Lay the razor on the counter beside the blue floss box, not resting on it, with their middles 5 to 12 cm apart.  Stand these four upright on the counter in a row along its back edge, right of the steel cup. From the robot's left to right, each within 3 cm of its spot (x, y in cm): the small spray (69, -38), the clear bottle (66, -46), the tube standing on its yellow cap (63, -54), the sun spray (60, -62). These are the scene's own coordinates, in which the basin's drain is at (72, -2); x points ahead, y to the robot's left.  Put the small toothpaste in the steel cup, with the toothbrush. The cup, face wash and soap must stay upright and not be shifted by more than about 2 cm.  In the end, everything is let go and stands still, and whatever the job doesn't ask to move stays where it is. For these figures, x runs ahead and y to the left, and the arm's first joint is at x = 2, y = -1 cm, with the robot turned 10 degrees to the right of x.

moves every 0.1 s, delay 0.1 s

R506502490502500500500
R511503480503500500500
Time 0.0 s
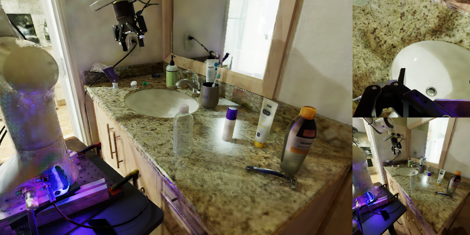C527 R460535454521596480417528549088e401446358

R521506462506500501500
R528506446509500501500
R533505431511499500492
R533504423513499500492
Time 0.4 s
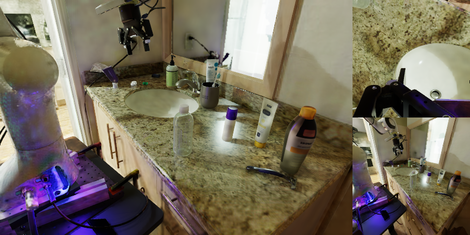C527 R469539444518597483418524551087e399447352

R531505420514499499490
R530506420515499499500
R530507421515499499494
R531507422514499498500
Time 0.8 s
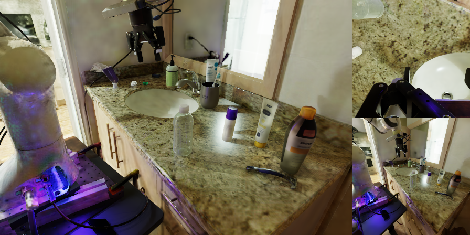C527 R479541424515599493418516554077e392451340

R533508424513498498493
R533508426513498498500
R533508427513498498494
R533507429512499498500
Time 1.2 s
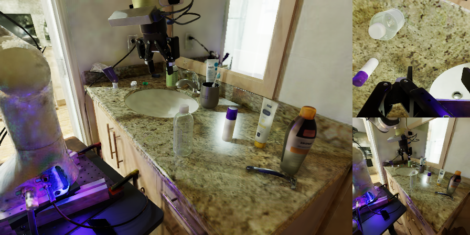C527 R491544401513599506418508556070e385456331

R530506435511499498495
R527505442510499497500
R521503456508499497500
R518500466506499497500
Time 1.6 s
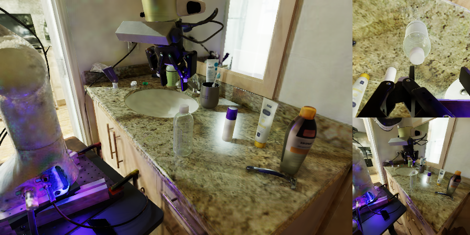C527 R501548382513598518418500557065e383458328

R512496480503499498500
R508495488
R505495494
R503496496498498498500
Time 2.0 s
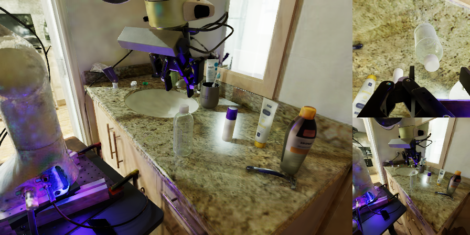C527 R504548376513597522418498558065e383459326

R503496496498498498500
R503496496
R503496497
R502497498
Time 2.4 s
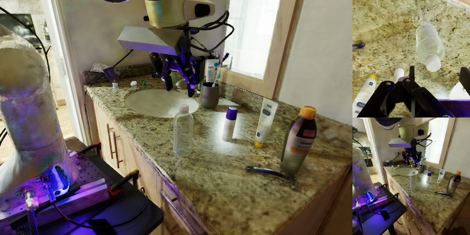C527 R505548375514597522418499557065e383459326

R500498499
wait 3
R500508507
R501517514
R503530518
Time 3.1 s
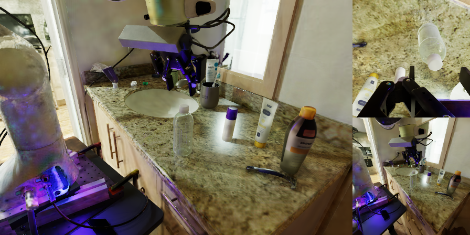C527 R505547375515597521417501556065e384459326

R504541520
R504543517
R505541512500502502500
R505535509501503503500
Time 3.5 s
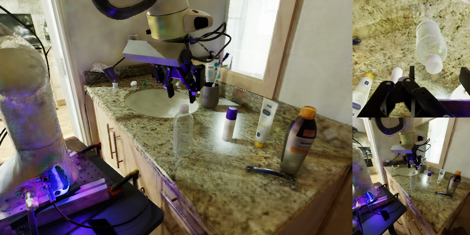C527 R506555379516596521416502555065e388456328

R505529507501503502500
R503521506501502502500
R501514505502502502500
R500510504502502502500
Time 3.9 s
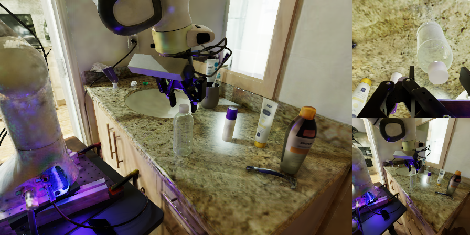C527 R507562381515597520416502555065e394453331

R500507504502502501500
R500506504502502501460
R500506504502502501460
R499507504502502501460
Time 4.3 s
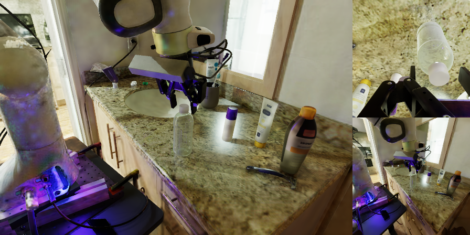C527 R507562381515597520417502555055e395453331

R499506504502502501460
R499504503501502501469
R499503502501502501473
R498503502501501501473
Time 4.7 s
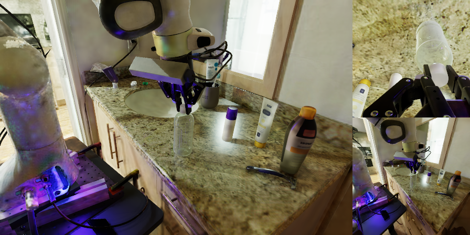C527 R508563381515597521417501556027e395453330

R498503502501501501473
R498503502
R498503501
R498503501
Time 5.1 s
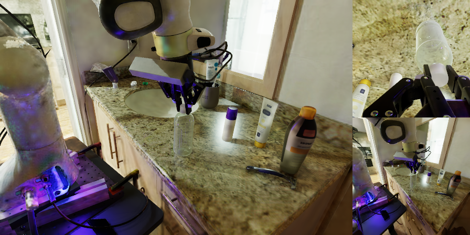C527 R508563381515596522417501556027e395453330

R498503501
R498492501
R498481501
R498472501
R498464501
R500464501
R501466501
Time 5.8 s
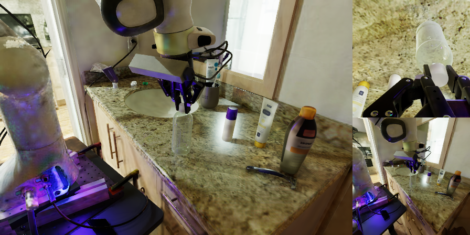C527 R507562381513597520417499557027e395453331

R501471500
R499474500
R499476500
R499476500
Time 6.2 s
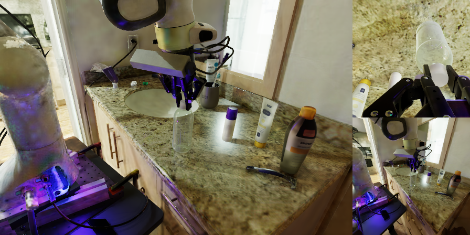C527 R507560382513597520417499556028e394454330

R499477500
R499482499
R499489498
R499496499
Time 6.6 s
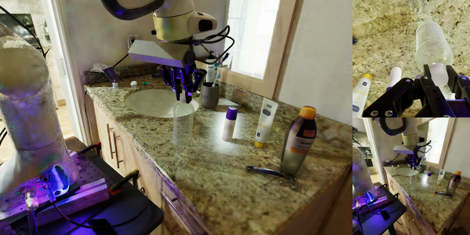C527 R507553382515597522417500556028e391455329

hold
R500505501
R500506501
R500506501
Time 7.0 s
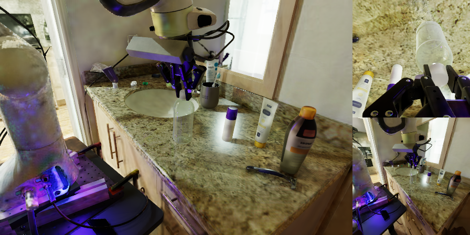C527 R507553381515596522418500557028e389456328

R501505501
R502504500
R503503500
R504502500
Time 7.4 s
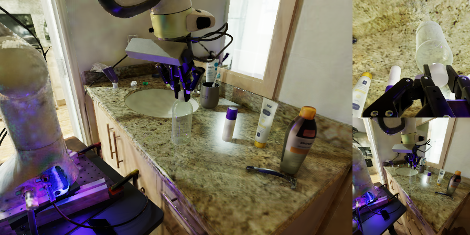C527 R506553382514596522417499556028e389456328

R504502500
R503502500
R502502500
hold
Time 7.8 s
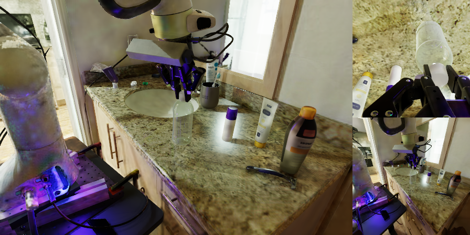C527 R507554382515596522418500557028e390456328

hold
hold
R501498500
R501498500
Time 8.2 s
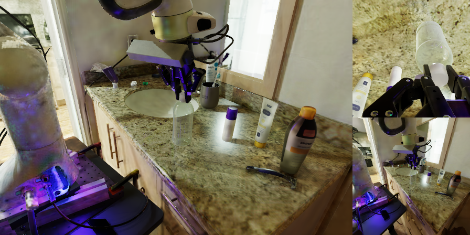C527 R507554382515597522418500557028e391455329

R506498512
R512497524500501500490
R522497544500502500490
R530498560499504501490
R538500572498504502490
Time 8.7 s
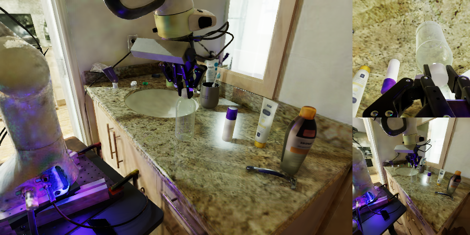C527 R510553392517596524418500557028e397453332

R543502577497505502490
R551502577497505502490
R557502574497506502490
R568501564497506501490
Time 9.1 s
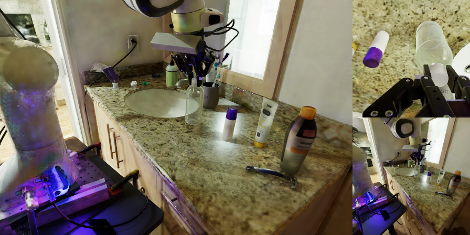C527 R520552416516596524420499559028e414447347

R576500556497507501490
R587499542497506500490
R594499530497505500490
R600498514496504500490
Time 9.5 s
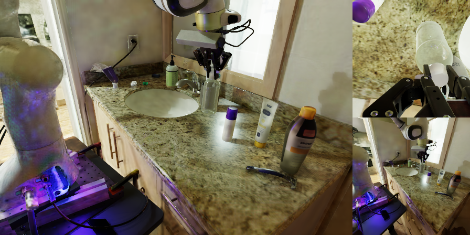C527 R537552433517596523423498564028e428447367

R603497503496504500490
R604496494497504500490
R603495490497503500490
R593497489498503500490
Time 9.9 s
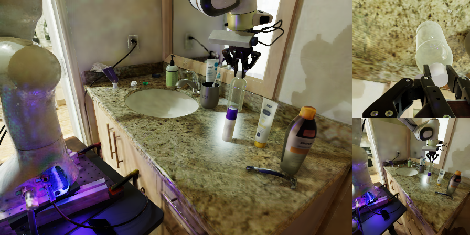C527 R567553437518596520427499568028e446458388

R582498491
R562506493
R546511493
R529513493
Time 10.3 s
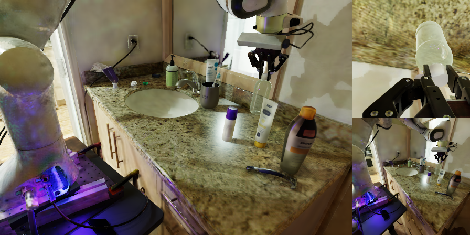C527 R587556437518596519428500570028e459469396

R517512492
R510508491
R507505490
R507499490
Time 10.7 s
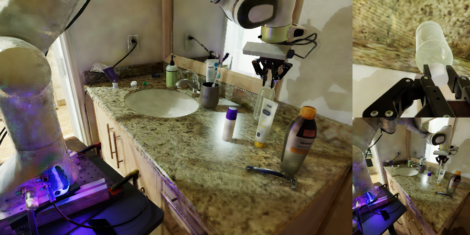C527 R589563438517597518428499570028e464474397

R508494489
R507494488
R508493488
R507493488
R507493488
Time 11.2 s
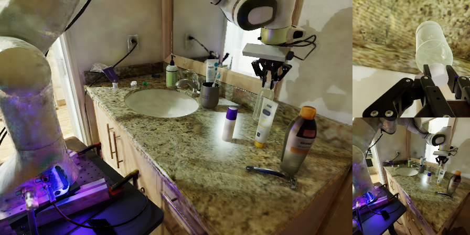C527 R589563438517597518428499569027e464475398

R507494489
R505494492
R502495497
R499497500
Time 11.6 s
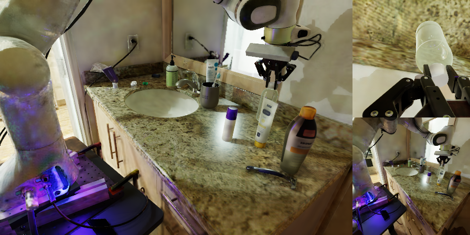C527 R591562435518596519428500569027e465475397

R498499502
R497500502
R497500501
R497500501
R497500500
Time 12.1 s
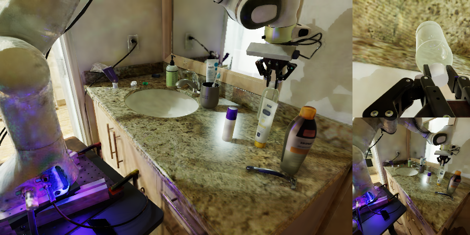C527 R591561435519596519428500569027e465475396

R497500500
R498500499
R498500498
R499500498
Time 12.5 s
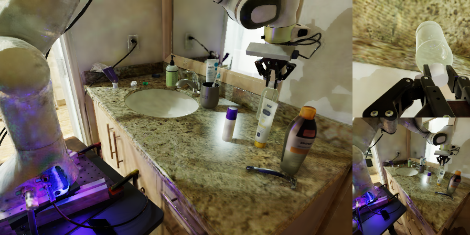C527 R591561435518597519428500569027e465475397

R499499498
R499499498
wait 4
R499500500500501500524
R499500500500501500524
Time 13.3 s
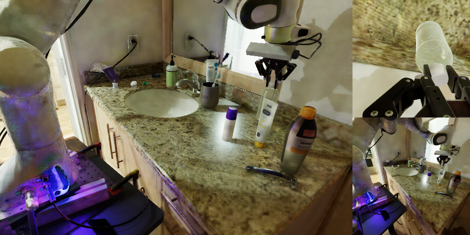C527 R591561435518597519428500569027e464474397

R499500500500501500524
R499501500500501501515
R498504500
R498506499
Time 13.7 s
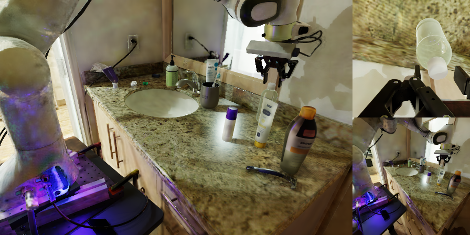C527 R591560435519596519428500569051e464474396

R499506499
R500506499
R500505499
R501504500
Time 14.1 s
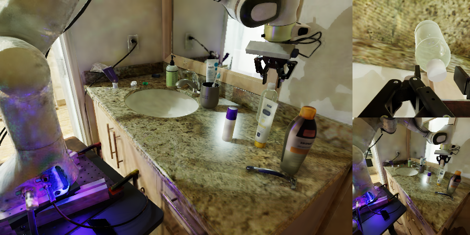C527 R590561435518597519428499570051e464474396

R502502501
R502502501
R500489499
R497476496
R489464489499498499500
R481453482499496499500
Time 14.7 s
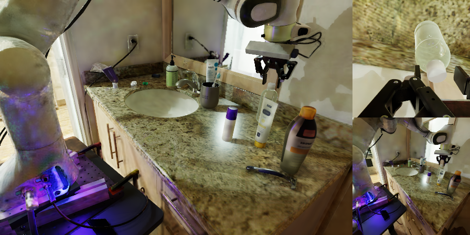C527 R590559435518596519429499570051e463472395

R462456466499490500505
R443464453499485500505
R426477441499479501509
R415486436499476501500
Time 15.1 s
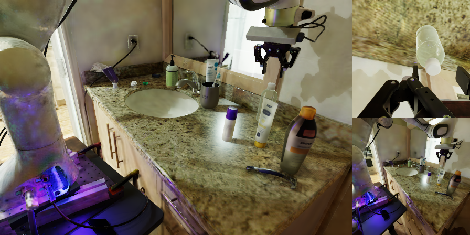C527 R584549427517597520424500565057e457465390

R411498436500474500509
R411508438501473499505
R420521445501474498508
R429530451501476498500
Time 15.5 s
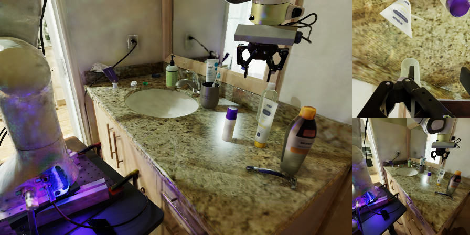C527 R560550406509597523410498543066e442452375

R446529463500480497500
R461526472499484497500
R478514484499489497500
R489503491499493497500
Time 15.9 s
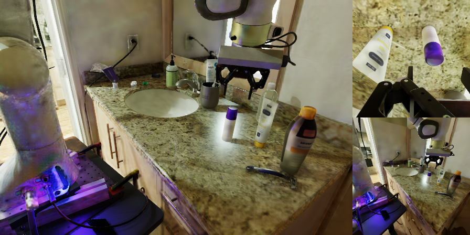C527 R546560397504597525404497529069e435449368

R496496494499495496500
R499492495499496496500
R499492495499496496500
R498492495500497497500
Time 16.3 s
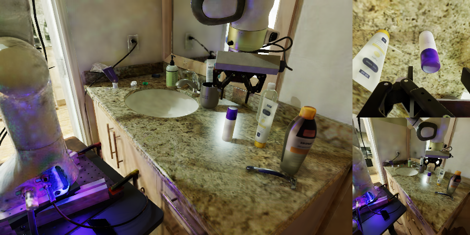C527 R546561396504597525404497527069e435448368

R497493496500497497500
R497495497
R498497498
hold
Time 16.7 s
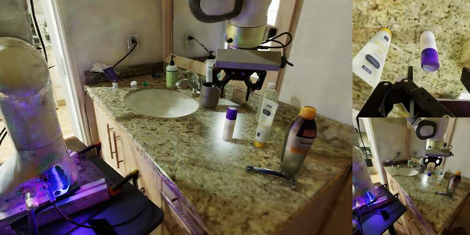C527 R545559395506597525403500525069e433448366

hold
R502502500
R502502500
R502502500
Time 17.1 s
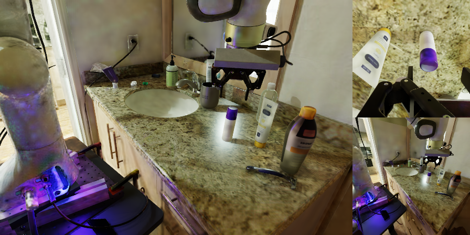C527 R545559395507597525403500524069e432448365

R502502500
R502502500
R502502500
R502502500
R502502500
R502502500
R502502500
R502502500
R502502500
R502501500
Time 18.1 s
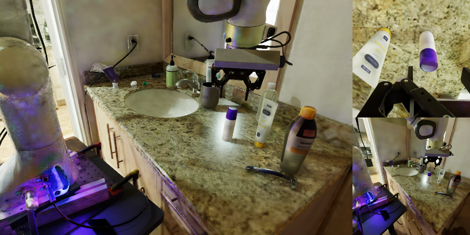C527 R545559395507597525403500524069e432448365

hold
R502499500
R502498500
R502498501
R503511505
R504523509
R505537513
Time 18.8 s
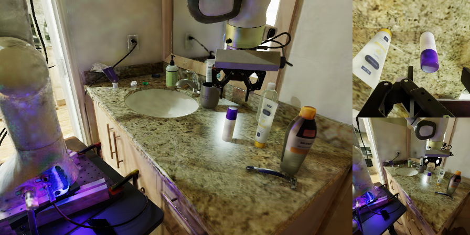C527 R545560395507597524403501524069e433448367

R505546516
R504546515
R503542512
R502532510
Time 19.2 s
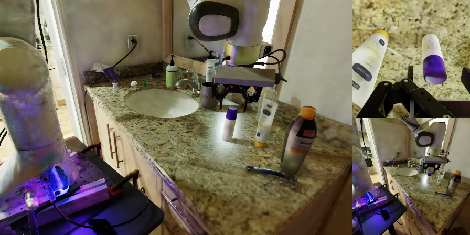C527 R547572399506597523403500524069e439450372

R502524508
R502512506
R502504504503501499500
R502499503503501499500
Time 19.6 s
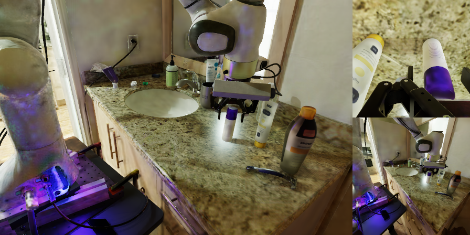C527 R547580401506597522403500524069e444453377

R501496504503501499500
R501497504503500499460
R501497504503500499460
R500497503503500500460
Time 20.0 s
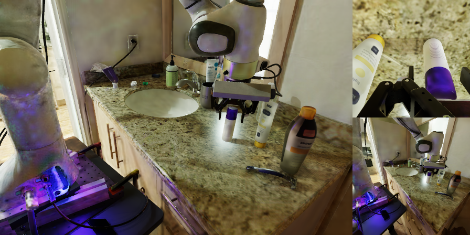C527 R547580401506597523403500525051e444453377

R500498502502500500460
R499498501501500500465
R498499501501500500465
R498499501501500500465
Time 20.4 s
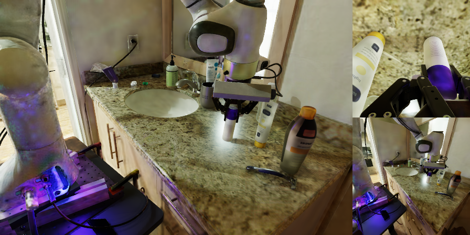C527 R547580401507597524403500525035e444453377

R498499500
R498499500
R498499500
R498499500
R498488500
R498477500
R498468500
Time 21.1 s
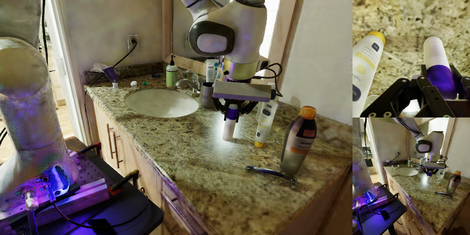C527 R548579402507596525403500525035e443453376

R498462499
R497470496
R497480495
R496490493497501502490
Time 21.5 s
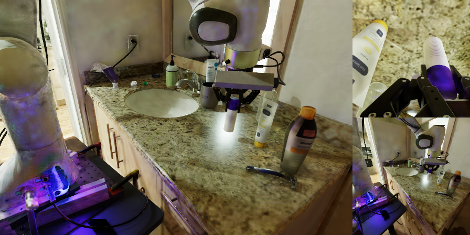C527 R548570403508596528403501524034e440451373

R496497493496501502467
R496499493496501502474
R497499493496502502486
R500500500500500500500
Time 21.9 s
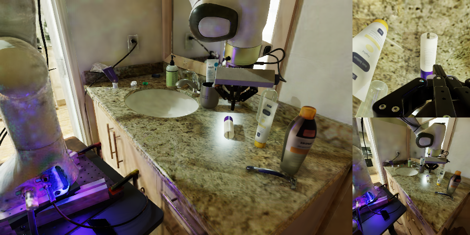C527 R548570402507596527403500524001e440450373

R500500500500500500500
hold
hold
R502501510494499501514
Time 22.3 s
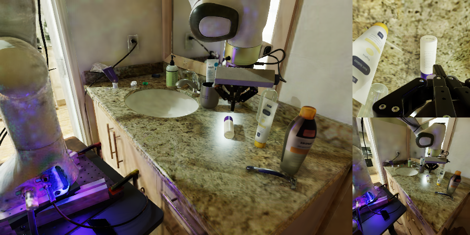C527 R547570402507596526403500524001e440451373

R504502520488499503513
R508504536478498505537
R514508549471498507525
R520513555467498507540
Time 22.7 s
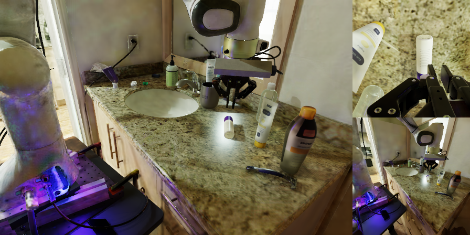C527 R546569406503599514403500523022e440451376

R525519556465498507532
R526521546469498506530
R526521536474498505517
R523518521483498503509
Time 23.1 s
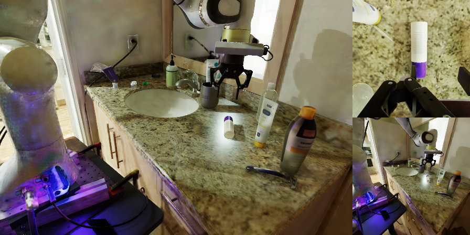C527 R548570423495598480402499521071e447459391

R518514510491499501500
R513509503496499500500
R508506500
R505504500
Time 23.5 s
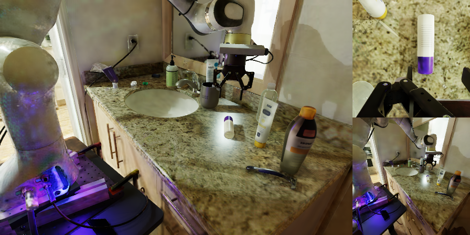C527 R551572425494596473402500521070e452465399

R504505501
R503505502
R503506503
R502506503
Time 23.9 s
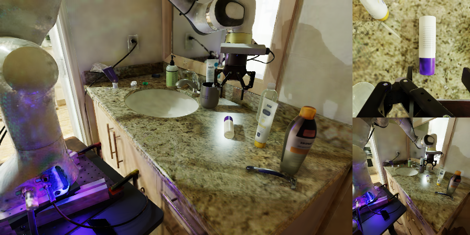C527 R552572425494596472402500521070e452466399

R502504502
R501502501
hold
hold
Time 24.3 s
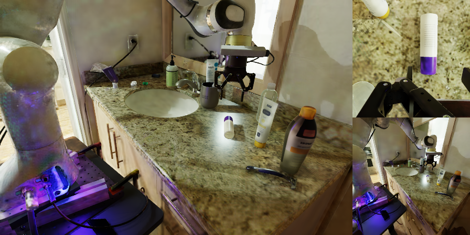C527 R552574426494596472402500520070e453467400

R499498500
R499498500
R498499500
R498499500
R498499500
R498499500
R498499500
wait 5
R498510496
R497520493
R496532489
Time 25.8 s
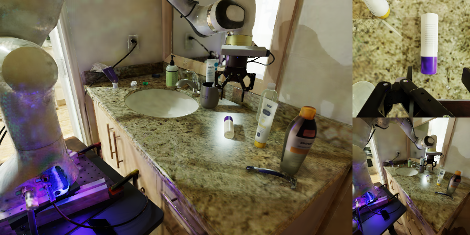C527 R552574425494596472402500520070e453467400

R497541488
R499543488
R501542489
R502538491
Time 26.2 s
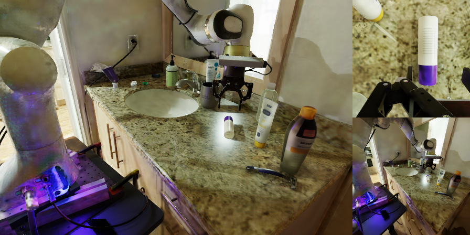C527 R550584422493596472402499520070e454468400

R503534493
R503530495
R504526497
R504524497
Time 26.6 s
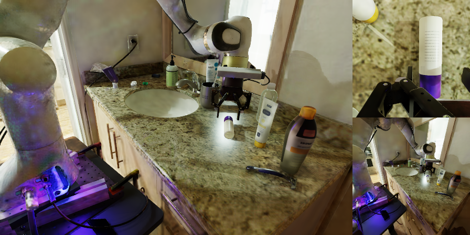C527 R550591420493595471402499520070e456470401

R504523498
R504519498
R504515499
R504512500
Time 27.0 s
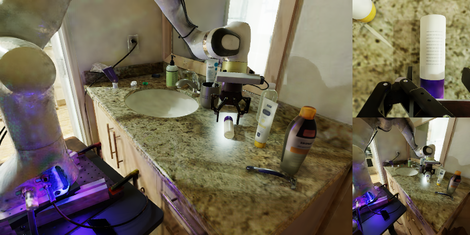C527 R550594419494595471402499520070e457471401

R504510500
R504510500501499499460
R503509500501499500460
R502507500501500500460
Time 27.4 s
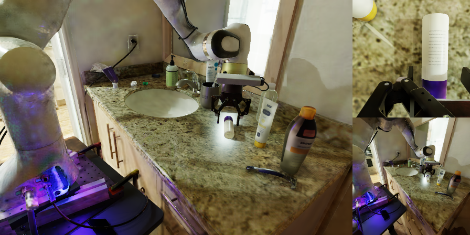C527 R551596419495596471402500519052e457471401

R501504501501500500460
R501501502501501500464
R500498502501501500466
R500498502501501500466
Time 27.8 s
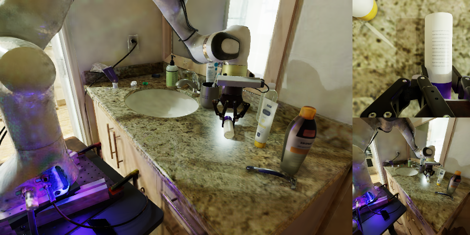C527 R551597419495595471402500519034e458472402

R500498502501501500466
R500498502
R500498502
R500498502
R500498502
R500487502
R499476502
R499467502
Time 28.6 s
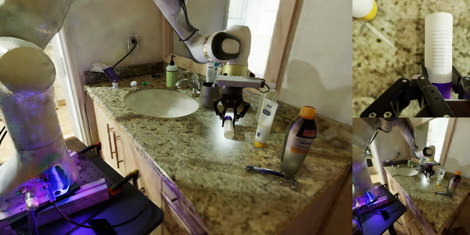C527 R551596419495596472402501519034e458471401

R497461500
R496467498
R496476496
R496485495
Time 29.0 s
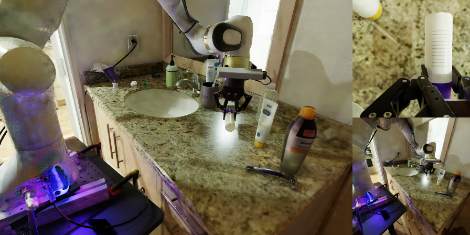C527 R551588421495596474402500520034e456469399

R497491494497499501490
R498494494497499501490
R500495495497499500490
R501495496
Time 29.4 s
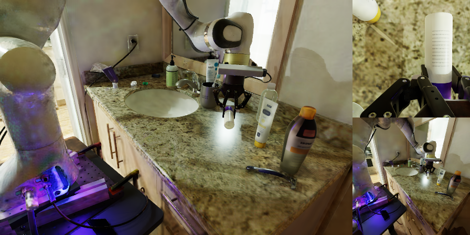C527 R550587420493596473402499520034e455468399

R501496498
R501497500
hold
hold
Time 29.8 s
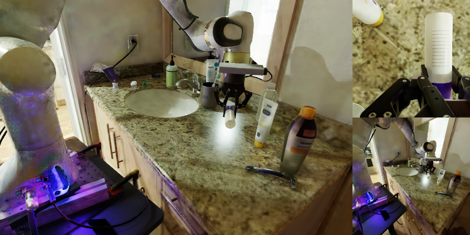C527 R551586419494596472402500519034e455468399

hold
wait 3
R500495500506499500490
R500489501513498500490
R500478502525495500490
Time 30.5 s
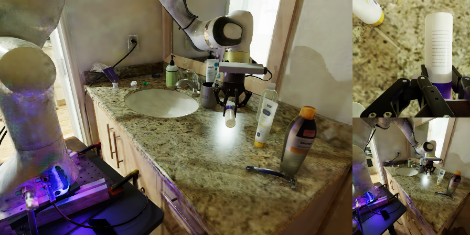C527 R551585419495596472402500519034e455466397

R497470503535493501490
R492465503543492501490
R489463503546492500490
R483460505547492499490
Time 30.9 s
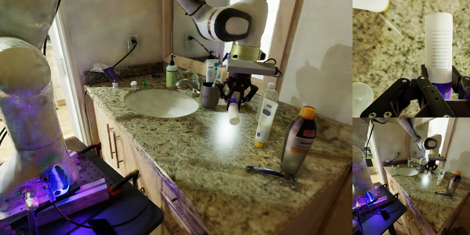C527 R553577420492599507401492510034e453461387

R480458507546492498490
R472466509545492497490
R465472510544492498490
R462484510544492498490
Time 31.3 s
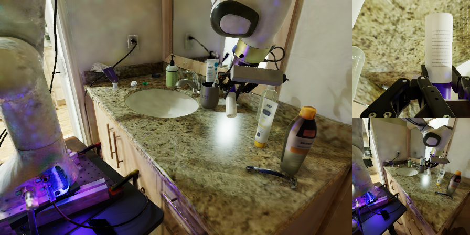C527 R548567421489589545401489498034e449455376

R463493509544493498490
R467503507544494498490
R471510507544495498490
R480518506540496498490
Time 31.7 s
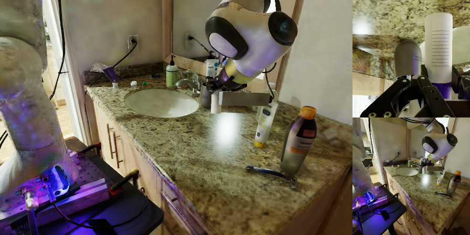C527 R533563423480556580402492481034e451455370

R488525506535498498490
R498532506524500498490
R504534506514502498490
R510529506508503498490
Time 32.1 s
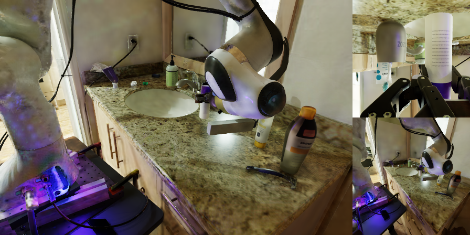C527 R526570422476534591403497475034e460461368

R514521506505504498490
R515515505504504498490
R515514503504504498490
R515511502504505498490
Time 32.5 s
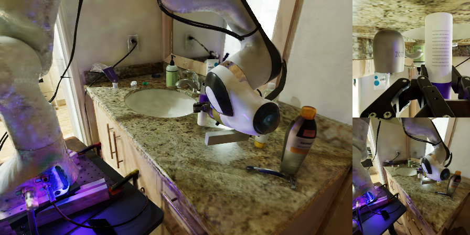C527 R526576423474532591404497474034e465465369

R514509502504505498490
R514507502504505498490
R514505502504505498490
R514504502504505498490
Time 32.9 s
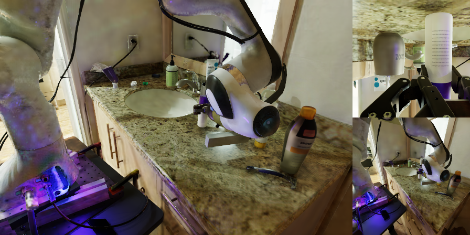C527 R526578423475532591403497474034e466466369

R514504502503505498490
R511506501502504498490
R508506500
R505504500
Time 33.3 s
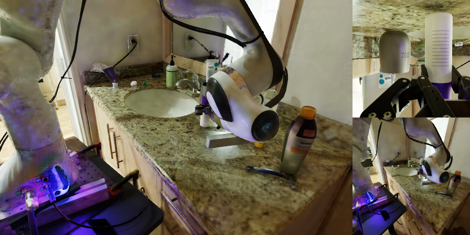C527 R529578424479529593403500478034e467467368

R502502501
hold
hold
hold
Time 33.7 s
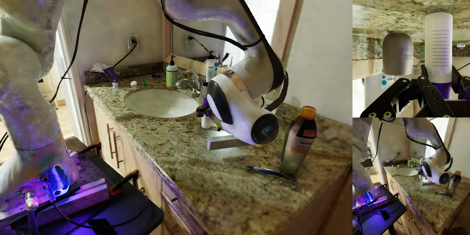C527 R530579424479529593402500478034e468467368

R499498500
R498498500
R498498500500500500519
R498498500500500500519
R498498500500500500519
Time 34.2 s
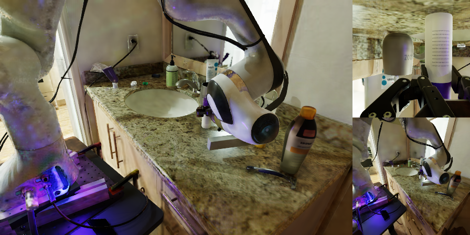C527 R530579424479529593402500478038e468467368

R498498500500500500512
R498498500
R498498500
R498498500
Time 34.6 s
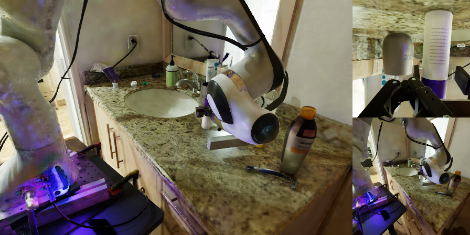C527 R530579424479529593402500478054e468467368

R498499500
R498499500
R498500500
R498500500
R500494490
R502489480
R504481468
R505476460
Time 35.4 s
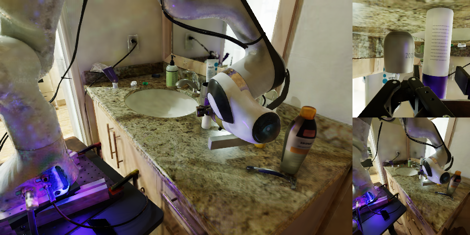C527 R531577422481529594402501479054e466466367

R503475464493499501500
R501476472485499500500
R498478485474500499505
R496481495464501497506
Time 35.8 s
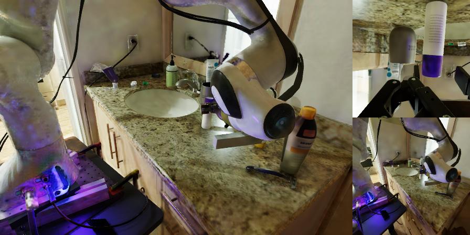C527 R534570412482537591402501481054e460461366

R491481503459503496508
R489479507457504495500
R488478506458504494507
R489479504458504493500
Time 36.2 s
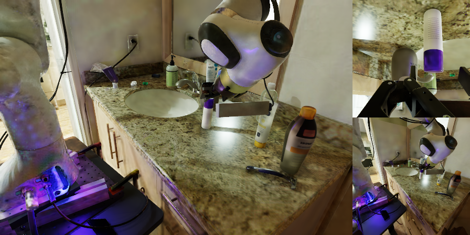C527 R533566414487569571401498483063e445452367

R493483503461504494507
R496485502465504494500
R500490500472504495500
R503494498478503495500
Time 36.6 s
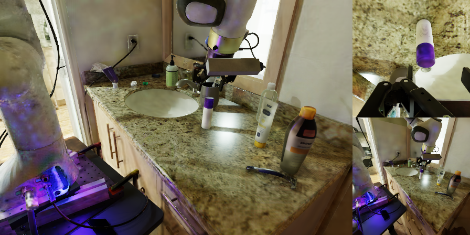C527 R529560417493591540401498488070e430447367

R505498495486502497500
R506500494492501498500
R507500493495501498500
R507499493496501498500
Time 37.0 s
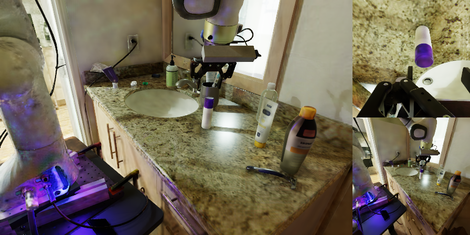C527 R529559418496596529401499489070e427447367

R507499493496500499500
R506499493496500499500
R506499495497500499500
R505498497
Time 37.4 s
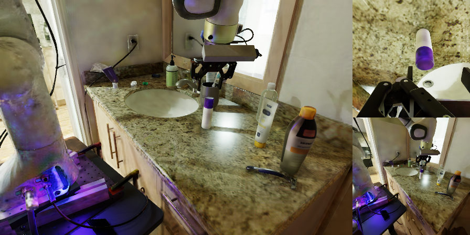C527 R529559417497596527401500490070e427447367

R504498499
R504498500
R503498501
hold
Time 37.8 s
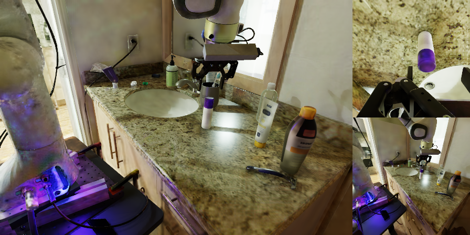C527 R530558416498597526401501490070e427447367

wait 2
R499502500
R499502500
R499502500
hold
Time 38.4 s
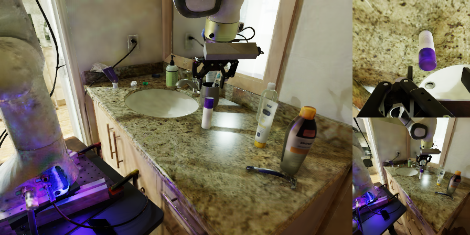C527 R530558416498597526401500490070e427447367

hold
hold
hold
hold
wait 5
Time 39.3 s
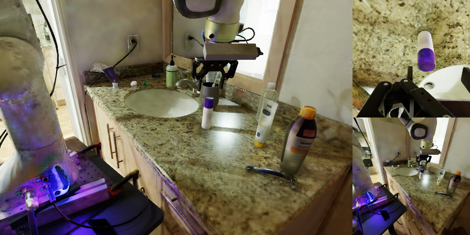C527 R530559416497597526401500490070e428447367

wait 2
R502508505497500500500
R503517509493500499500
R503528513492500499500
R504536517493500499500
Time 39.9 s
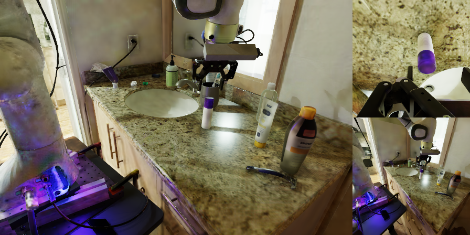C527 R530561417497597522401499490070e429447368

R504539516496500499500
R504540512
R503533508
R502526507
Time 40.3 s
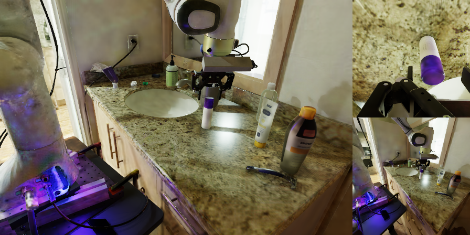C527 R531572421497598517401499489070e435449373

R501519507
R500515507
R499509507
R499505506
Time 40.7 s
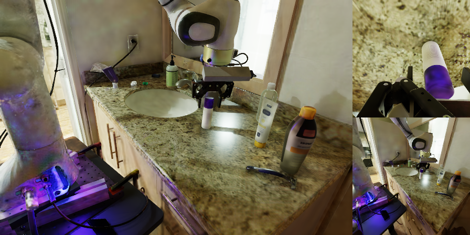C527 R531579421497599516401498489070e439451375

R499502506
R499500506
R499499506502501498460
R498499506502501499460
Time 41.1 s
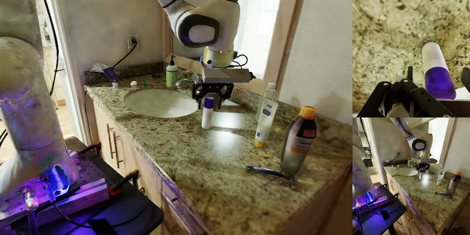C527 R532579421497599515401499489068e440451375

R497500505502501499460
R497500502502501500460
R497501499501500500465
R498501498501500500465
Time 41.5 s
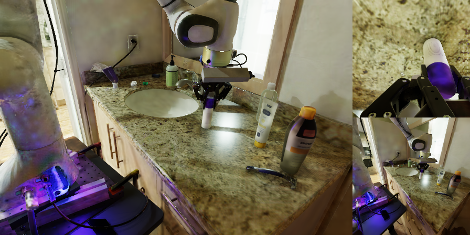C527 R531579423498599517401499490035e440451376

R498501497500500499465
R498501497
R497501498
R497501497
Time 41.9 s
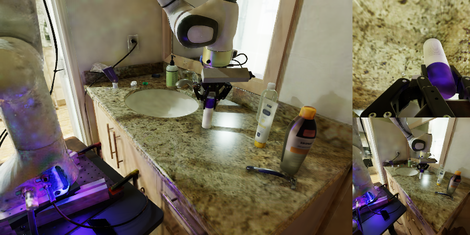C527 R532579423498598517400500491035e440451376

R496501497
R496490497
R496479497
R496470497
R496462497
R496466497
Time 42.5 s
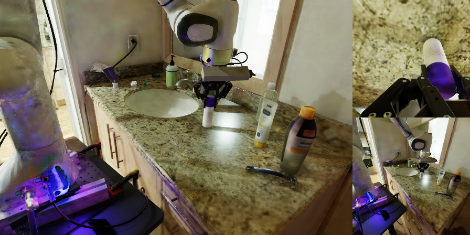C527 R532577423499598518400501491035e439451375

R496473497
R497482496
R498488496
R498491496
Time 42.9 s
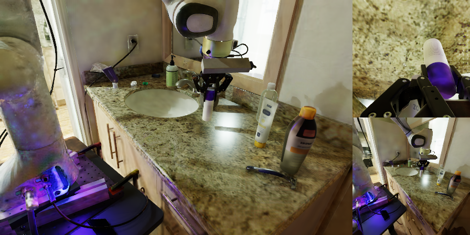C527 R531572424499598519400501490035e435449373

R498491496
R499491496
R500491497
R500494498
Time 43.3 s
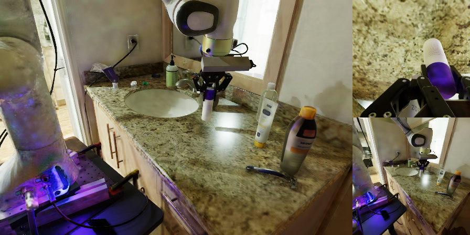C527 R531570423498598517401500490035e435449373

R500497499
hold
R500502500
R501502500
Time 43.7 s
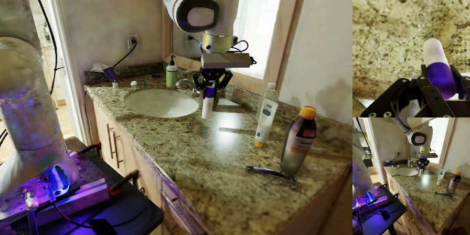C527 R531569423499599517401500490035e434449372

R501502500
R501502500
R501502500
R501502500
R501502500
R501502500
R501502500
R501502500
R501502500
R501502500
R501502500
R501502500
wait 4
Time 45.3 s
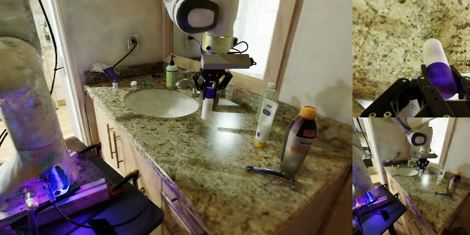C527 R531569422498599517401500490035e435449373

hold
R511497504500507500490
R521495508500514500490
R537493513500526500490
R549492518500534500490
R557493521500540500490
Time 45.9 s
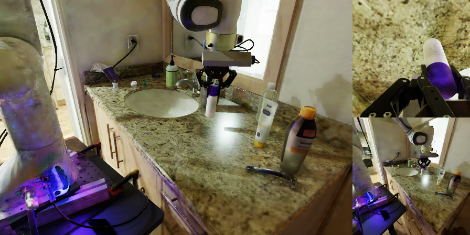C527 R538567425502599517401500512035e438450374

R560494524500542500490
R558496525500543500490
R556497526500544500490
R552498527500544500490
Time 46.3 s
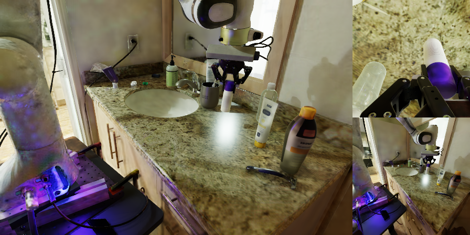C527 R552564430508599515413500549035e445454379

R550499528500544500490
R551503537500544500490
R552507544500544500490
R544514546499541501490
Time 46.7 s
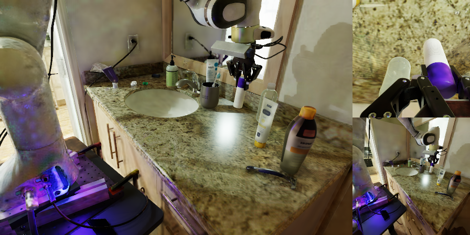C527 R567564440515598510450499586035e454462388

R536520544499537501490
R525526532499525500490
R517528521499515500490
R511525509499507500490
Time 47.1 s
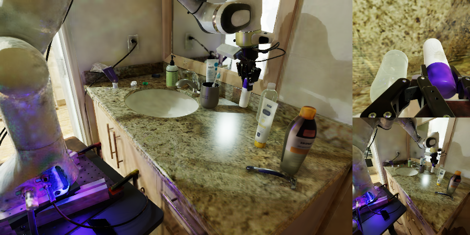C527 R575572452517599504478500598035e461472398

R507519502499504500490
R506514500
R504511501
R503506502
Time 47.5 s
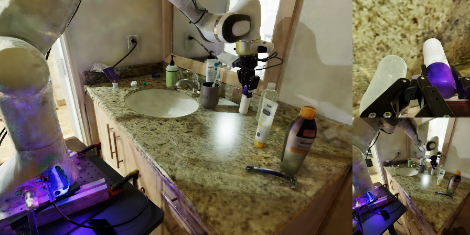C527 R576578452516599502481501598035e463476400

R503503502
R503500502
R502499502
R502499502
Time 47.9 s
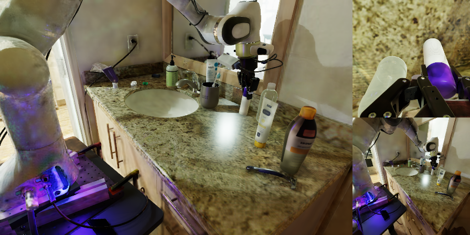C527 R576579452517599502481501598035e463476401

R501500502
hold
hold
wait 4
R500500501501500500522
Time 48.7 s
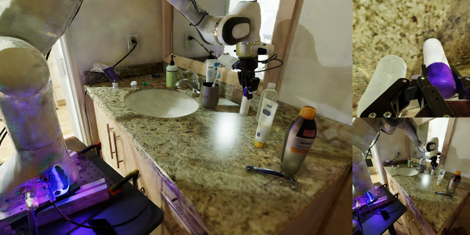C527 R577579453517599502481501598035e464477401

R500500500501500500522
R500500500501500500522
R499500500501500500514
hold
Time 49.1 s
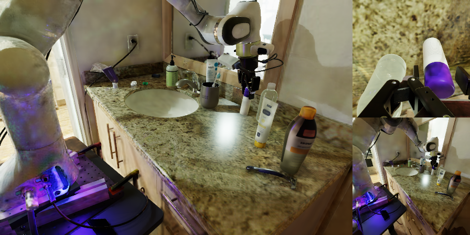C527 R577579453517598503481501598056e464477401

hold
R498501499
R498501499
R498501499
R498501499
R498501499
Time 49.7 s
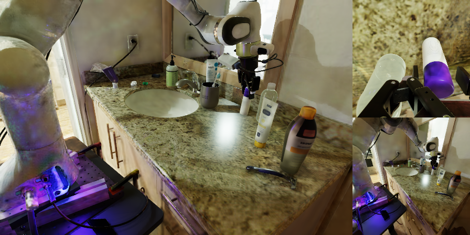C527 R577579453517598503482500598056e464477401

R498501499
R496488498
R495476498
R492461497
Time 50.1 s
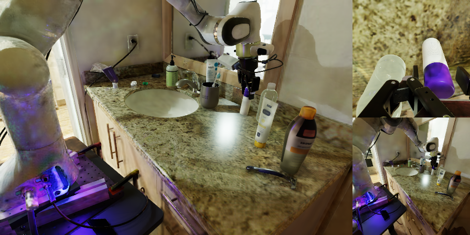C527 R577578453518598503482500598056e463476400

R489449496
R486448486499505501500
R484451477498511501500
R484463459497523500500
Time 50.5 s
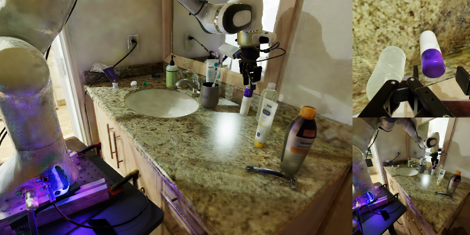C527 R577565452518598505486497599056e460471398

R484473444496533500500
R484479434495539499500
R483481430495542499500
R482480429495543499496
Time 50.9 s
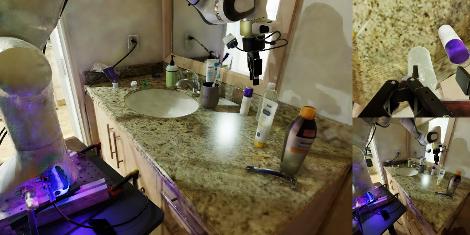C527 R576559438519598499517498599056e456466395

R482479430495543498500
R482478431495543498494
R483478432496543498500
R483479436496541498500
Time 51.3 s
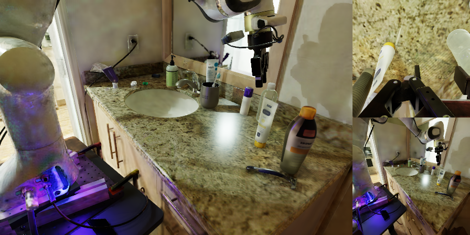C527 R574555415517598487563499578050e451461390

R485479439496539498500
R486482450496531498500
R488484460496525499500
R489488476496515499500
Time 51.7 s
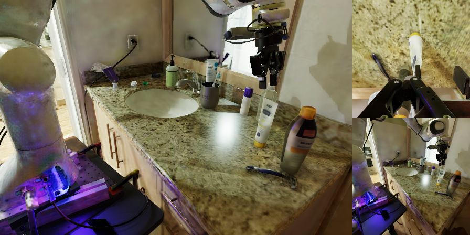C527 R573551401513597481585499553050e450459387

R490490487496508500500
R491491493496504500500
R492491495496502500500
R492491495496501500500
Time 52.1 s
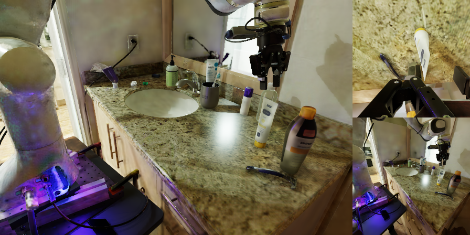C527 R572551398511597480589499545050e449458387

R493491494496501500500
R493491495497501500500
R495494497
R497497498
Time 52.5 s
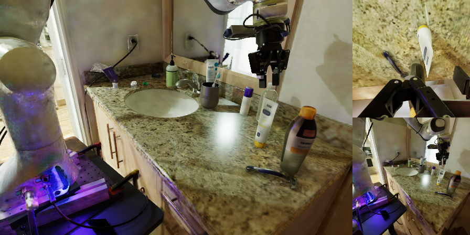C527 R571549396511597477590500544050e449458386

R499499499
R500501499
hold
hold
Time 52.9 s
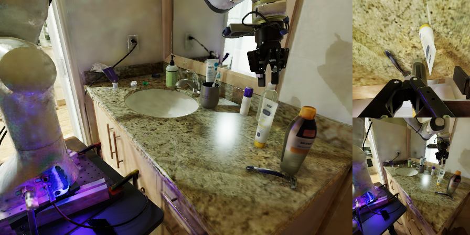C527 R570548396511597477590500544050e448457386

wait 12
R504512498500503499500
R506523496499506499500
R507535493499506500500
R508544491499505500500
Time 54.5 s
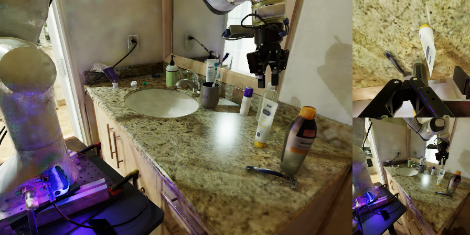C527 R570551396511597476591500541050e449458387

R508543490
R507539491
R505532494
R504526496503501501500
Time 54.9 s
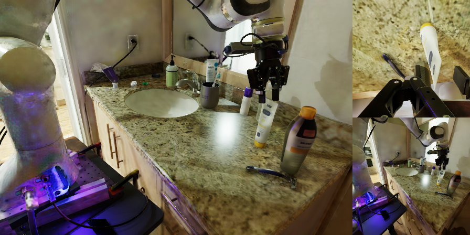C527 R572561393511596473592501539050e452461389

R502518500504501501500
R501513502505501501500
R501509504505501501500
R501507504505500501500
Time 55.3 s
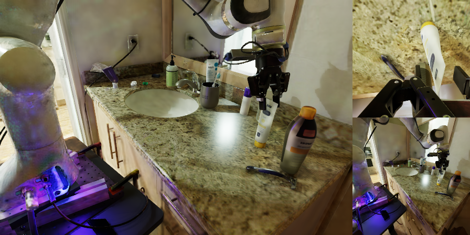C527 R572565391511595472592500539050e453462390

R500507504504500501460
R500507504504500502460
R500507502503500502460
R501505501502499501468
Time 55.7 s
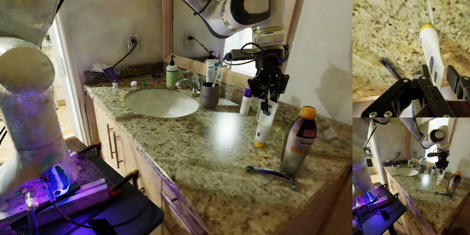C527 R572566392510596475593500538016e454462390

R502503500501499501484
R501502500500499500491
R501502501500499500491
R501502501500500500491
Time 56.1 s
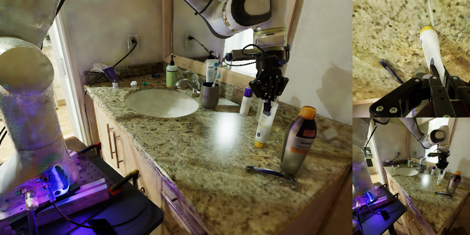C527 R572566392510597476592500539009e454462389

R501502501
R501502501
R501502501
R501502501
R501490501
R501479501
R501471501
R500463500
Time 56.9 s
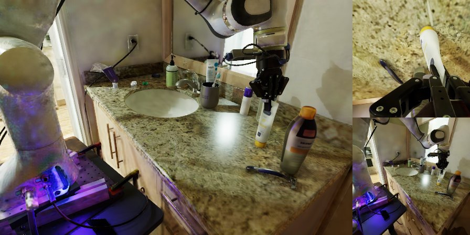C527 R573565392510597476592500539009e454462389

R498467499
R496473497
R494479496
R493484495
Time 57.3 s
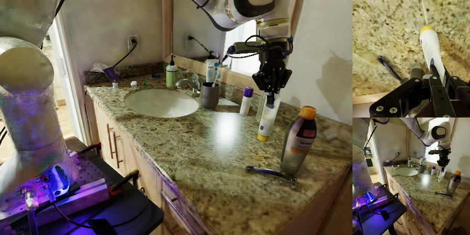C527 R574560393511597477592499539009e454462389

R494486495
R496490496
R498494496
R499498497
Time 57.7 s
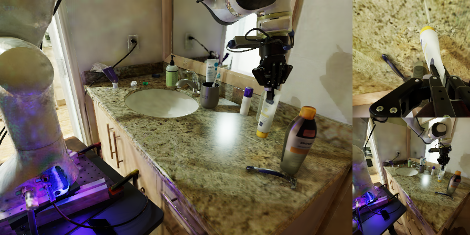C527 R573556392510597478592500538009e452460387

R499502499
R499503500
R499503500
R499503500
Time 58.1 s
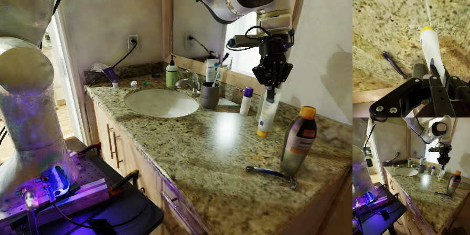C527 R573556392510597476592500539009e452460387

R500503499
R500502499
hold
hold
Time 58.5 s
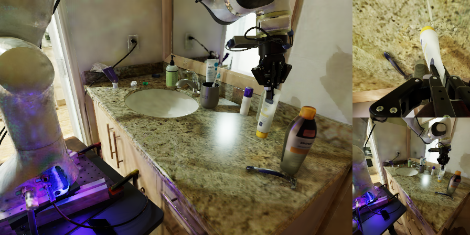C527 R572556392509597476592501539009e452460387

R502500501
R502500501
R502500501
R502500501
hold
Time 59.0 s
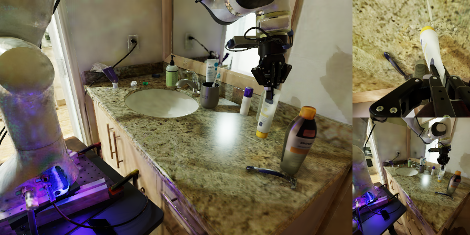C527 R572556392510597476592500538009e452460387

hold
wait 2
R507501505500492500491
R514501510500485500491
R524501519500473501491
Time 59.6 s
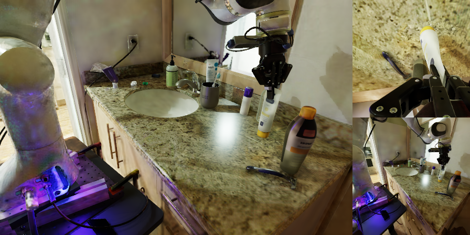C527 R573556393511597476591499541009e452460387

R533501526500464501491
R541501531500458501491
R547501532500455501491
R550502533501454502491
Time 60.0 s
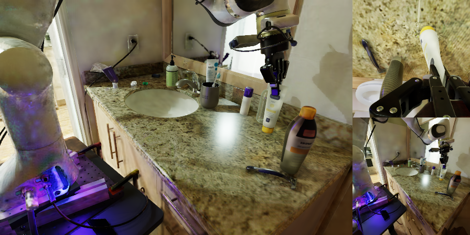C527 R580555400519596480572500570009e454462388

R551503535502453502491
R551503536502453502491
R551503537502453502491
R545506533503457502491
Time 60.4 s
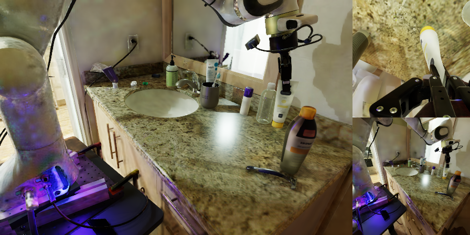C527 R592555409525596489532503595009e461467388

R540508529503461502491
R532514523504472502491
R526519519504482502491
R518522515504491502491
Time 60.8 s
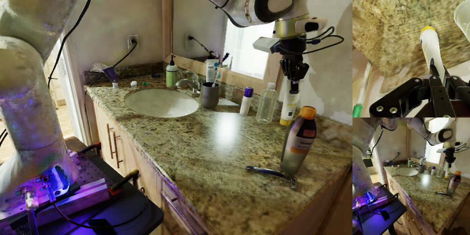C527 R601557415527596497496504600009e469474388

R513522512504495502491
R509520510505496502491
R508517508505497501491
R507511506506497501491
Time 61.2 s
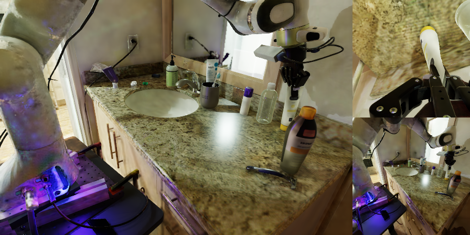C527 R604564417527596497492505600009e472478389

R506506506506498501491
R505503505506498502491
R505501505505498502491
R505501506505498502491
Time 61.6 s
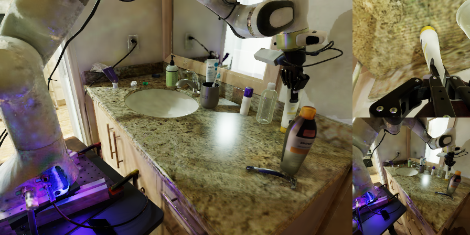C527 R604566417527596497492505600009e473479389

R504501506505497502491
R504501504504498502491
R503502502503499501491
R502501502
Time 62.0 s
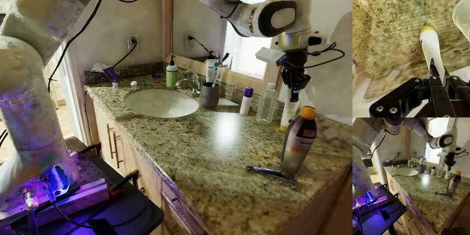C527 R605566418526597502490501600009e474480388

R500501502
R499500502
R498500501
hold
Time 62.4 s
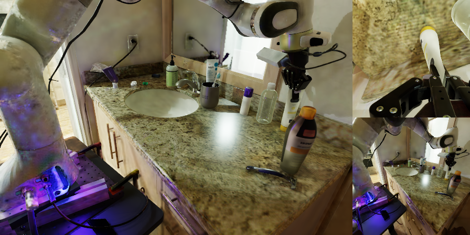C527 R605566419526597503490500600009e474480388

hold
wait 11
R499500499500500500528
R499500499500500500528
R499500499500500500528
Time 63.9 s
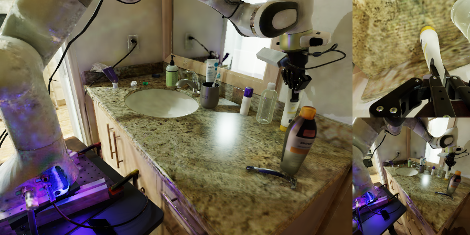C527 R605566419526597503490500599021e474480388

R499500499500500500516
hold
hold
hold
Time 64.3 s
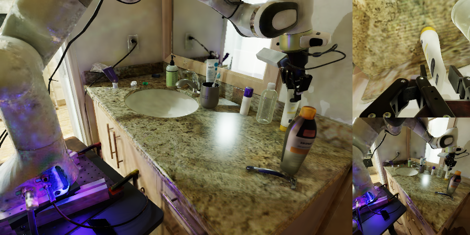C527 R605566419526597503490500600037e474480388

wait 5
R496487500
R493475500
R488463497
R484455494
R477457477499497501505
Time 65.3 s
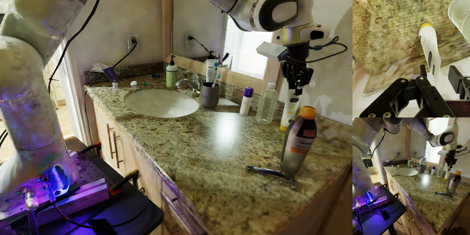C527 R604558419527596504490499600037e471476386

R473461463499494501505
R468467443499490500510
R463470430499488499505
R461473423500487498512
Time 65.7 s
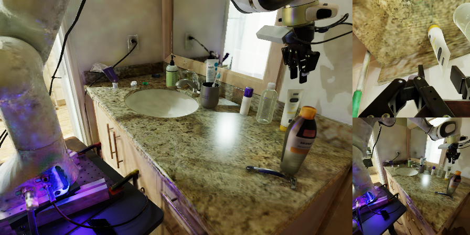C527 R598546406528596505482500598048e463466380

R459475422501486497507
R458480424502485497514
R459485426502485497506
R463494432501486497510
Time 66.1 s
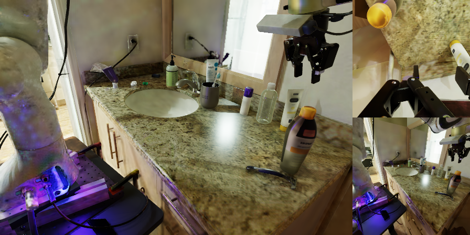C527 R587539380529595510468499595061e451456370

R468501437501488497500
R476506452500491497506
R484508465500493497500
R493505482500495498500
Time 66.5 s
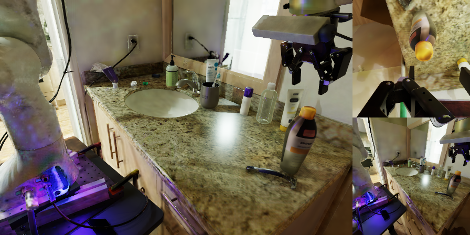C527 R578541362529595514459499591066e444451364

R499500494500497498500
R503496500
R505494501
R505494502
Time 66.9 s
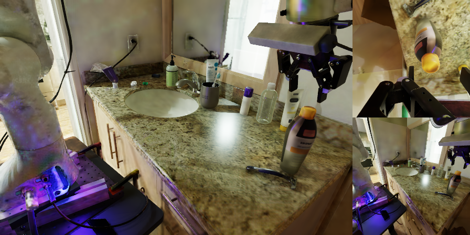C527 R576543360530594515457499590067e442451363

R505494502
R505494502
R504496502
R504497500
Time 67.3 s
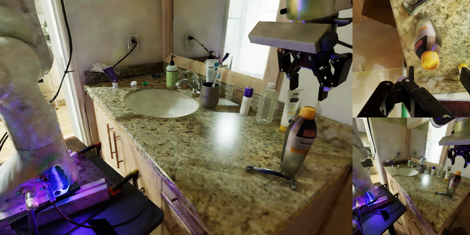C527 R577542360531594515457500590067e442451363

R503499499
R503499498
R503500498
R503500499
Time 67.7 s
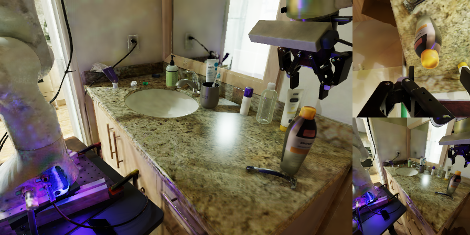C527 R577541360531594515457500590067e442451363

R502501500
R502502500
R501502500
R501502500
R501502500
R501502500
R501502500
R502502500
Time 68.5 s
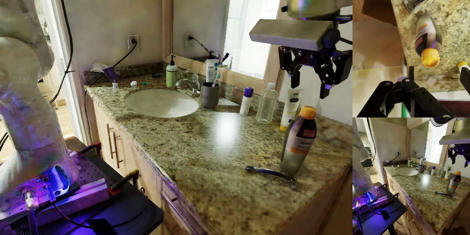C527 R577541360531594515457500590067e442451363

R502502500
hold
hold
hold
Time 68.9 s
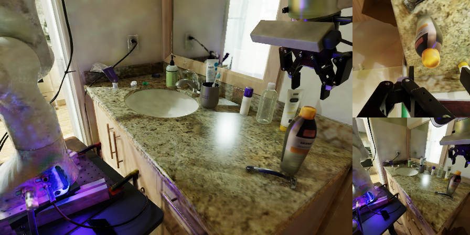C527 R578541360531594515456500590067e443451363

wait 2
R503508502
R507518504
R512528506
R516535507
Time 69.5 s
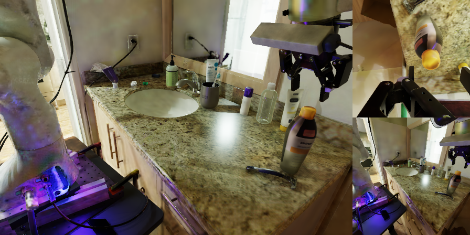C527 R578544361530594516457499590067e445452363

R517533506
R515528504
R513520503
R511515502
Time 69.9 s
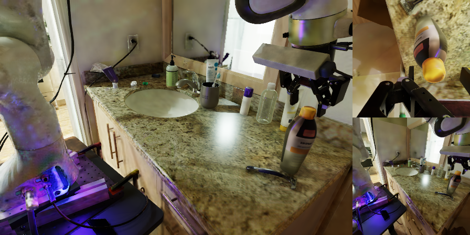C527 R581554363529594515457499590067e450454364

R508508502
R505503501
R504500501
R503498500
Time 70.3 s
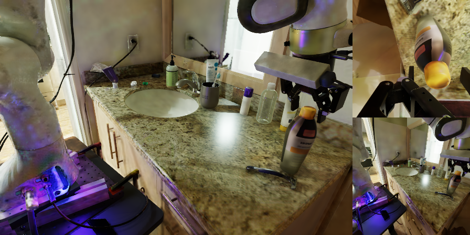C527 R583557363529595515457499590067e453456365

R503498500499500498460
R503499500499500498460
R502499500499500498460
R500500501500500499460
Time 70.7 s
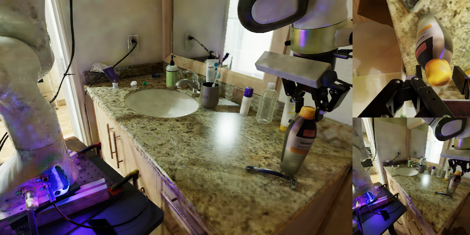C527 R584556363530594515457500590033e453456365

R499501500500499500468
R498502500500500500469
R498502500500500500469
R498502500
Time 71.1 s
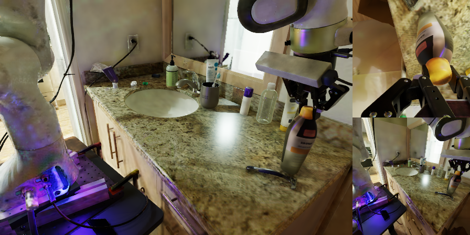C527 R584556363531594515457500590031e452456365

R498502500
R498502500
R498502500
R498490500
R498479500
R498471500
R498462500
R497464500
R497470499
R496477497
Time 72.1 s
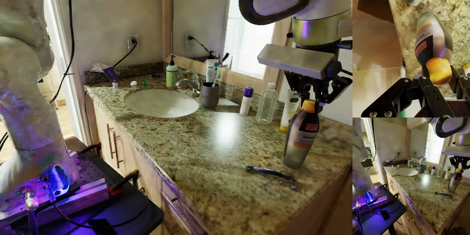C527 R585551364532593516456499590031e451455365

R496483496
R496485495
R496485495
R497486496
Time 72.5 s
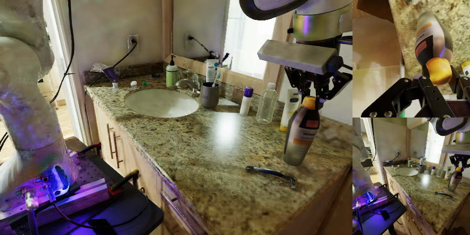C527 R584550364531594516456499590031e450455364

R498489497
R499494499
hold
R500502501
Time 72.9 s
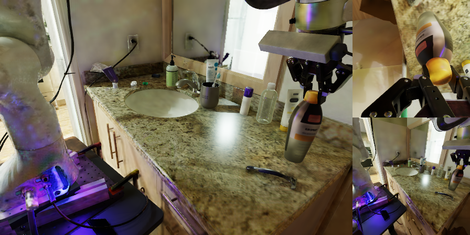C527 R584546363531594515457500590031e449454364

R501503501
R501503501
R501503500
R501503500
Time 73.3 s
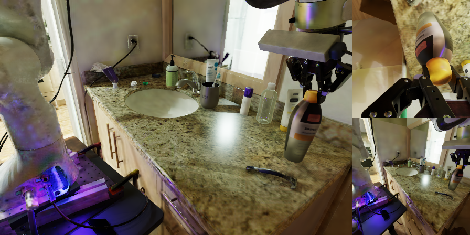C527 R584546363531594515457500590031e449454364

R501503499
R501503500
R501503500
R501503500
R501502500
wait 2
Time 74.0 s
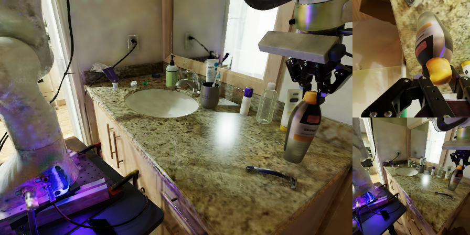C527 R583546363530594515457500590031e449454364

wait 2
R509499509
R518499518
R532499533
R546499545
R557500555
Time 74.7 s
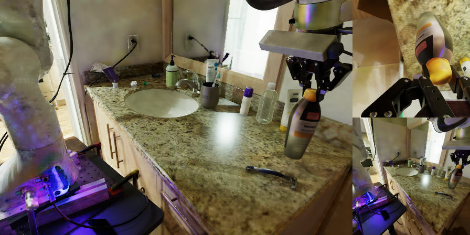C527 R588546371531594515457500590031e453457367

R564501561
R566502561
R567501559
R559504550
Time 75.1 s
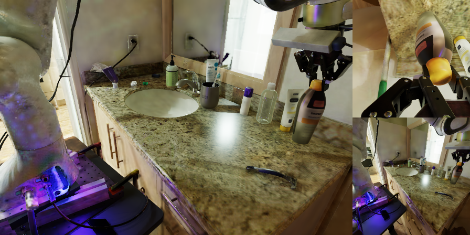C527 R602546387531594515457500590031e463464372

R552506541
R539513527
R529518517
R519519508
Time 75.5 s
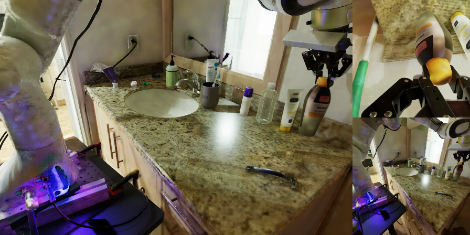C527 R614548401531594514457501590031e475476377

R511518503
R506514501
R504511500
R504505500
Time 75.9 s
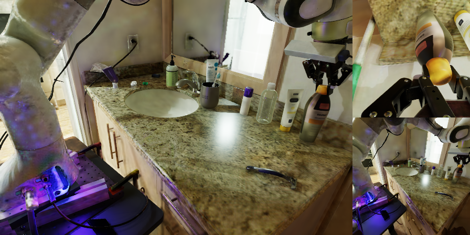C527 R617555402530594513457501590031e478482378

R504502500
R504500500
R503500500
R503500500
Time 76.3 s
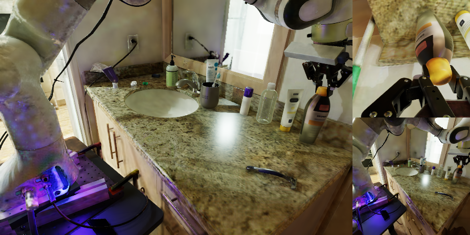C527 R617556402530594514457501590031e479482378

R503500500
R503500500
R502500500
hold
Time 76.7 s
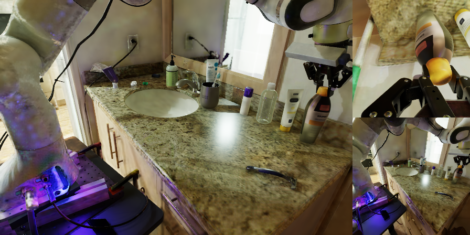C527 R618556402531594515457500590031e479483377

hold
hold
hold
hold
R499500500500499500524
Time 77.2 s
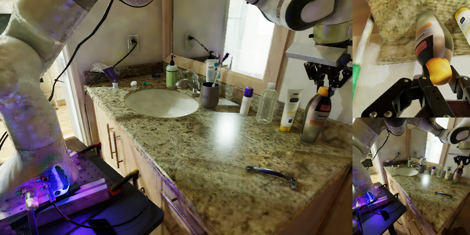C527 R618556402531594515457500590031e479483377

R499500500500499500524
R499500500500499500524
R499501500500500500515
R498502500
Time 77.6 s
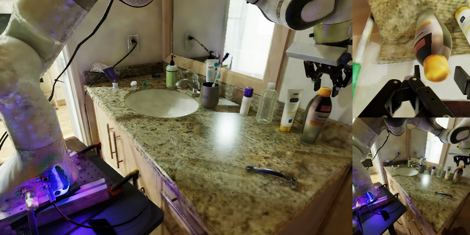C527 R618555402531594515457500590055e479483377

R498502499
R498502499
R498502499
R498502499
R498502499
R498502499
R498502500
R495489498
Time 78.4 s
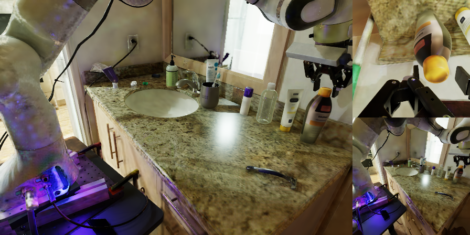C527 R618556402531594515457500590055e479483377

R492477497
R486469492500496500500
R479464487500493500500
R470477478500482501500
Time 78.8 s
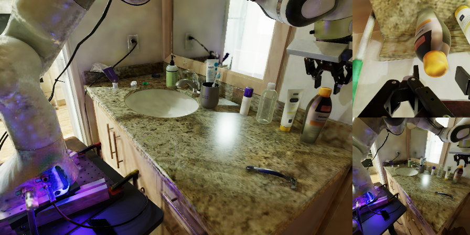C527 R618552401532594515455501589055e478481376

R464492474501472502500
R459507471503464503500
R458516472505460503500
R459519473506458502500
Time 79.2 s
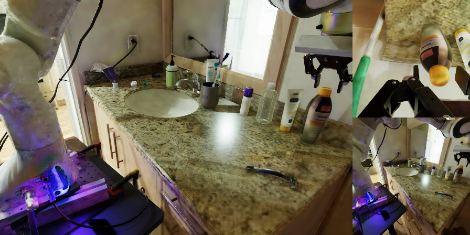C527 R610551390524594522428502569055e475475369

R460519475506458502500
R461517477507458502495
R463515478507458501495
R465515478507458501495
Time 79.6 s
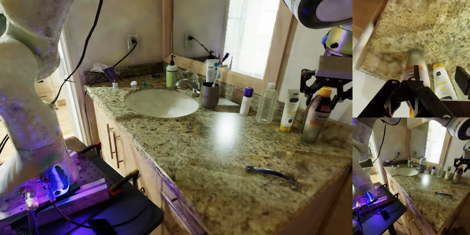C527 R600558381511594531407499536052e475474361

R469518477507458501500
R471521477507459501500
R474522475506458500500
R477523472505458500500
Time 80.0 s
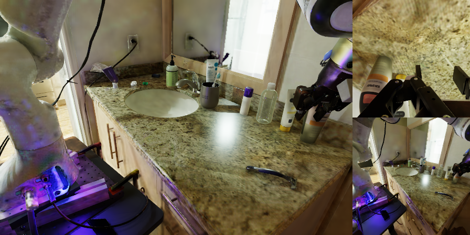C527 R587565371492593537401497486049e476476354

R479523470504458500500
R479522469504458500500
R480522468503458500500
R480521470503460500496
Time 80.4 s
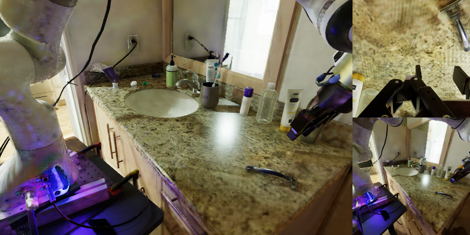C527 R578573361476592532417498444049e479481350

R481519472503462501495
R485515478503470501495
R490511482503476501500
R496505489502486501500
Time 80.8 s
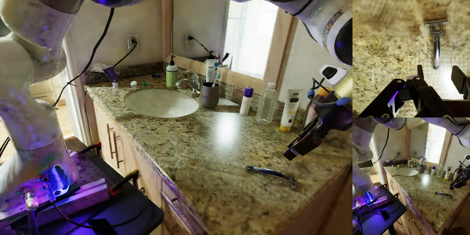C527 R572579353466591524442499419044e481485349

R500501494501492501500
R502498498501497500500
R503497499e502506494
R503497499
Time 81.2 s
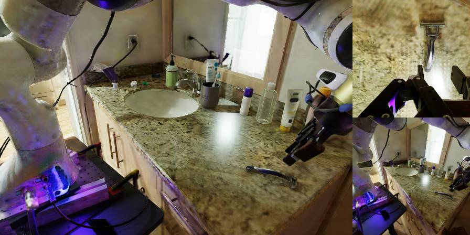C527 R571580352465591522447500415044e481485348

R502498498
R502499498
R502500499
R502501501
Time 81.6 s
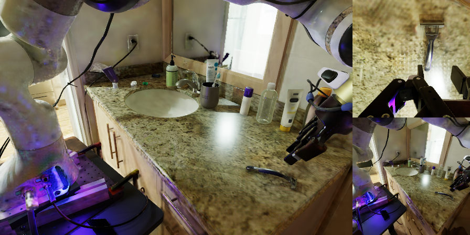C527 R572579351465591523447501415044e481486347

R501501502
hold
hold
hold
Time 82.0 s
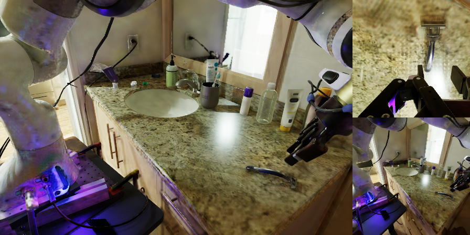C527 R572580351464591523447501415044e482487347

hold
R497510502499498501500
R494521503499497501500
R490532506500497500500
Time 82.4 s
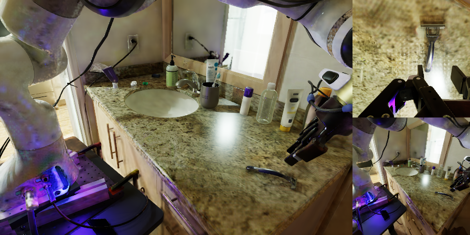C527 R572581351464591522448500415044e482487347

R487540508500497500500
R486538508e496497492
R486532507e495496490
R487524507
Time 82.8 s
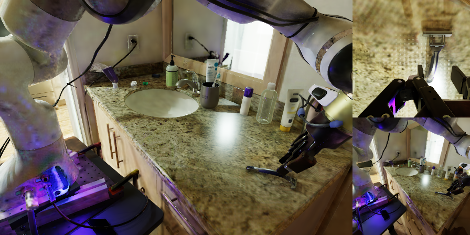C527 R569592354462590520450498414044e483489346

R488519505
R490513502
R492508501
R494504501
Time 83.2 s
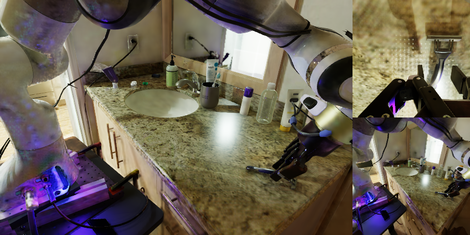C527 R568596355462590521450499413044e482489344

R495502501
R495502500500500499460
R495502500500500499460
R494501500500500499460
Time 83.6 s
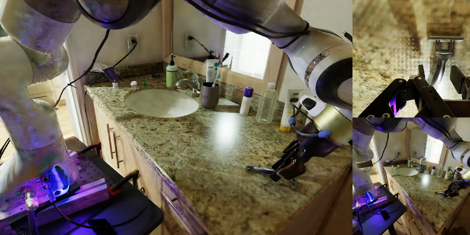C527 R568596355463590521450500414034e482489344

R494500500499500499475
R494498500499500500489
R495498500499499500489
R497498500500500500489
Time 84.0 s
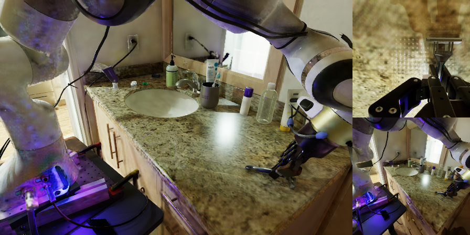C527 R566597355463590521450500413011e481488344

hold
R501499499
hold
hold
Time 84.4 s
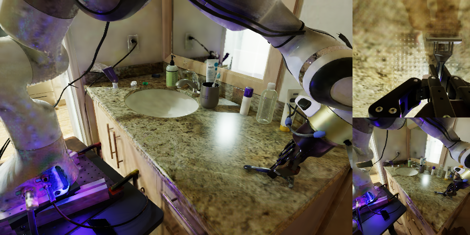C527 R566596355463591521450500414011e481486344

R502489500
R502478500
R501470501e493492494
R500465501e492491492
R499473501
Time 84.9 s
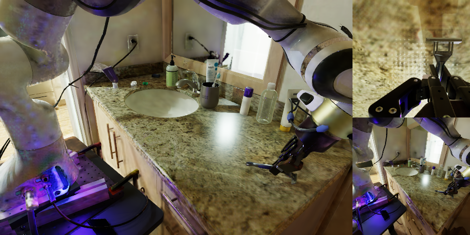C527 R566592355464591521450500413011e480485344

R499485499
R499495499
hold
R498501501
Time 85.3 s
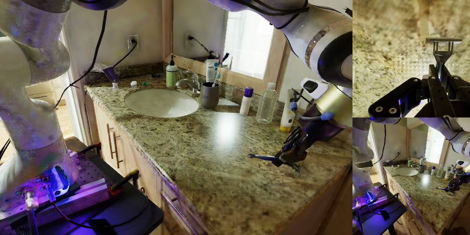C527 R567586355465591522450501414011e478483342

hold
hold
hold
R502502500
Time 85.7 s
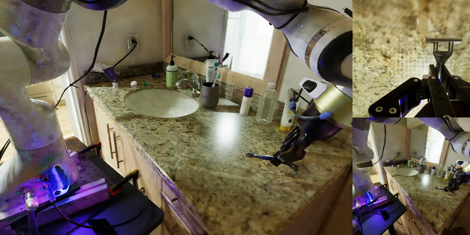C527 R566586355464591521450500414011e478483342

R503502499
R503502500
R503502500
R504501500
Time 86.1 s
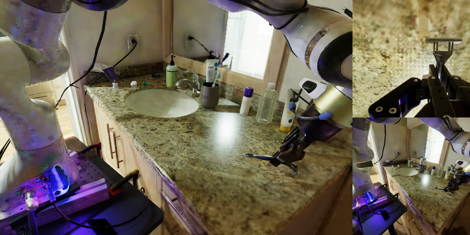C527 R565586355463591521450500414011e478483342

R504500500
R503499500
hold
hold
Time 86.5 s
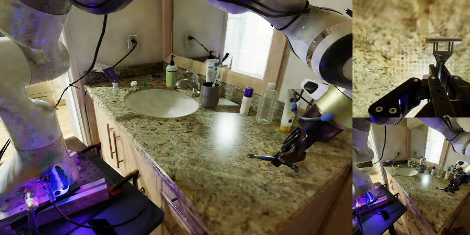C527 R566586355463591522449500414011e479484342

hold
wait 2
R492500511
R485499522499502500490
R471498541499504500490
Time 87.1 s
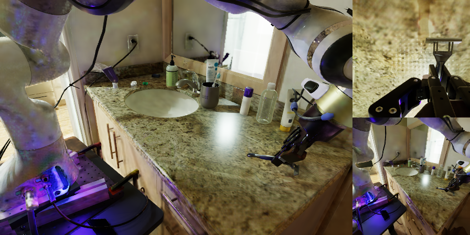C527 R566586356463590522449500414011e478483342

R459497554499505500490
R446493565499506499490
R437489570499508499490
R432487571499509499490
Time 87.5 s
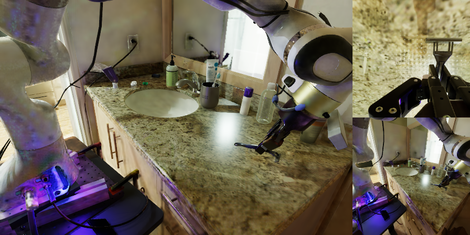C527 R558587375463590524446500416011e474477346

R430488569499510499490
R430489567498510498490
R431491564498511498490
R433492563498511498490
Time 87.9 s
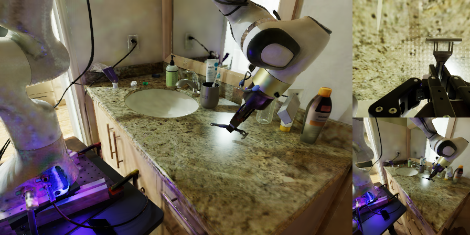C527 R543585397464590526441500419011e466466352

R434493562498511498490
R436494561498511498490
R438494560498512498490
R440494559498512497490
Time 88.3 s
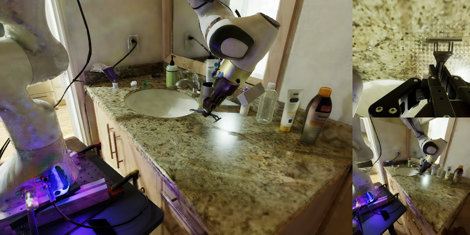C527 R526583420465589529435499424011e457459360

R442494558498512497490
R443494557498512497490
R444495556498512497490
R446495555498512496490
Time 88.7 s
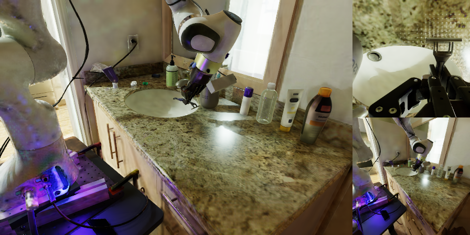C527 R507581446467589532429499430011e449454369

R448496554498512496490
R450496554498512496490
R451496554498512497490
R452496555498513497490
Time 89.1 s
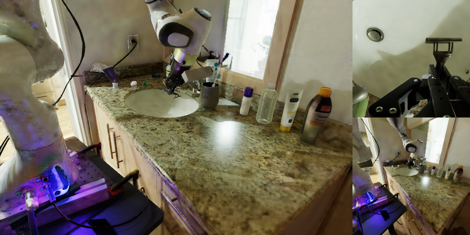C527 R490579468470589533424499435011e444453375

R454497556498513497490
R455498558499513497490
R457500559499512498490
R461502563500511498490
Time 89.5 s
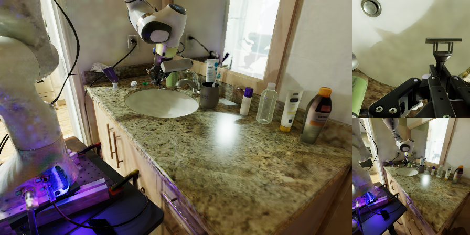C527 R473576488475591534418499443011e441453382

R466503568500511499490
R473504574501511500490
R478505578501510501490
R483506582501510501490
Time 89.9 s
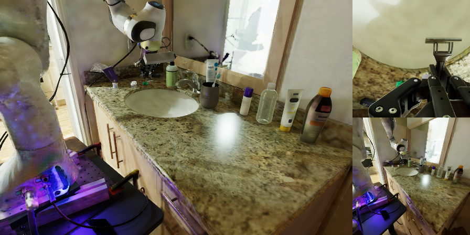C527 R460574507479591536414500449011e442456389

R486506584501510501490
R490506587501510500490
R493505589501510500490
R495504590500509500490
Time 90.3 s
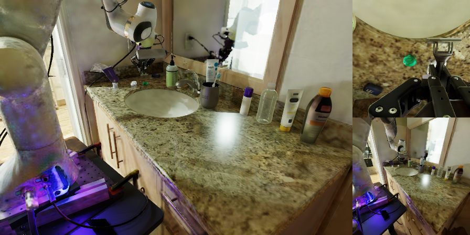C527 R451574535482591538409500458011e444466406

R496503591500509500490
R498503587500508499490
R499503582500508499490
R501503567500506499490
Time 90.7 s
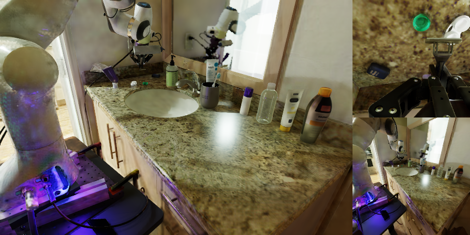C527 R446573559485591539406499465011e442479421

R503502555501505499490
R506502536501503499490
R508501521
R508499511
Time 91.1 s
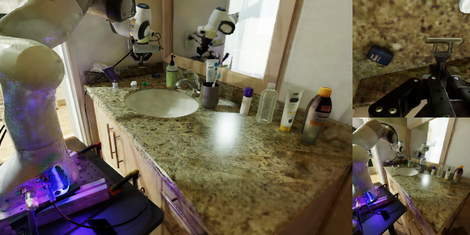C527 R445574571485591539405498469011e439490430

R507498505
R505497503
R503498501
hold
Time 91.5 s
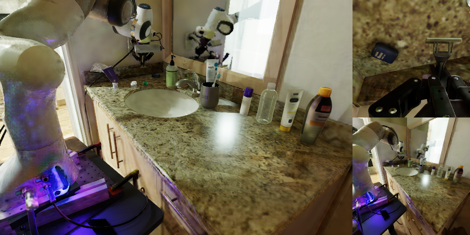C527 R447574573486591540405499469011e439493431

hold
hold
hold
hold
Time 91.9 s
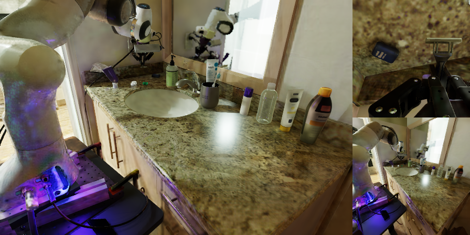C527 R447574573487591540405500469011e439493432

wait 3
R503510500
R507521501
R511535502
R513547505
R511547507
R509542509
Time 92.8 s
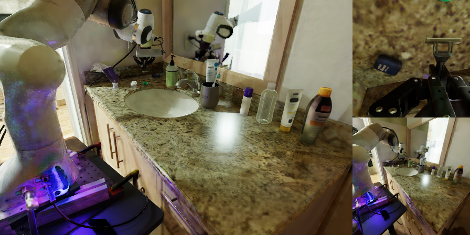C527 R450583572487592538404499471011e439496433

R506533509503498499490
R504525509503498499490
R503519508503498499490
R502515507502497499490
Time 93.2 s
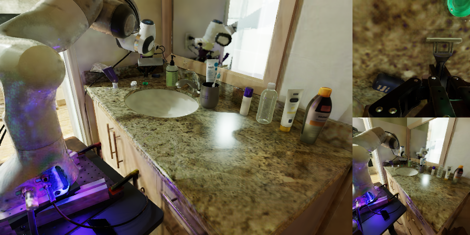C527 R451594572487591538404498472011e441503435

R501510507502497499490
R501507507502497499490
R501504506502497499490
R501503506502497498490
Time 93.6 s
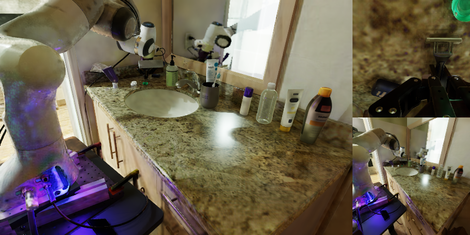C527 R452596573487591538404498472011e441504435

R500503505502498499490
R500504505502498499490
R500504505502498499490
R501503504
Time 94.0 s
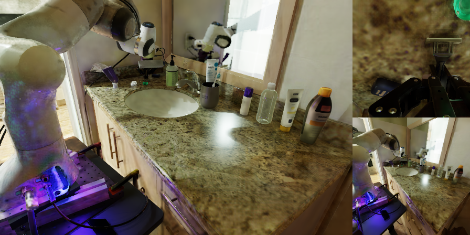C527 R451596573487591539405499470011e441505435

R501502503
hold
hold
hold
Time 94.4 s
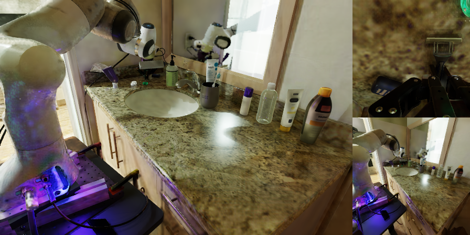C527 R452596574487591540405500469011e441506436

hold
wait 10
R499500499500500500520
R499500499500500500520
R499500499500500500521
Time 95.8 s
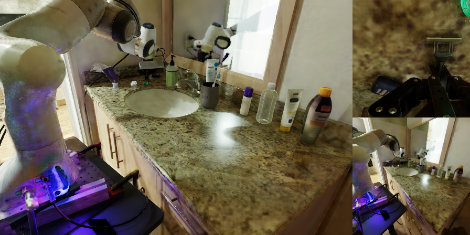C527 R452597574487591540405500469022e441506436

R499499499500500500510
R500498500
R500497500
R500497500
R500497500
R500497500
R500497499
R500497499
R501487494
R502476489
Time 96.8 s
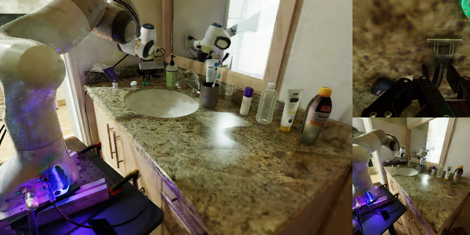C527 R452597574487591540405500470032e441505435

R502464481499501500500
R502456472498502501500
R495450459496511504500
R489447448495520507500
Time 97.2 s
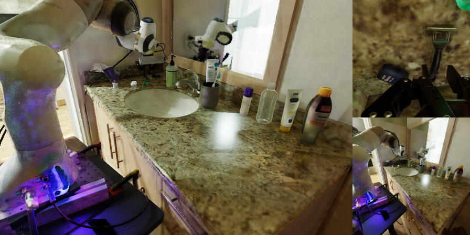C527 R453585572489590541404501471032e440496431

R480443437493528509500
R475441429492532510500
R471443422491536510506
R470445419492538510506
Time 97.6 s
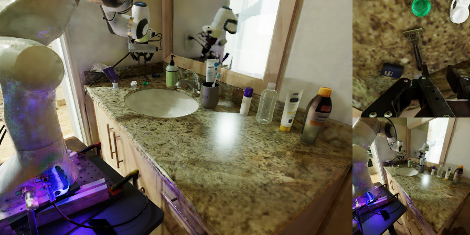C527 R446568558492592539400492498033e435476420

R462454418492540511507
R455462418492541511500
R447475420492542512500
R442485423492541512500
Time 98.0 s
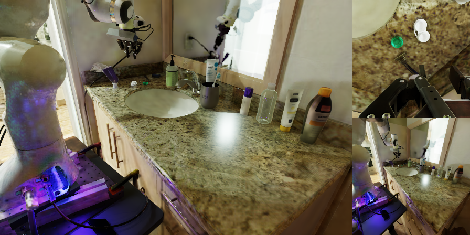C527 R435557540497594534406486532040e426460406

R443495432493537511500
R447501440493534510500
R460504454495527507500
R470503465496521506500
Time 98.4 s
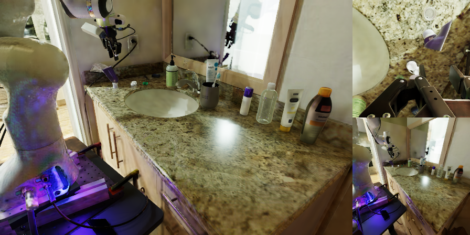C527 R417556522499596528426481564040e416451393

R485500479498514503500
R495497489499508502500
R500495496500505501500
R501494499500504501500
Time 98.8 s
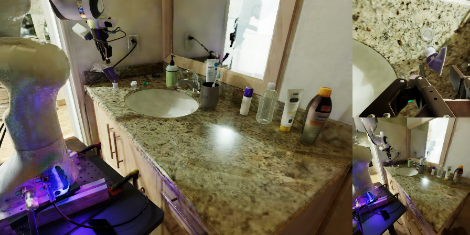C527 R411558515499597525435480573040e414450389

R501494500500503501500
R501494500500503501500
R501494500
R501494500
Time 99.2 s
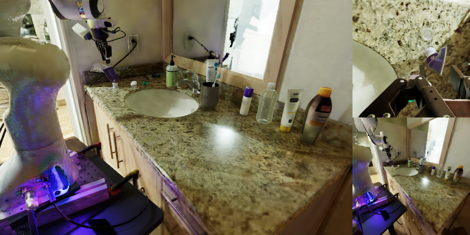C527 R411558515499597525436480574040e414449389

R501496499
R501498500
hold
hold
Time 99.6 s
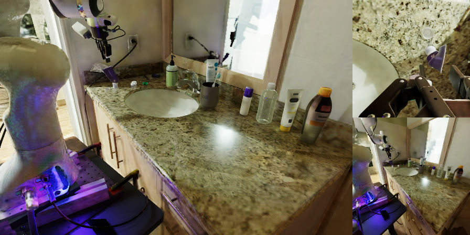C527 R412556514500597525437480575040e414449388

hold
R499501502
R498501502
R498500502
R498501502
R499500502
R499500502
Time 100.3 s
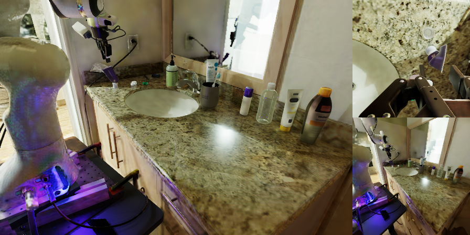C527 R412556514499597525437480575040e414449388

R499500502
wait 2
R499502501
R499502501
R499502501
R495507509500505500500
R491512517500511500500
R490521522500512499500
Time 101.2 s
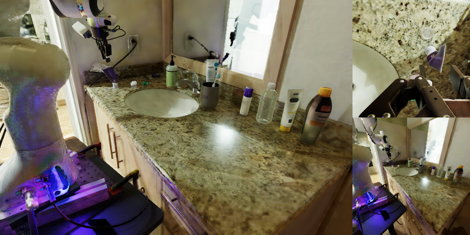C527 R411556515499597525439480576040e414449389

R493529525500510498500
R498536523501506498500
R503539522502504498500
R505534518502503498500
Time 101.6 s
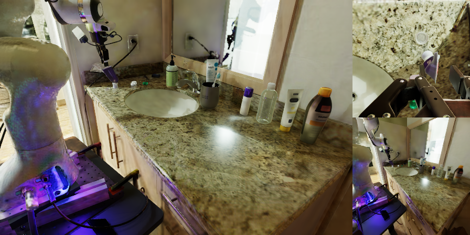C527 R407565520500597524446480582040e415453397

R505528515502502498500
R504521513502502497500
R504516511502501497500
R503510509502501497500
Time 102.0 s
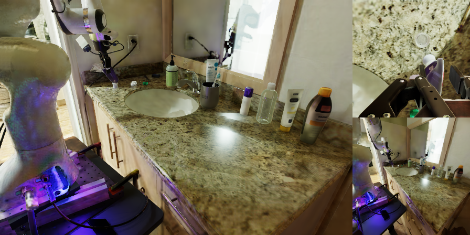C527 R408573522500597523447480582040e417456402

R503505507502501497500
R503502506503501497500
R503501506503501497500
R503501505503501497460
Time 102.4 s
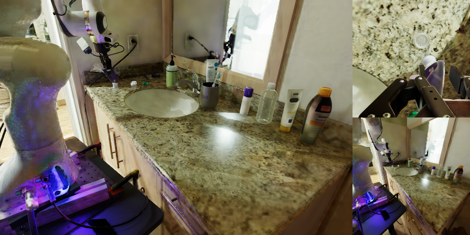C527 R408574523500597523446481582040e417457404

R503501504502502497460
R502501503502501498463
R501501502501501499479
R501501501501500500494
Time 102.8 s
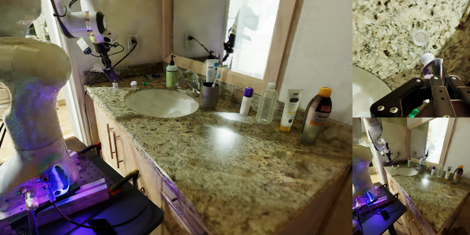C527 R409574524502597525447480582005e417457404

R501501500500500500495
R501501499500500500495
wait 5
R501490499
R501479499
R501470499
R501462498
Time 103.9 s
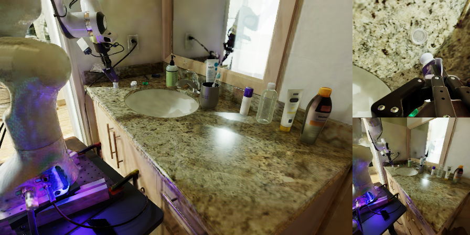C527 R409573525503597526447479582004e417457404

R500466496
R498474494
R496482493
R496488493
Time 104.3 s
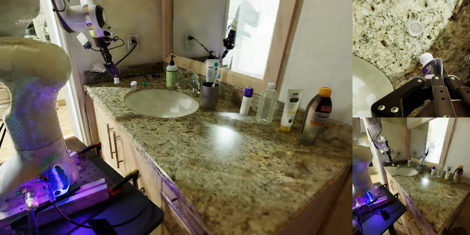C527 R410567526504596527447480582004e416456402

R495490493
R496490493
R496490494
R498491495
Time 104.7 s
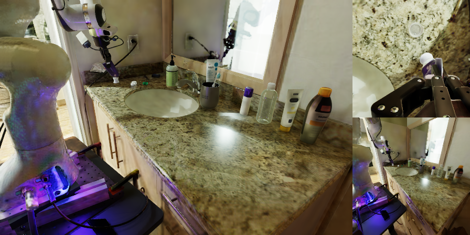C527 R409566525503597526448480583004e416455401

R499494496
R500498497
R500502498
R500504498
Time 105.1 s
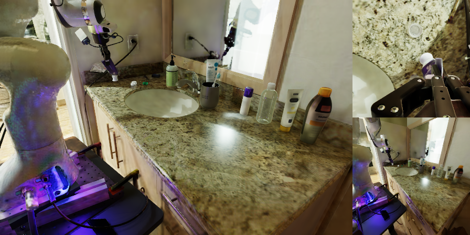C527 R409564525503597525447480582004e416454400

R500504499
R500502500
hold
hold
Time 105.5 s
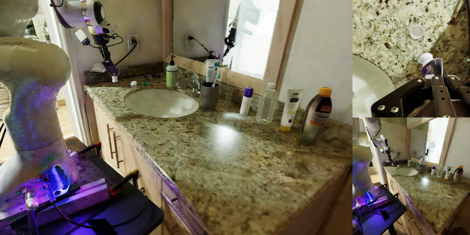C527 R409565524503597525447480582004e416454399

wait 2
R511496496500502500496
R523492490500503500496
R542485480500505500497
R557478471499507499497
R569472463499509499497
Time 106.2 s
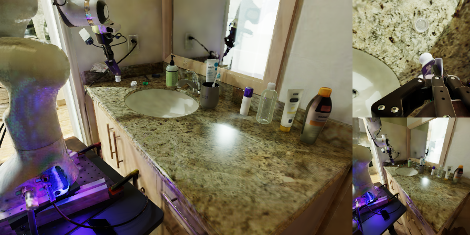C527 R416563522502597525450479584004e417453397

R574468457498510499497
R576467455498511499497
R575467455497511499497
R573469456497510499497
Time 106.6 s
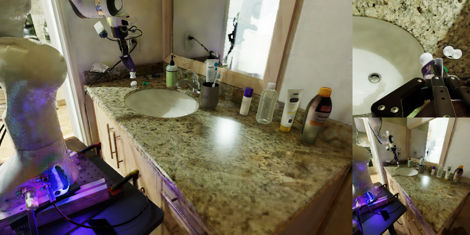C527 R439555512505597524459480589004e418449387

R572470457498510500497
R572471458498510500497
R572471459498511500497
R572471460498511501497
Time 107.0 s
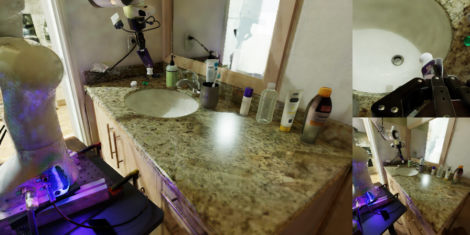C527 R466545499509597522470482594004e418447379

R572470461498510501497
R574472463498510501497
R576475465498510501497
R576482467498511501497
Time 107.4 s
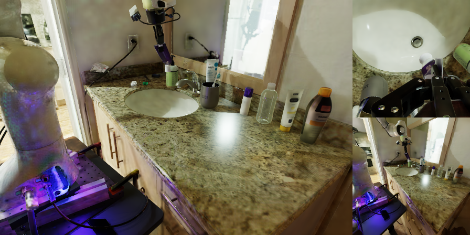C527 R489538486512597519480483597004e419446375

R576487469498510501497
R575495471497510502497
R576502474497510502497
R575509478497509502497
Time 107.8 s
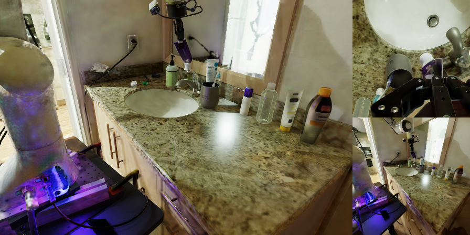C527 R510534474514598517491484598004e423447375

R573513481497509502497
R561514487498507502496
R550512492498506502496
R533508499498503502496
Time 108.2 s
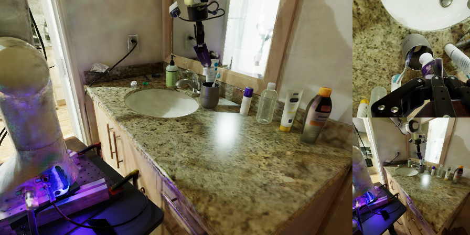C527 R527537467515598515498485599004e429448378

R520504504
R511501506
R508500506
R507500505
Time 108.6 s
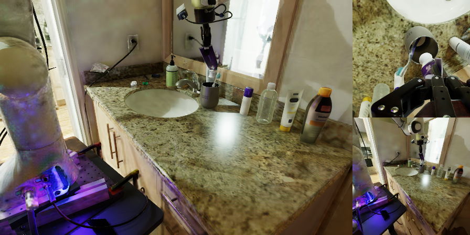C527 R532538466514598515500485599004e433450380

R507501505
R506502505
R504503503
R502502502
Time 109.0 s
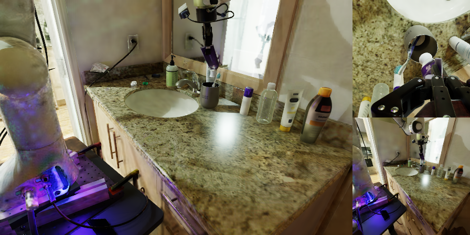C527 R533538467513598514500486599004e434450381

R499500500
R498498499
R498498498
R498498498
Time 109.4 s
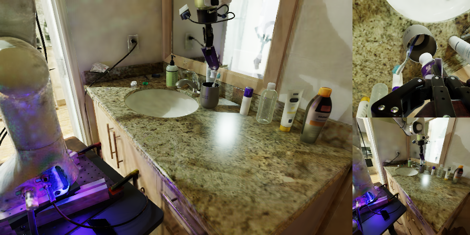C527 R534538468513598513500486599004e435451382

R498498498
R498498498
R498498498
R498498498
R498498498
R498498498
R498499498
R498499498
R498501498
R498501498
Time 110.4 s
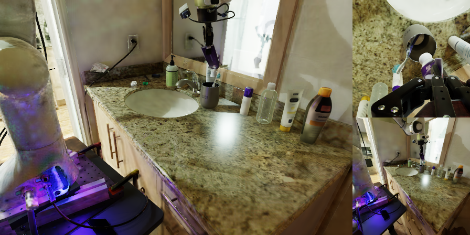C527 R534538467513598514500486599004e435451382

R499502498
R499502498
R499501499
hold
hold
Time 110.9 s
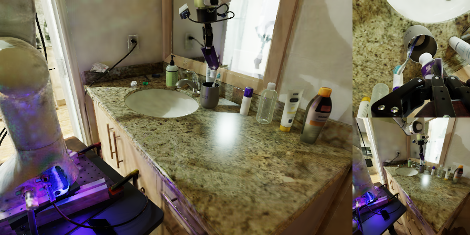C527 R533538467513598513500487599004e435451382

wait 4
R501508502501501498497
R500516503501501497497
R500523503501500496497
R499528503501500497497
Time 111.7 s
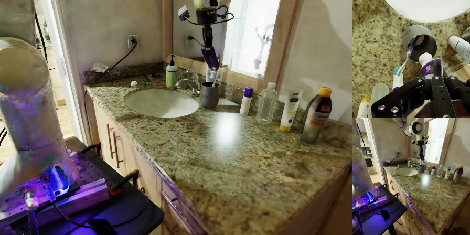C527 R533540467514598514501485599004e434451381

R500530504
R502531504
R505532505
R507535507
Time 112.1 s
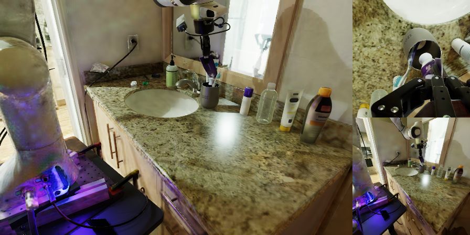C527 R532549467516597516501484599004e435451382

R509536508
R509536508
R509532508
R509527508
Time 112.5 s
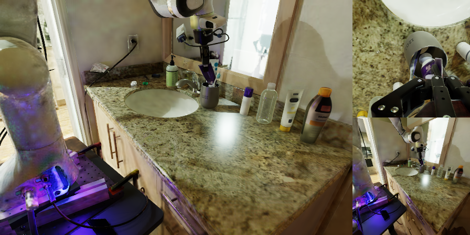C527 R533558467516597516501484599004e437452384

R508523507
R508521507
R507521506
R507522506
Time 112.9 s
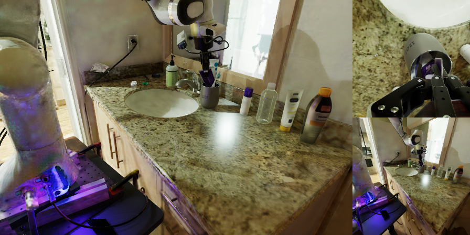C527 R533562468516597516501484599004e439453386

R507518506
R507513506
R507509506
R507507506
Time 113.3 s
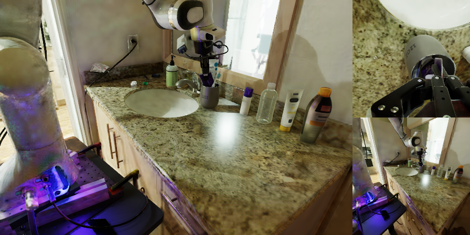C527 R533565468516597516501484599004e441454387

R507506506
R506506506
R507506505
R507504504
R507502503
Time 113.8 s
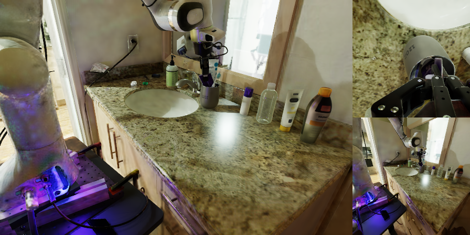C527 R533567469516597515500484599004e441455388

R505500502
R503499501
hold
R498499499
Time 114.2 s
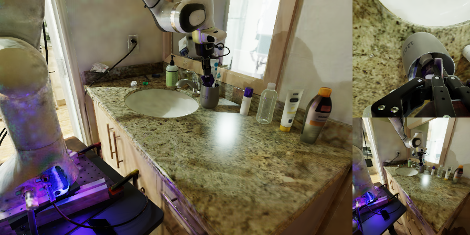C527 R535567469517597515500484599004e443456388

R498499499
R498499499
R498499499
R498499499
R498499498
R498499498
R498499499
R499499499
R499498499
R499498499
R499498499
R499498499
R499499499500500500523
R499499499500500500523
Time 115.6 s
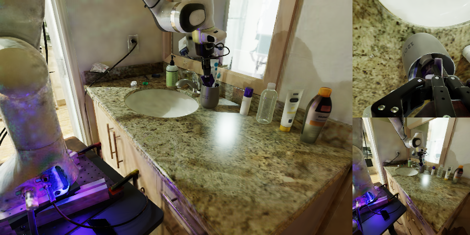C527 R535567469516597515500485599004e443456388

R499499499500500500522
R499499499500500500509
hold
hold
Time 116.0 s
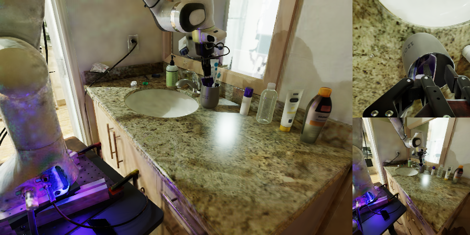C527 R535567469517597515500485599027e442455388

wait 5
R499489499
R499477499
R498463498
R499453499
R499449491499498499508
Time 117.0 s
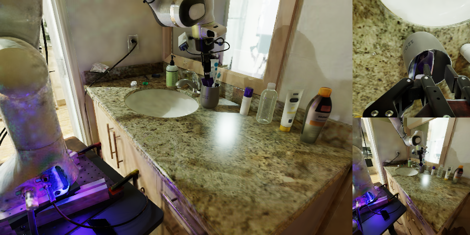C527 R534561469516598515500485599027e440454386

R499451484498496500508
R498456469496491500523
R498461457494486500516
R498464448493483500530
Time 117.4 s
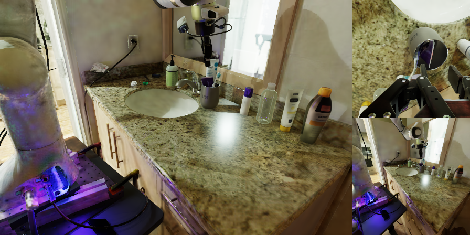C527 R533545461515598512496489599049e433450380

R496466444493482500518
R494468444493483500529
R492470446493483500516
R492475455495485499520
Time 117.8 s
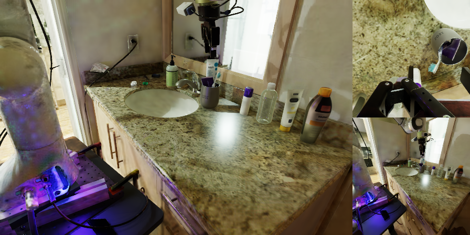C527 R533535446513599507482496598074e428447374

R494481465496487499508
R496490479498491499507
R497497490499494500500
R499502497500495500500
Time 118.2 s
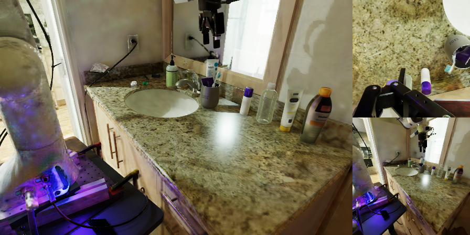C527 R531529436513599503473500596088e422446369

R501503499500496500500
R501502500500496500500
R502502500500496500500
R502501500501497500500
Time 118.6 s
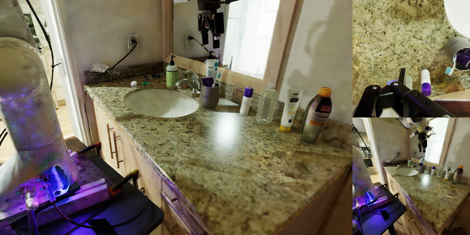C527 R531529435513599503471501596088e422446368

R502501500
R502501501
R501501503
R500501504
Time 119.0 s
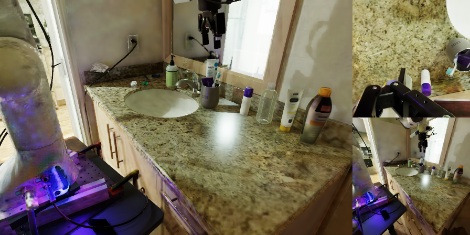C527 R531529434513599503470501595088e422446368

R500501504
R500500504
R499500504
R499500503
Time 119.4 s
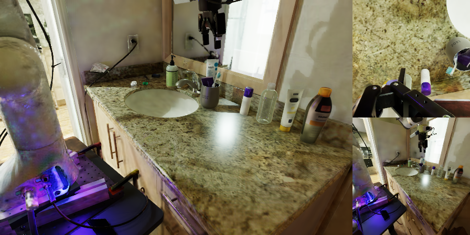C527 R532529435514599503469501595088e422446368

R499500503
R499500502
hold
hold
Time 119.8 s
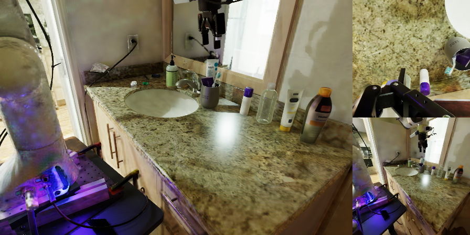C527 R531529435513599504470500595088e422446368

hold
hold
hold
hold
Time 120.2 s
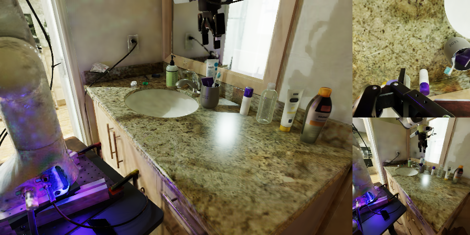C527 R531529435513599504470500595088e422446368

hold
hold
hold
hold
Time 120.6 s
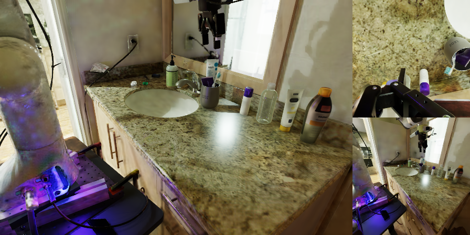C527 R531529435513599504470500595088e422446368

hold
hold
hold
hold
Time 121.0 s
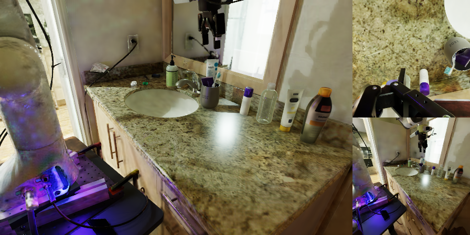C527 R531529435513599504470500595088e422446368

done
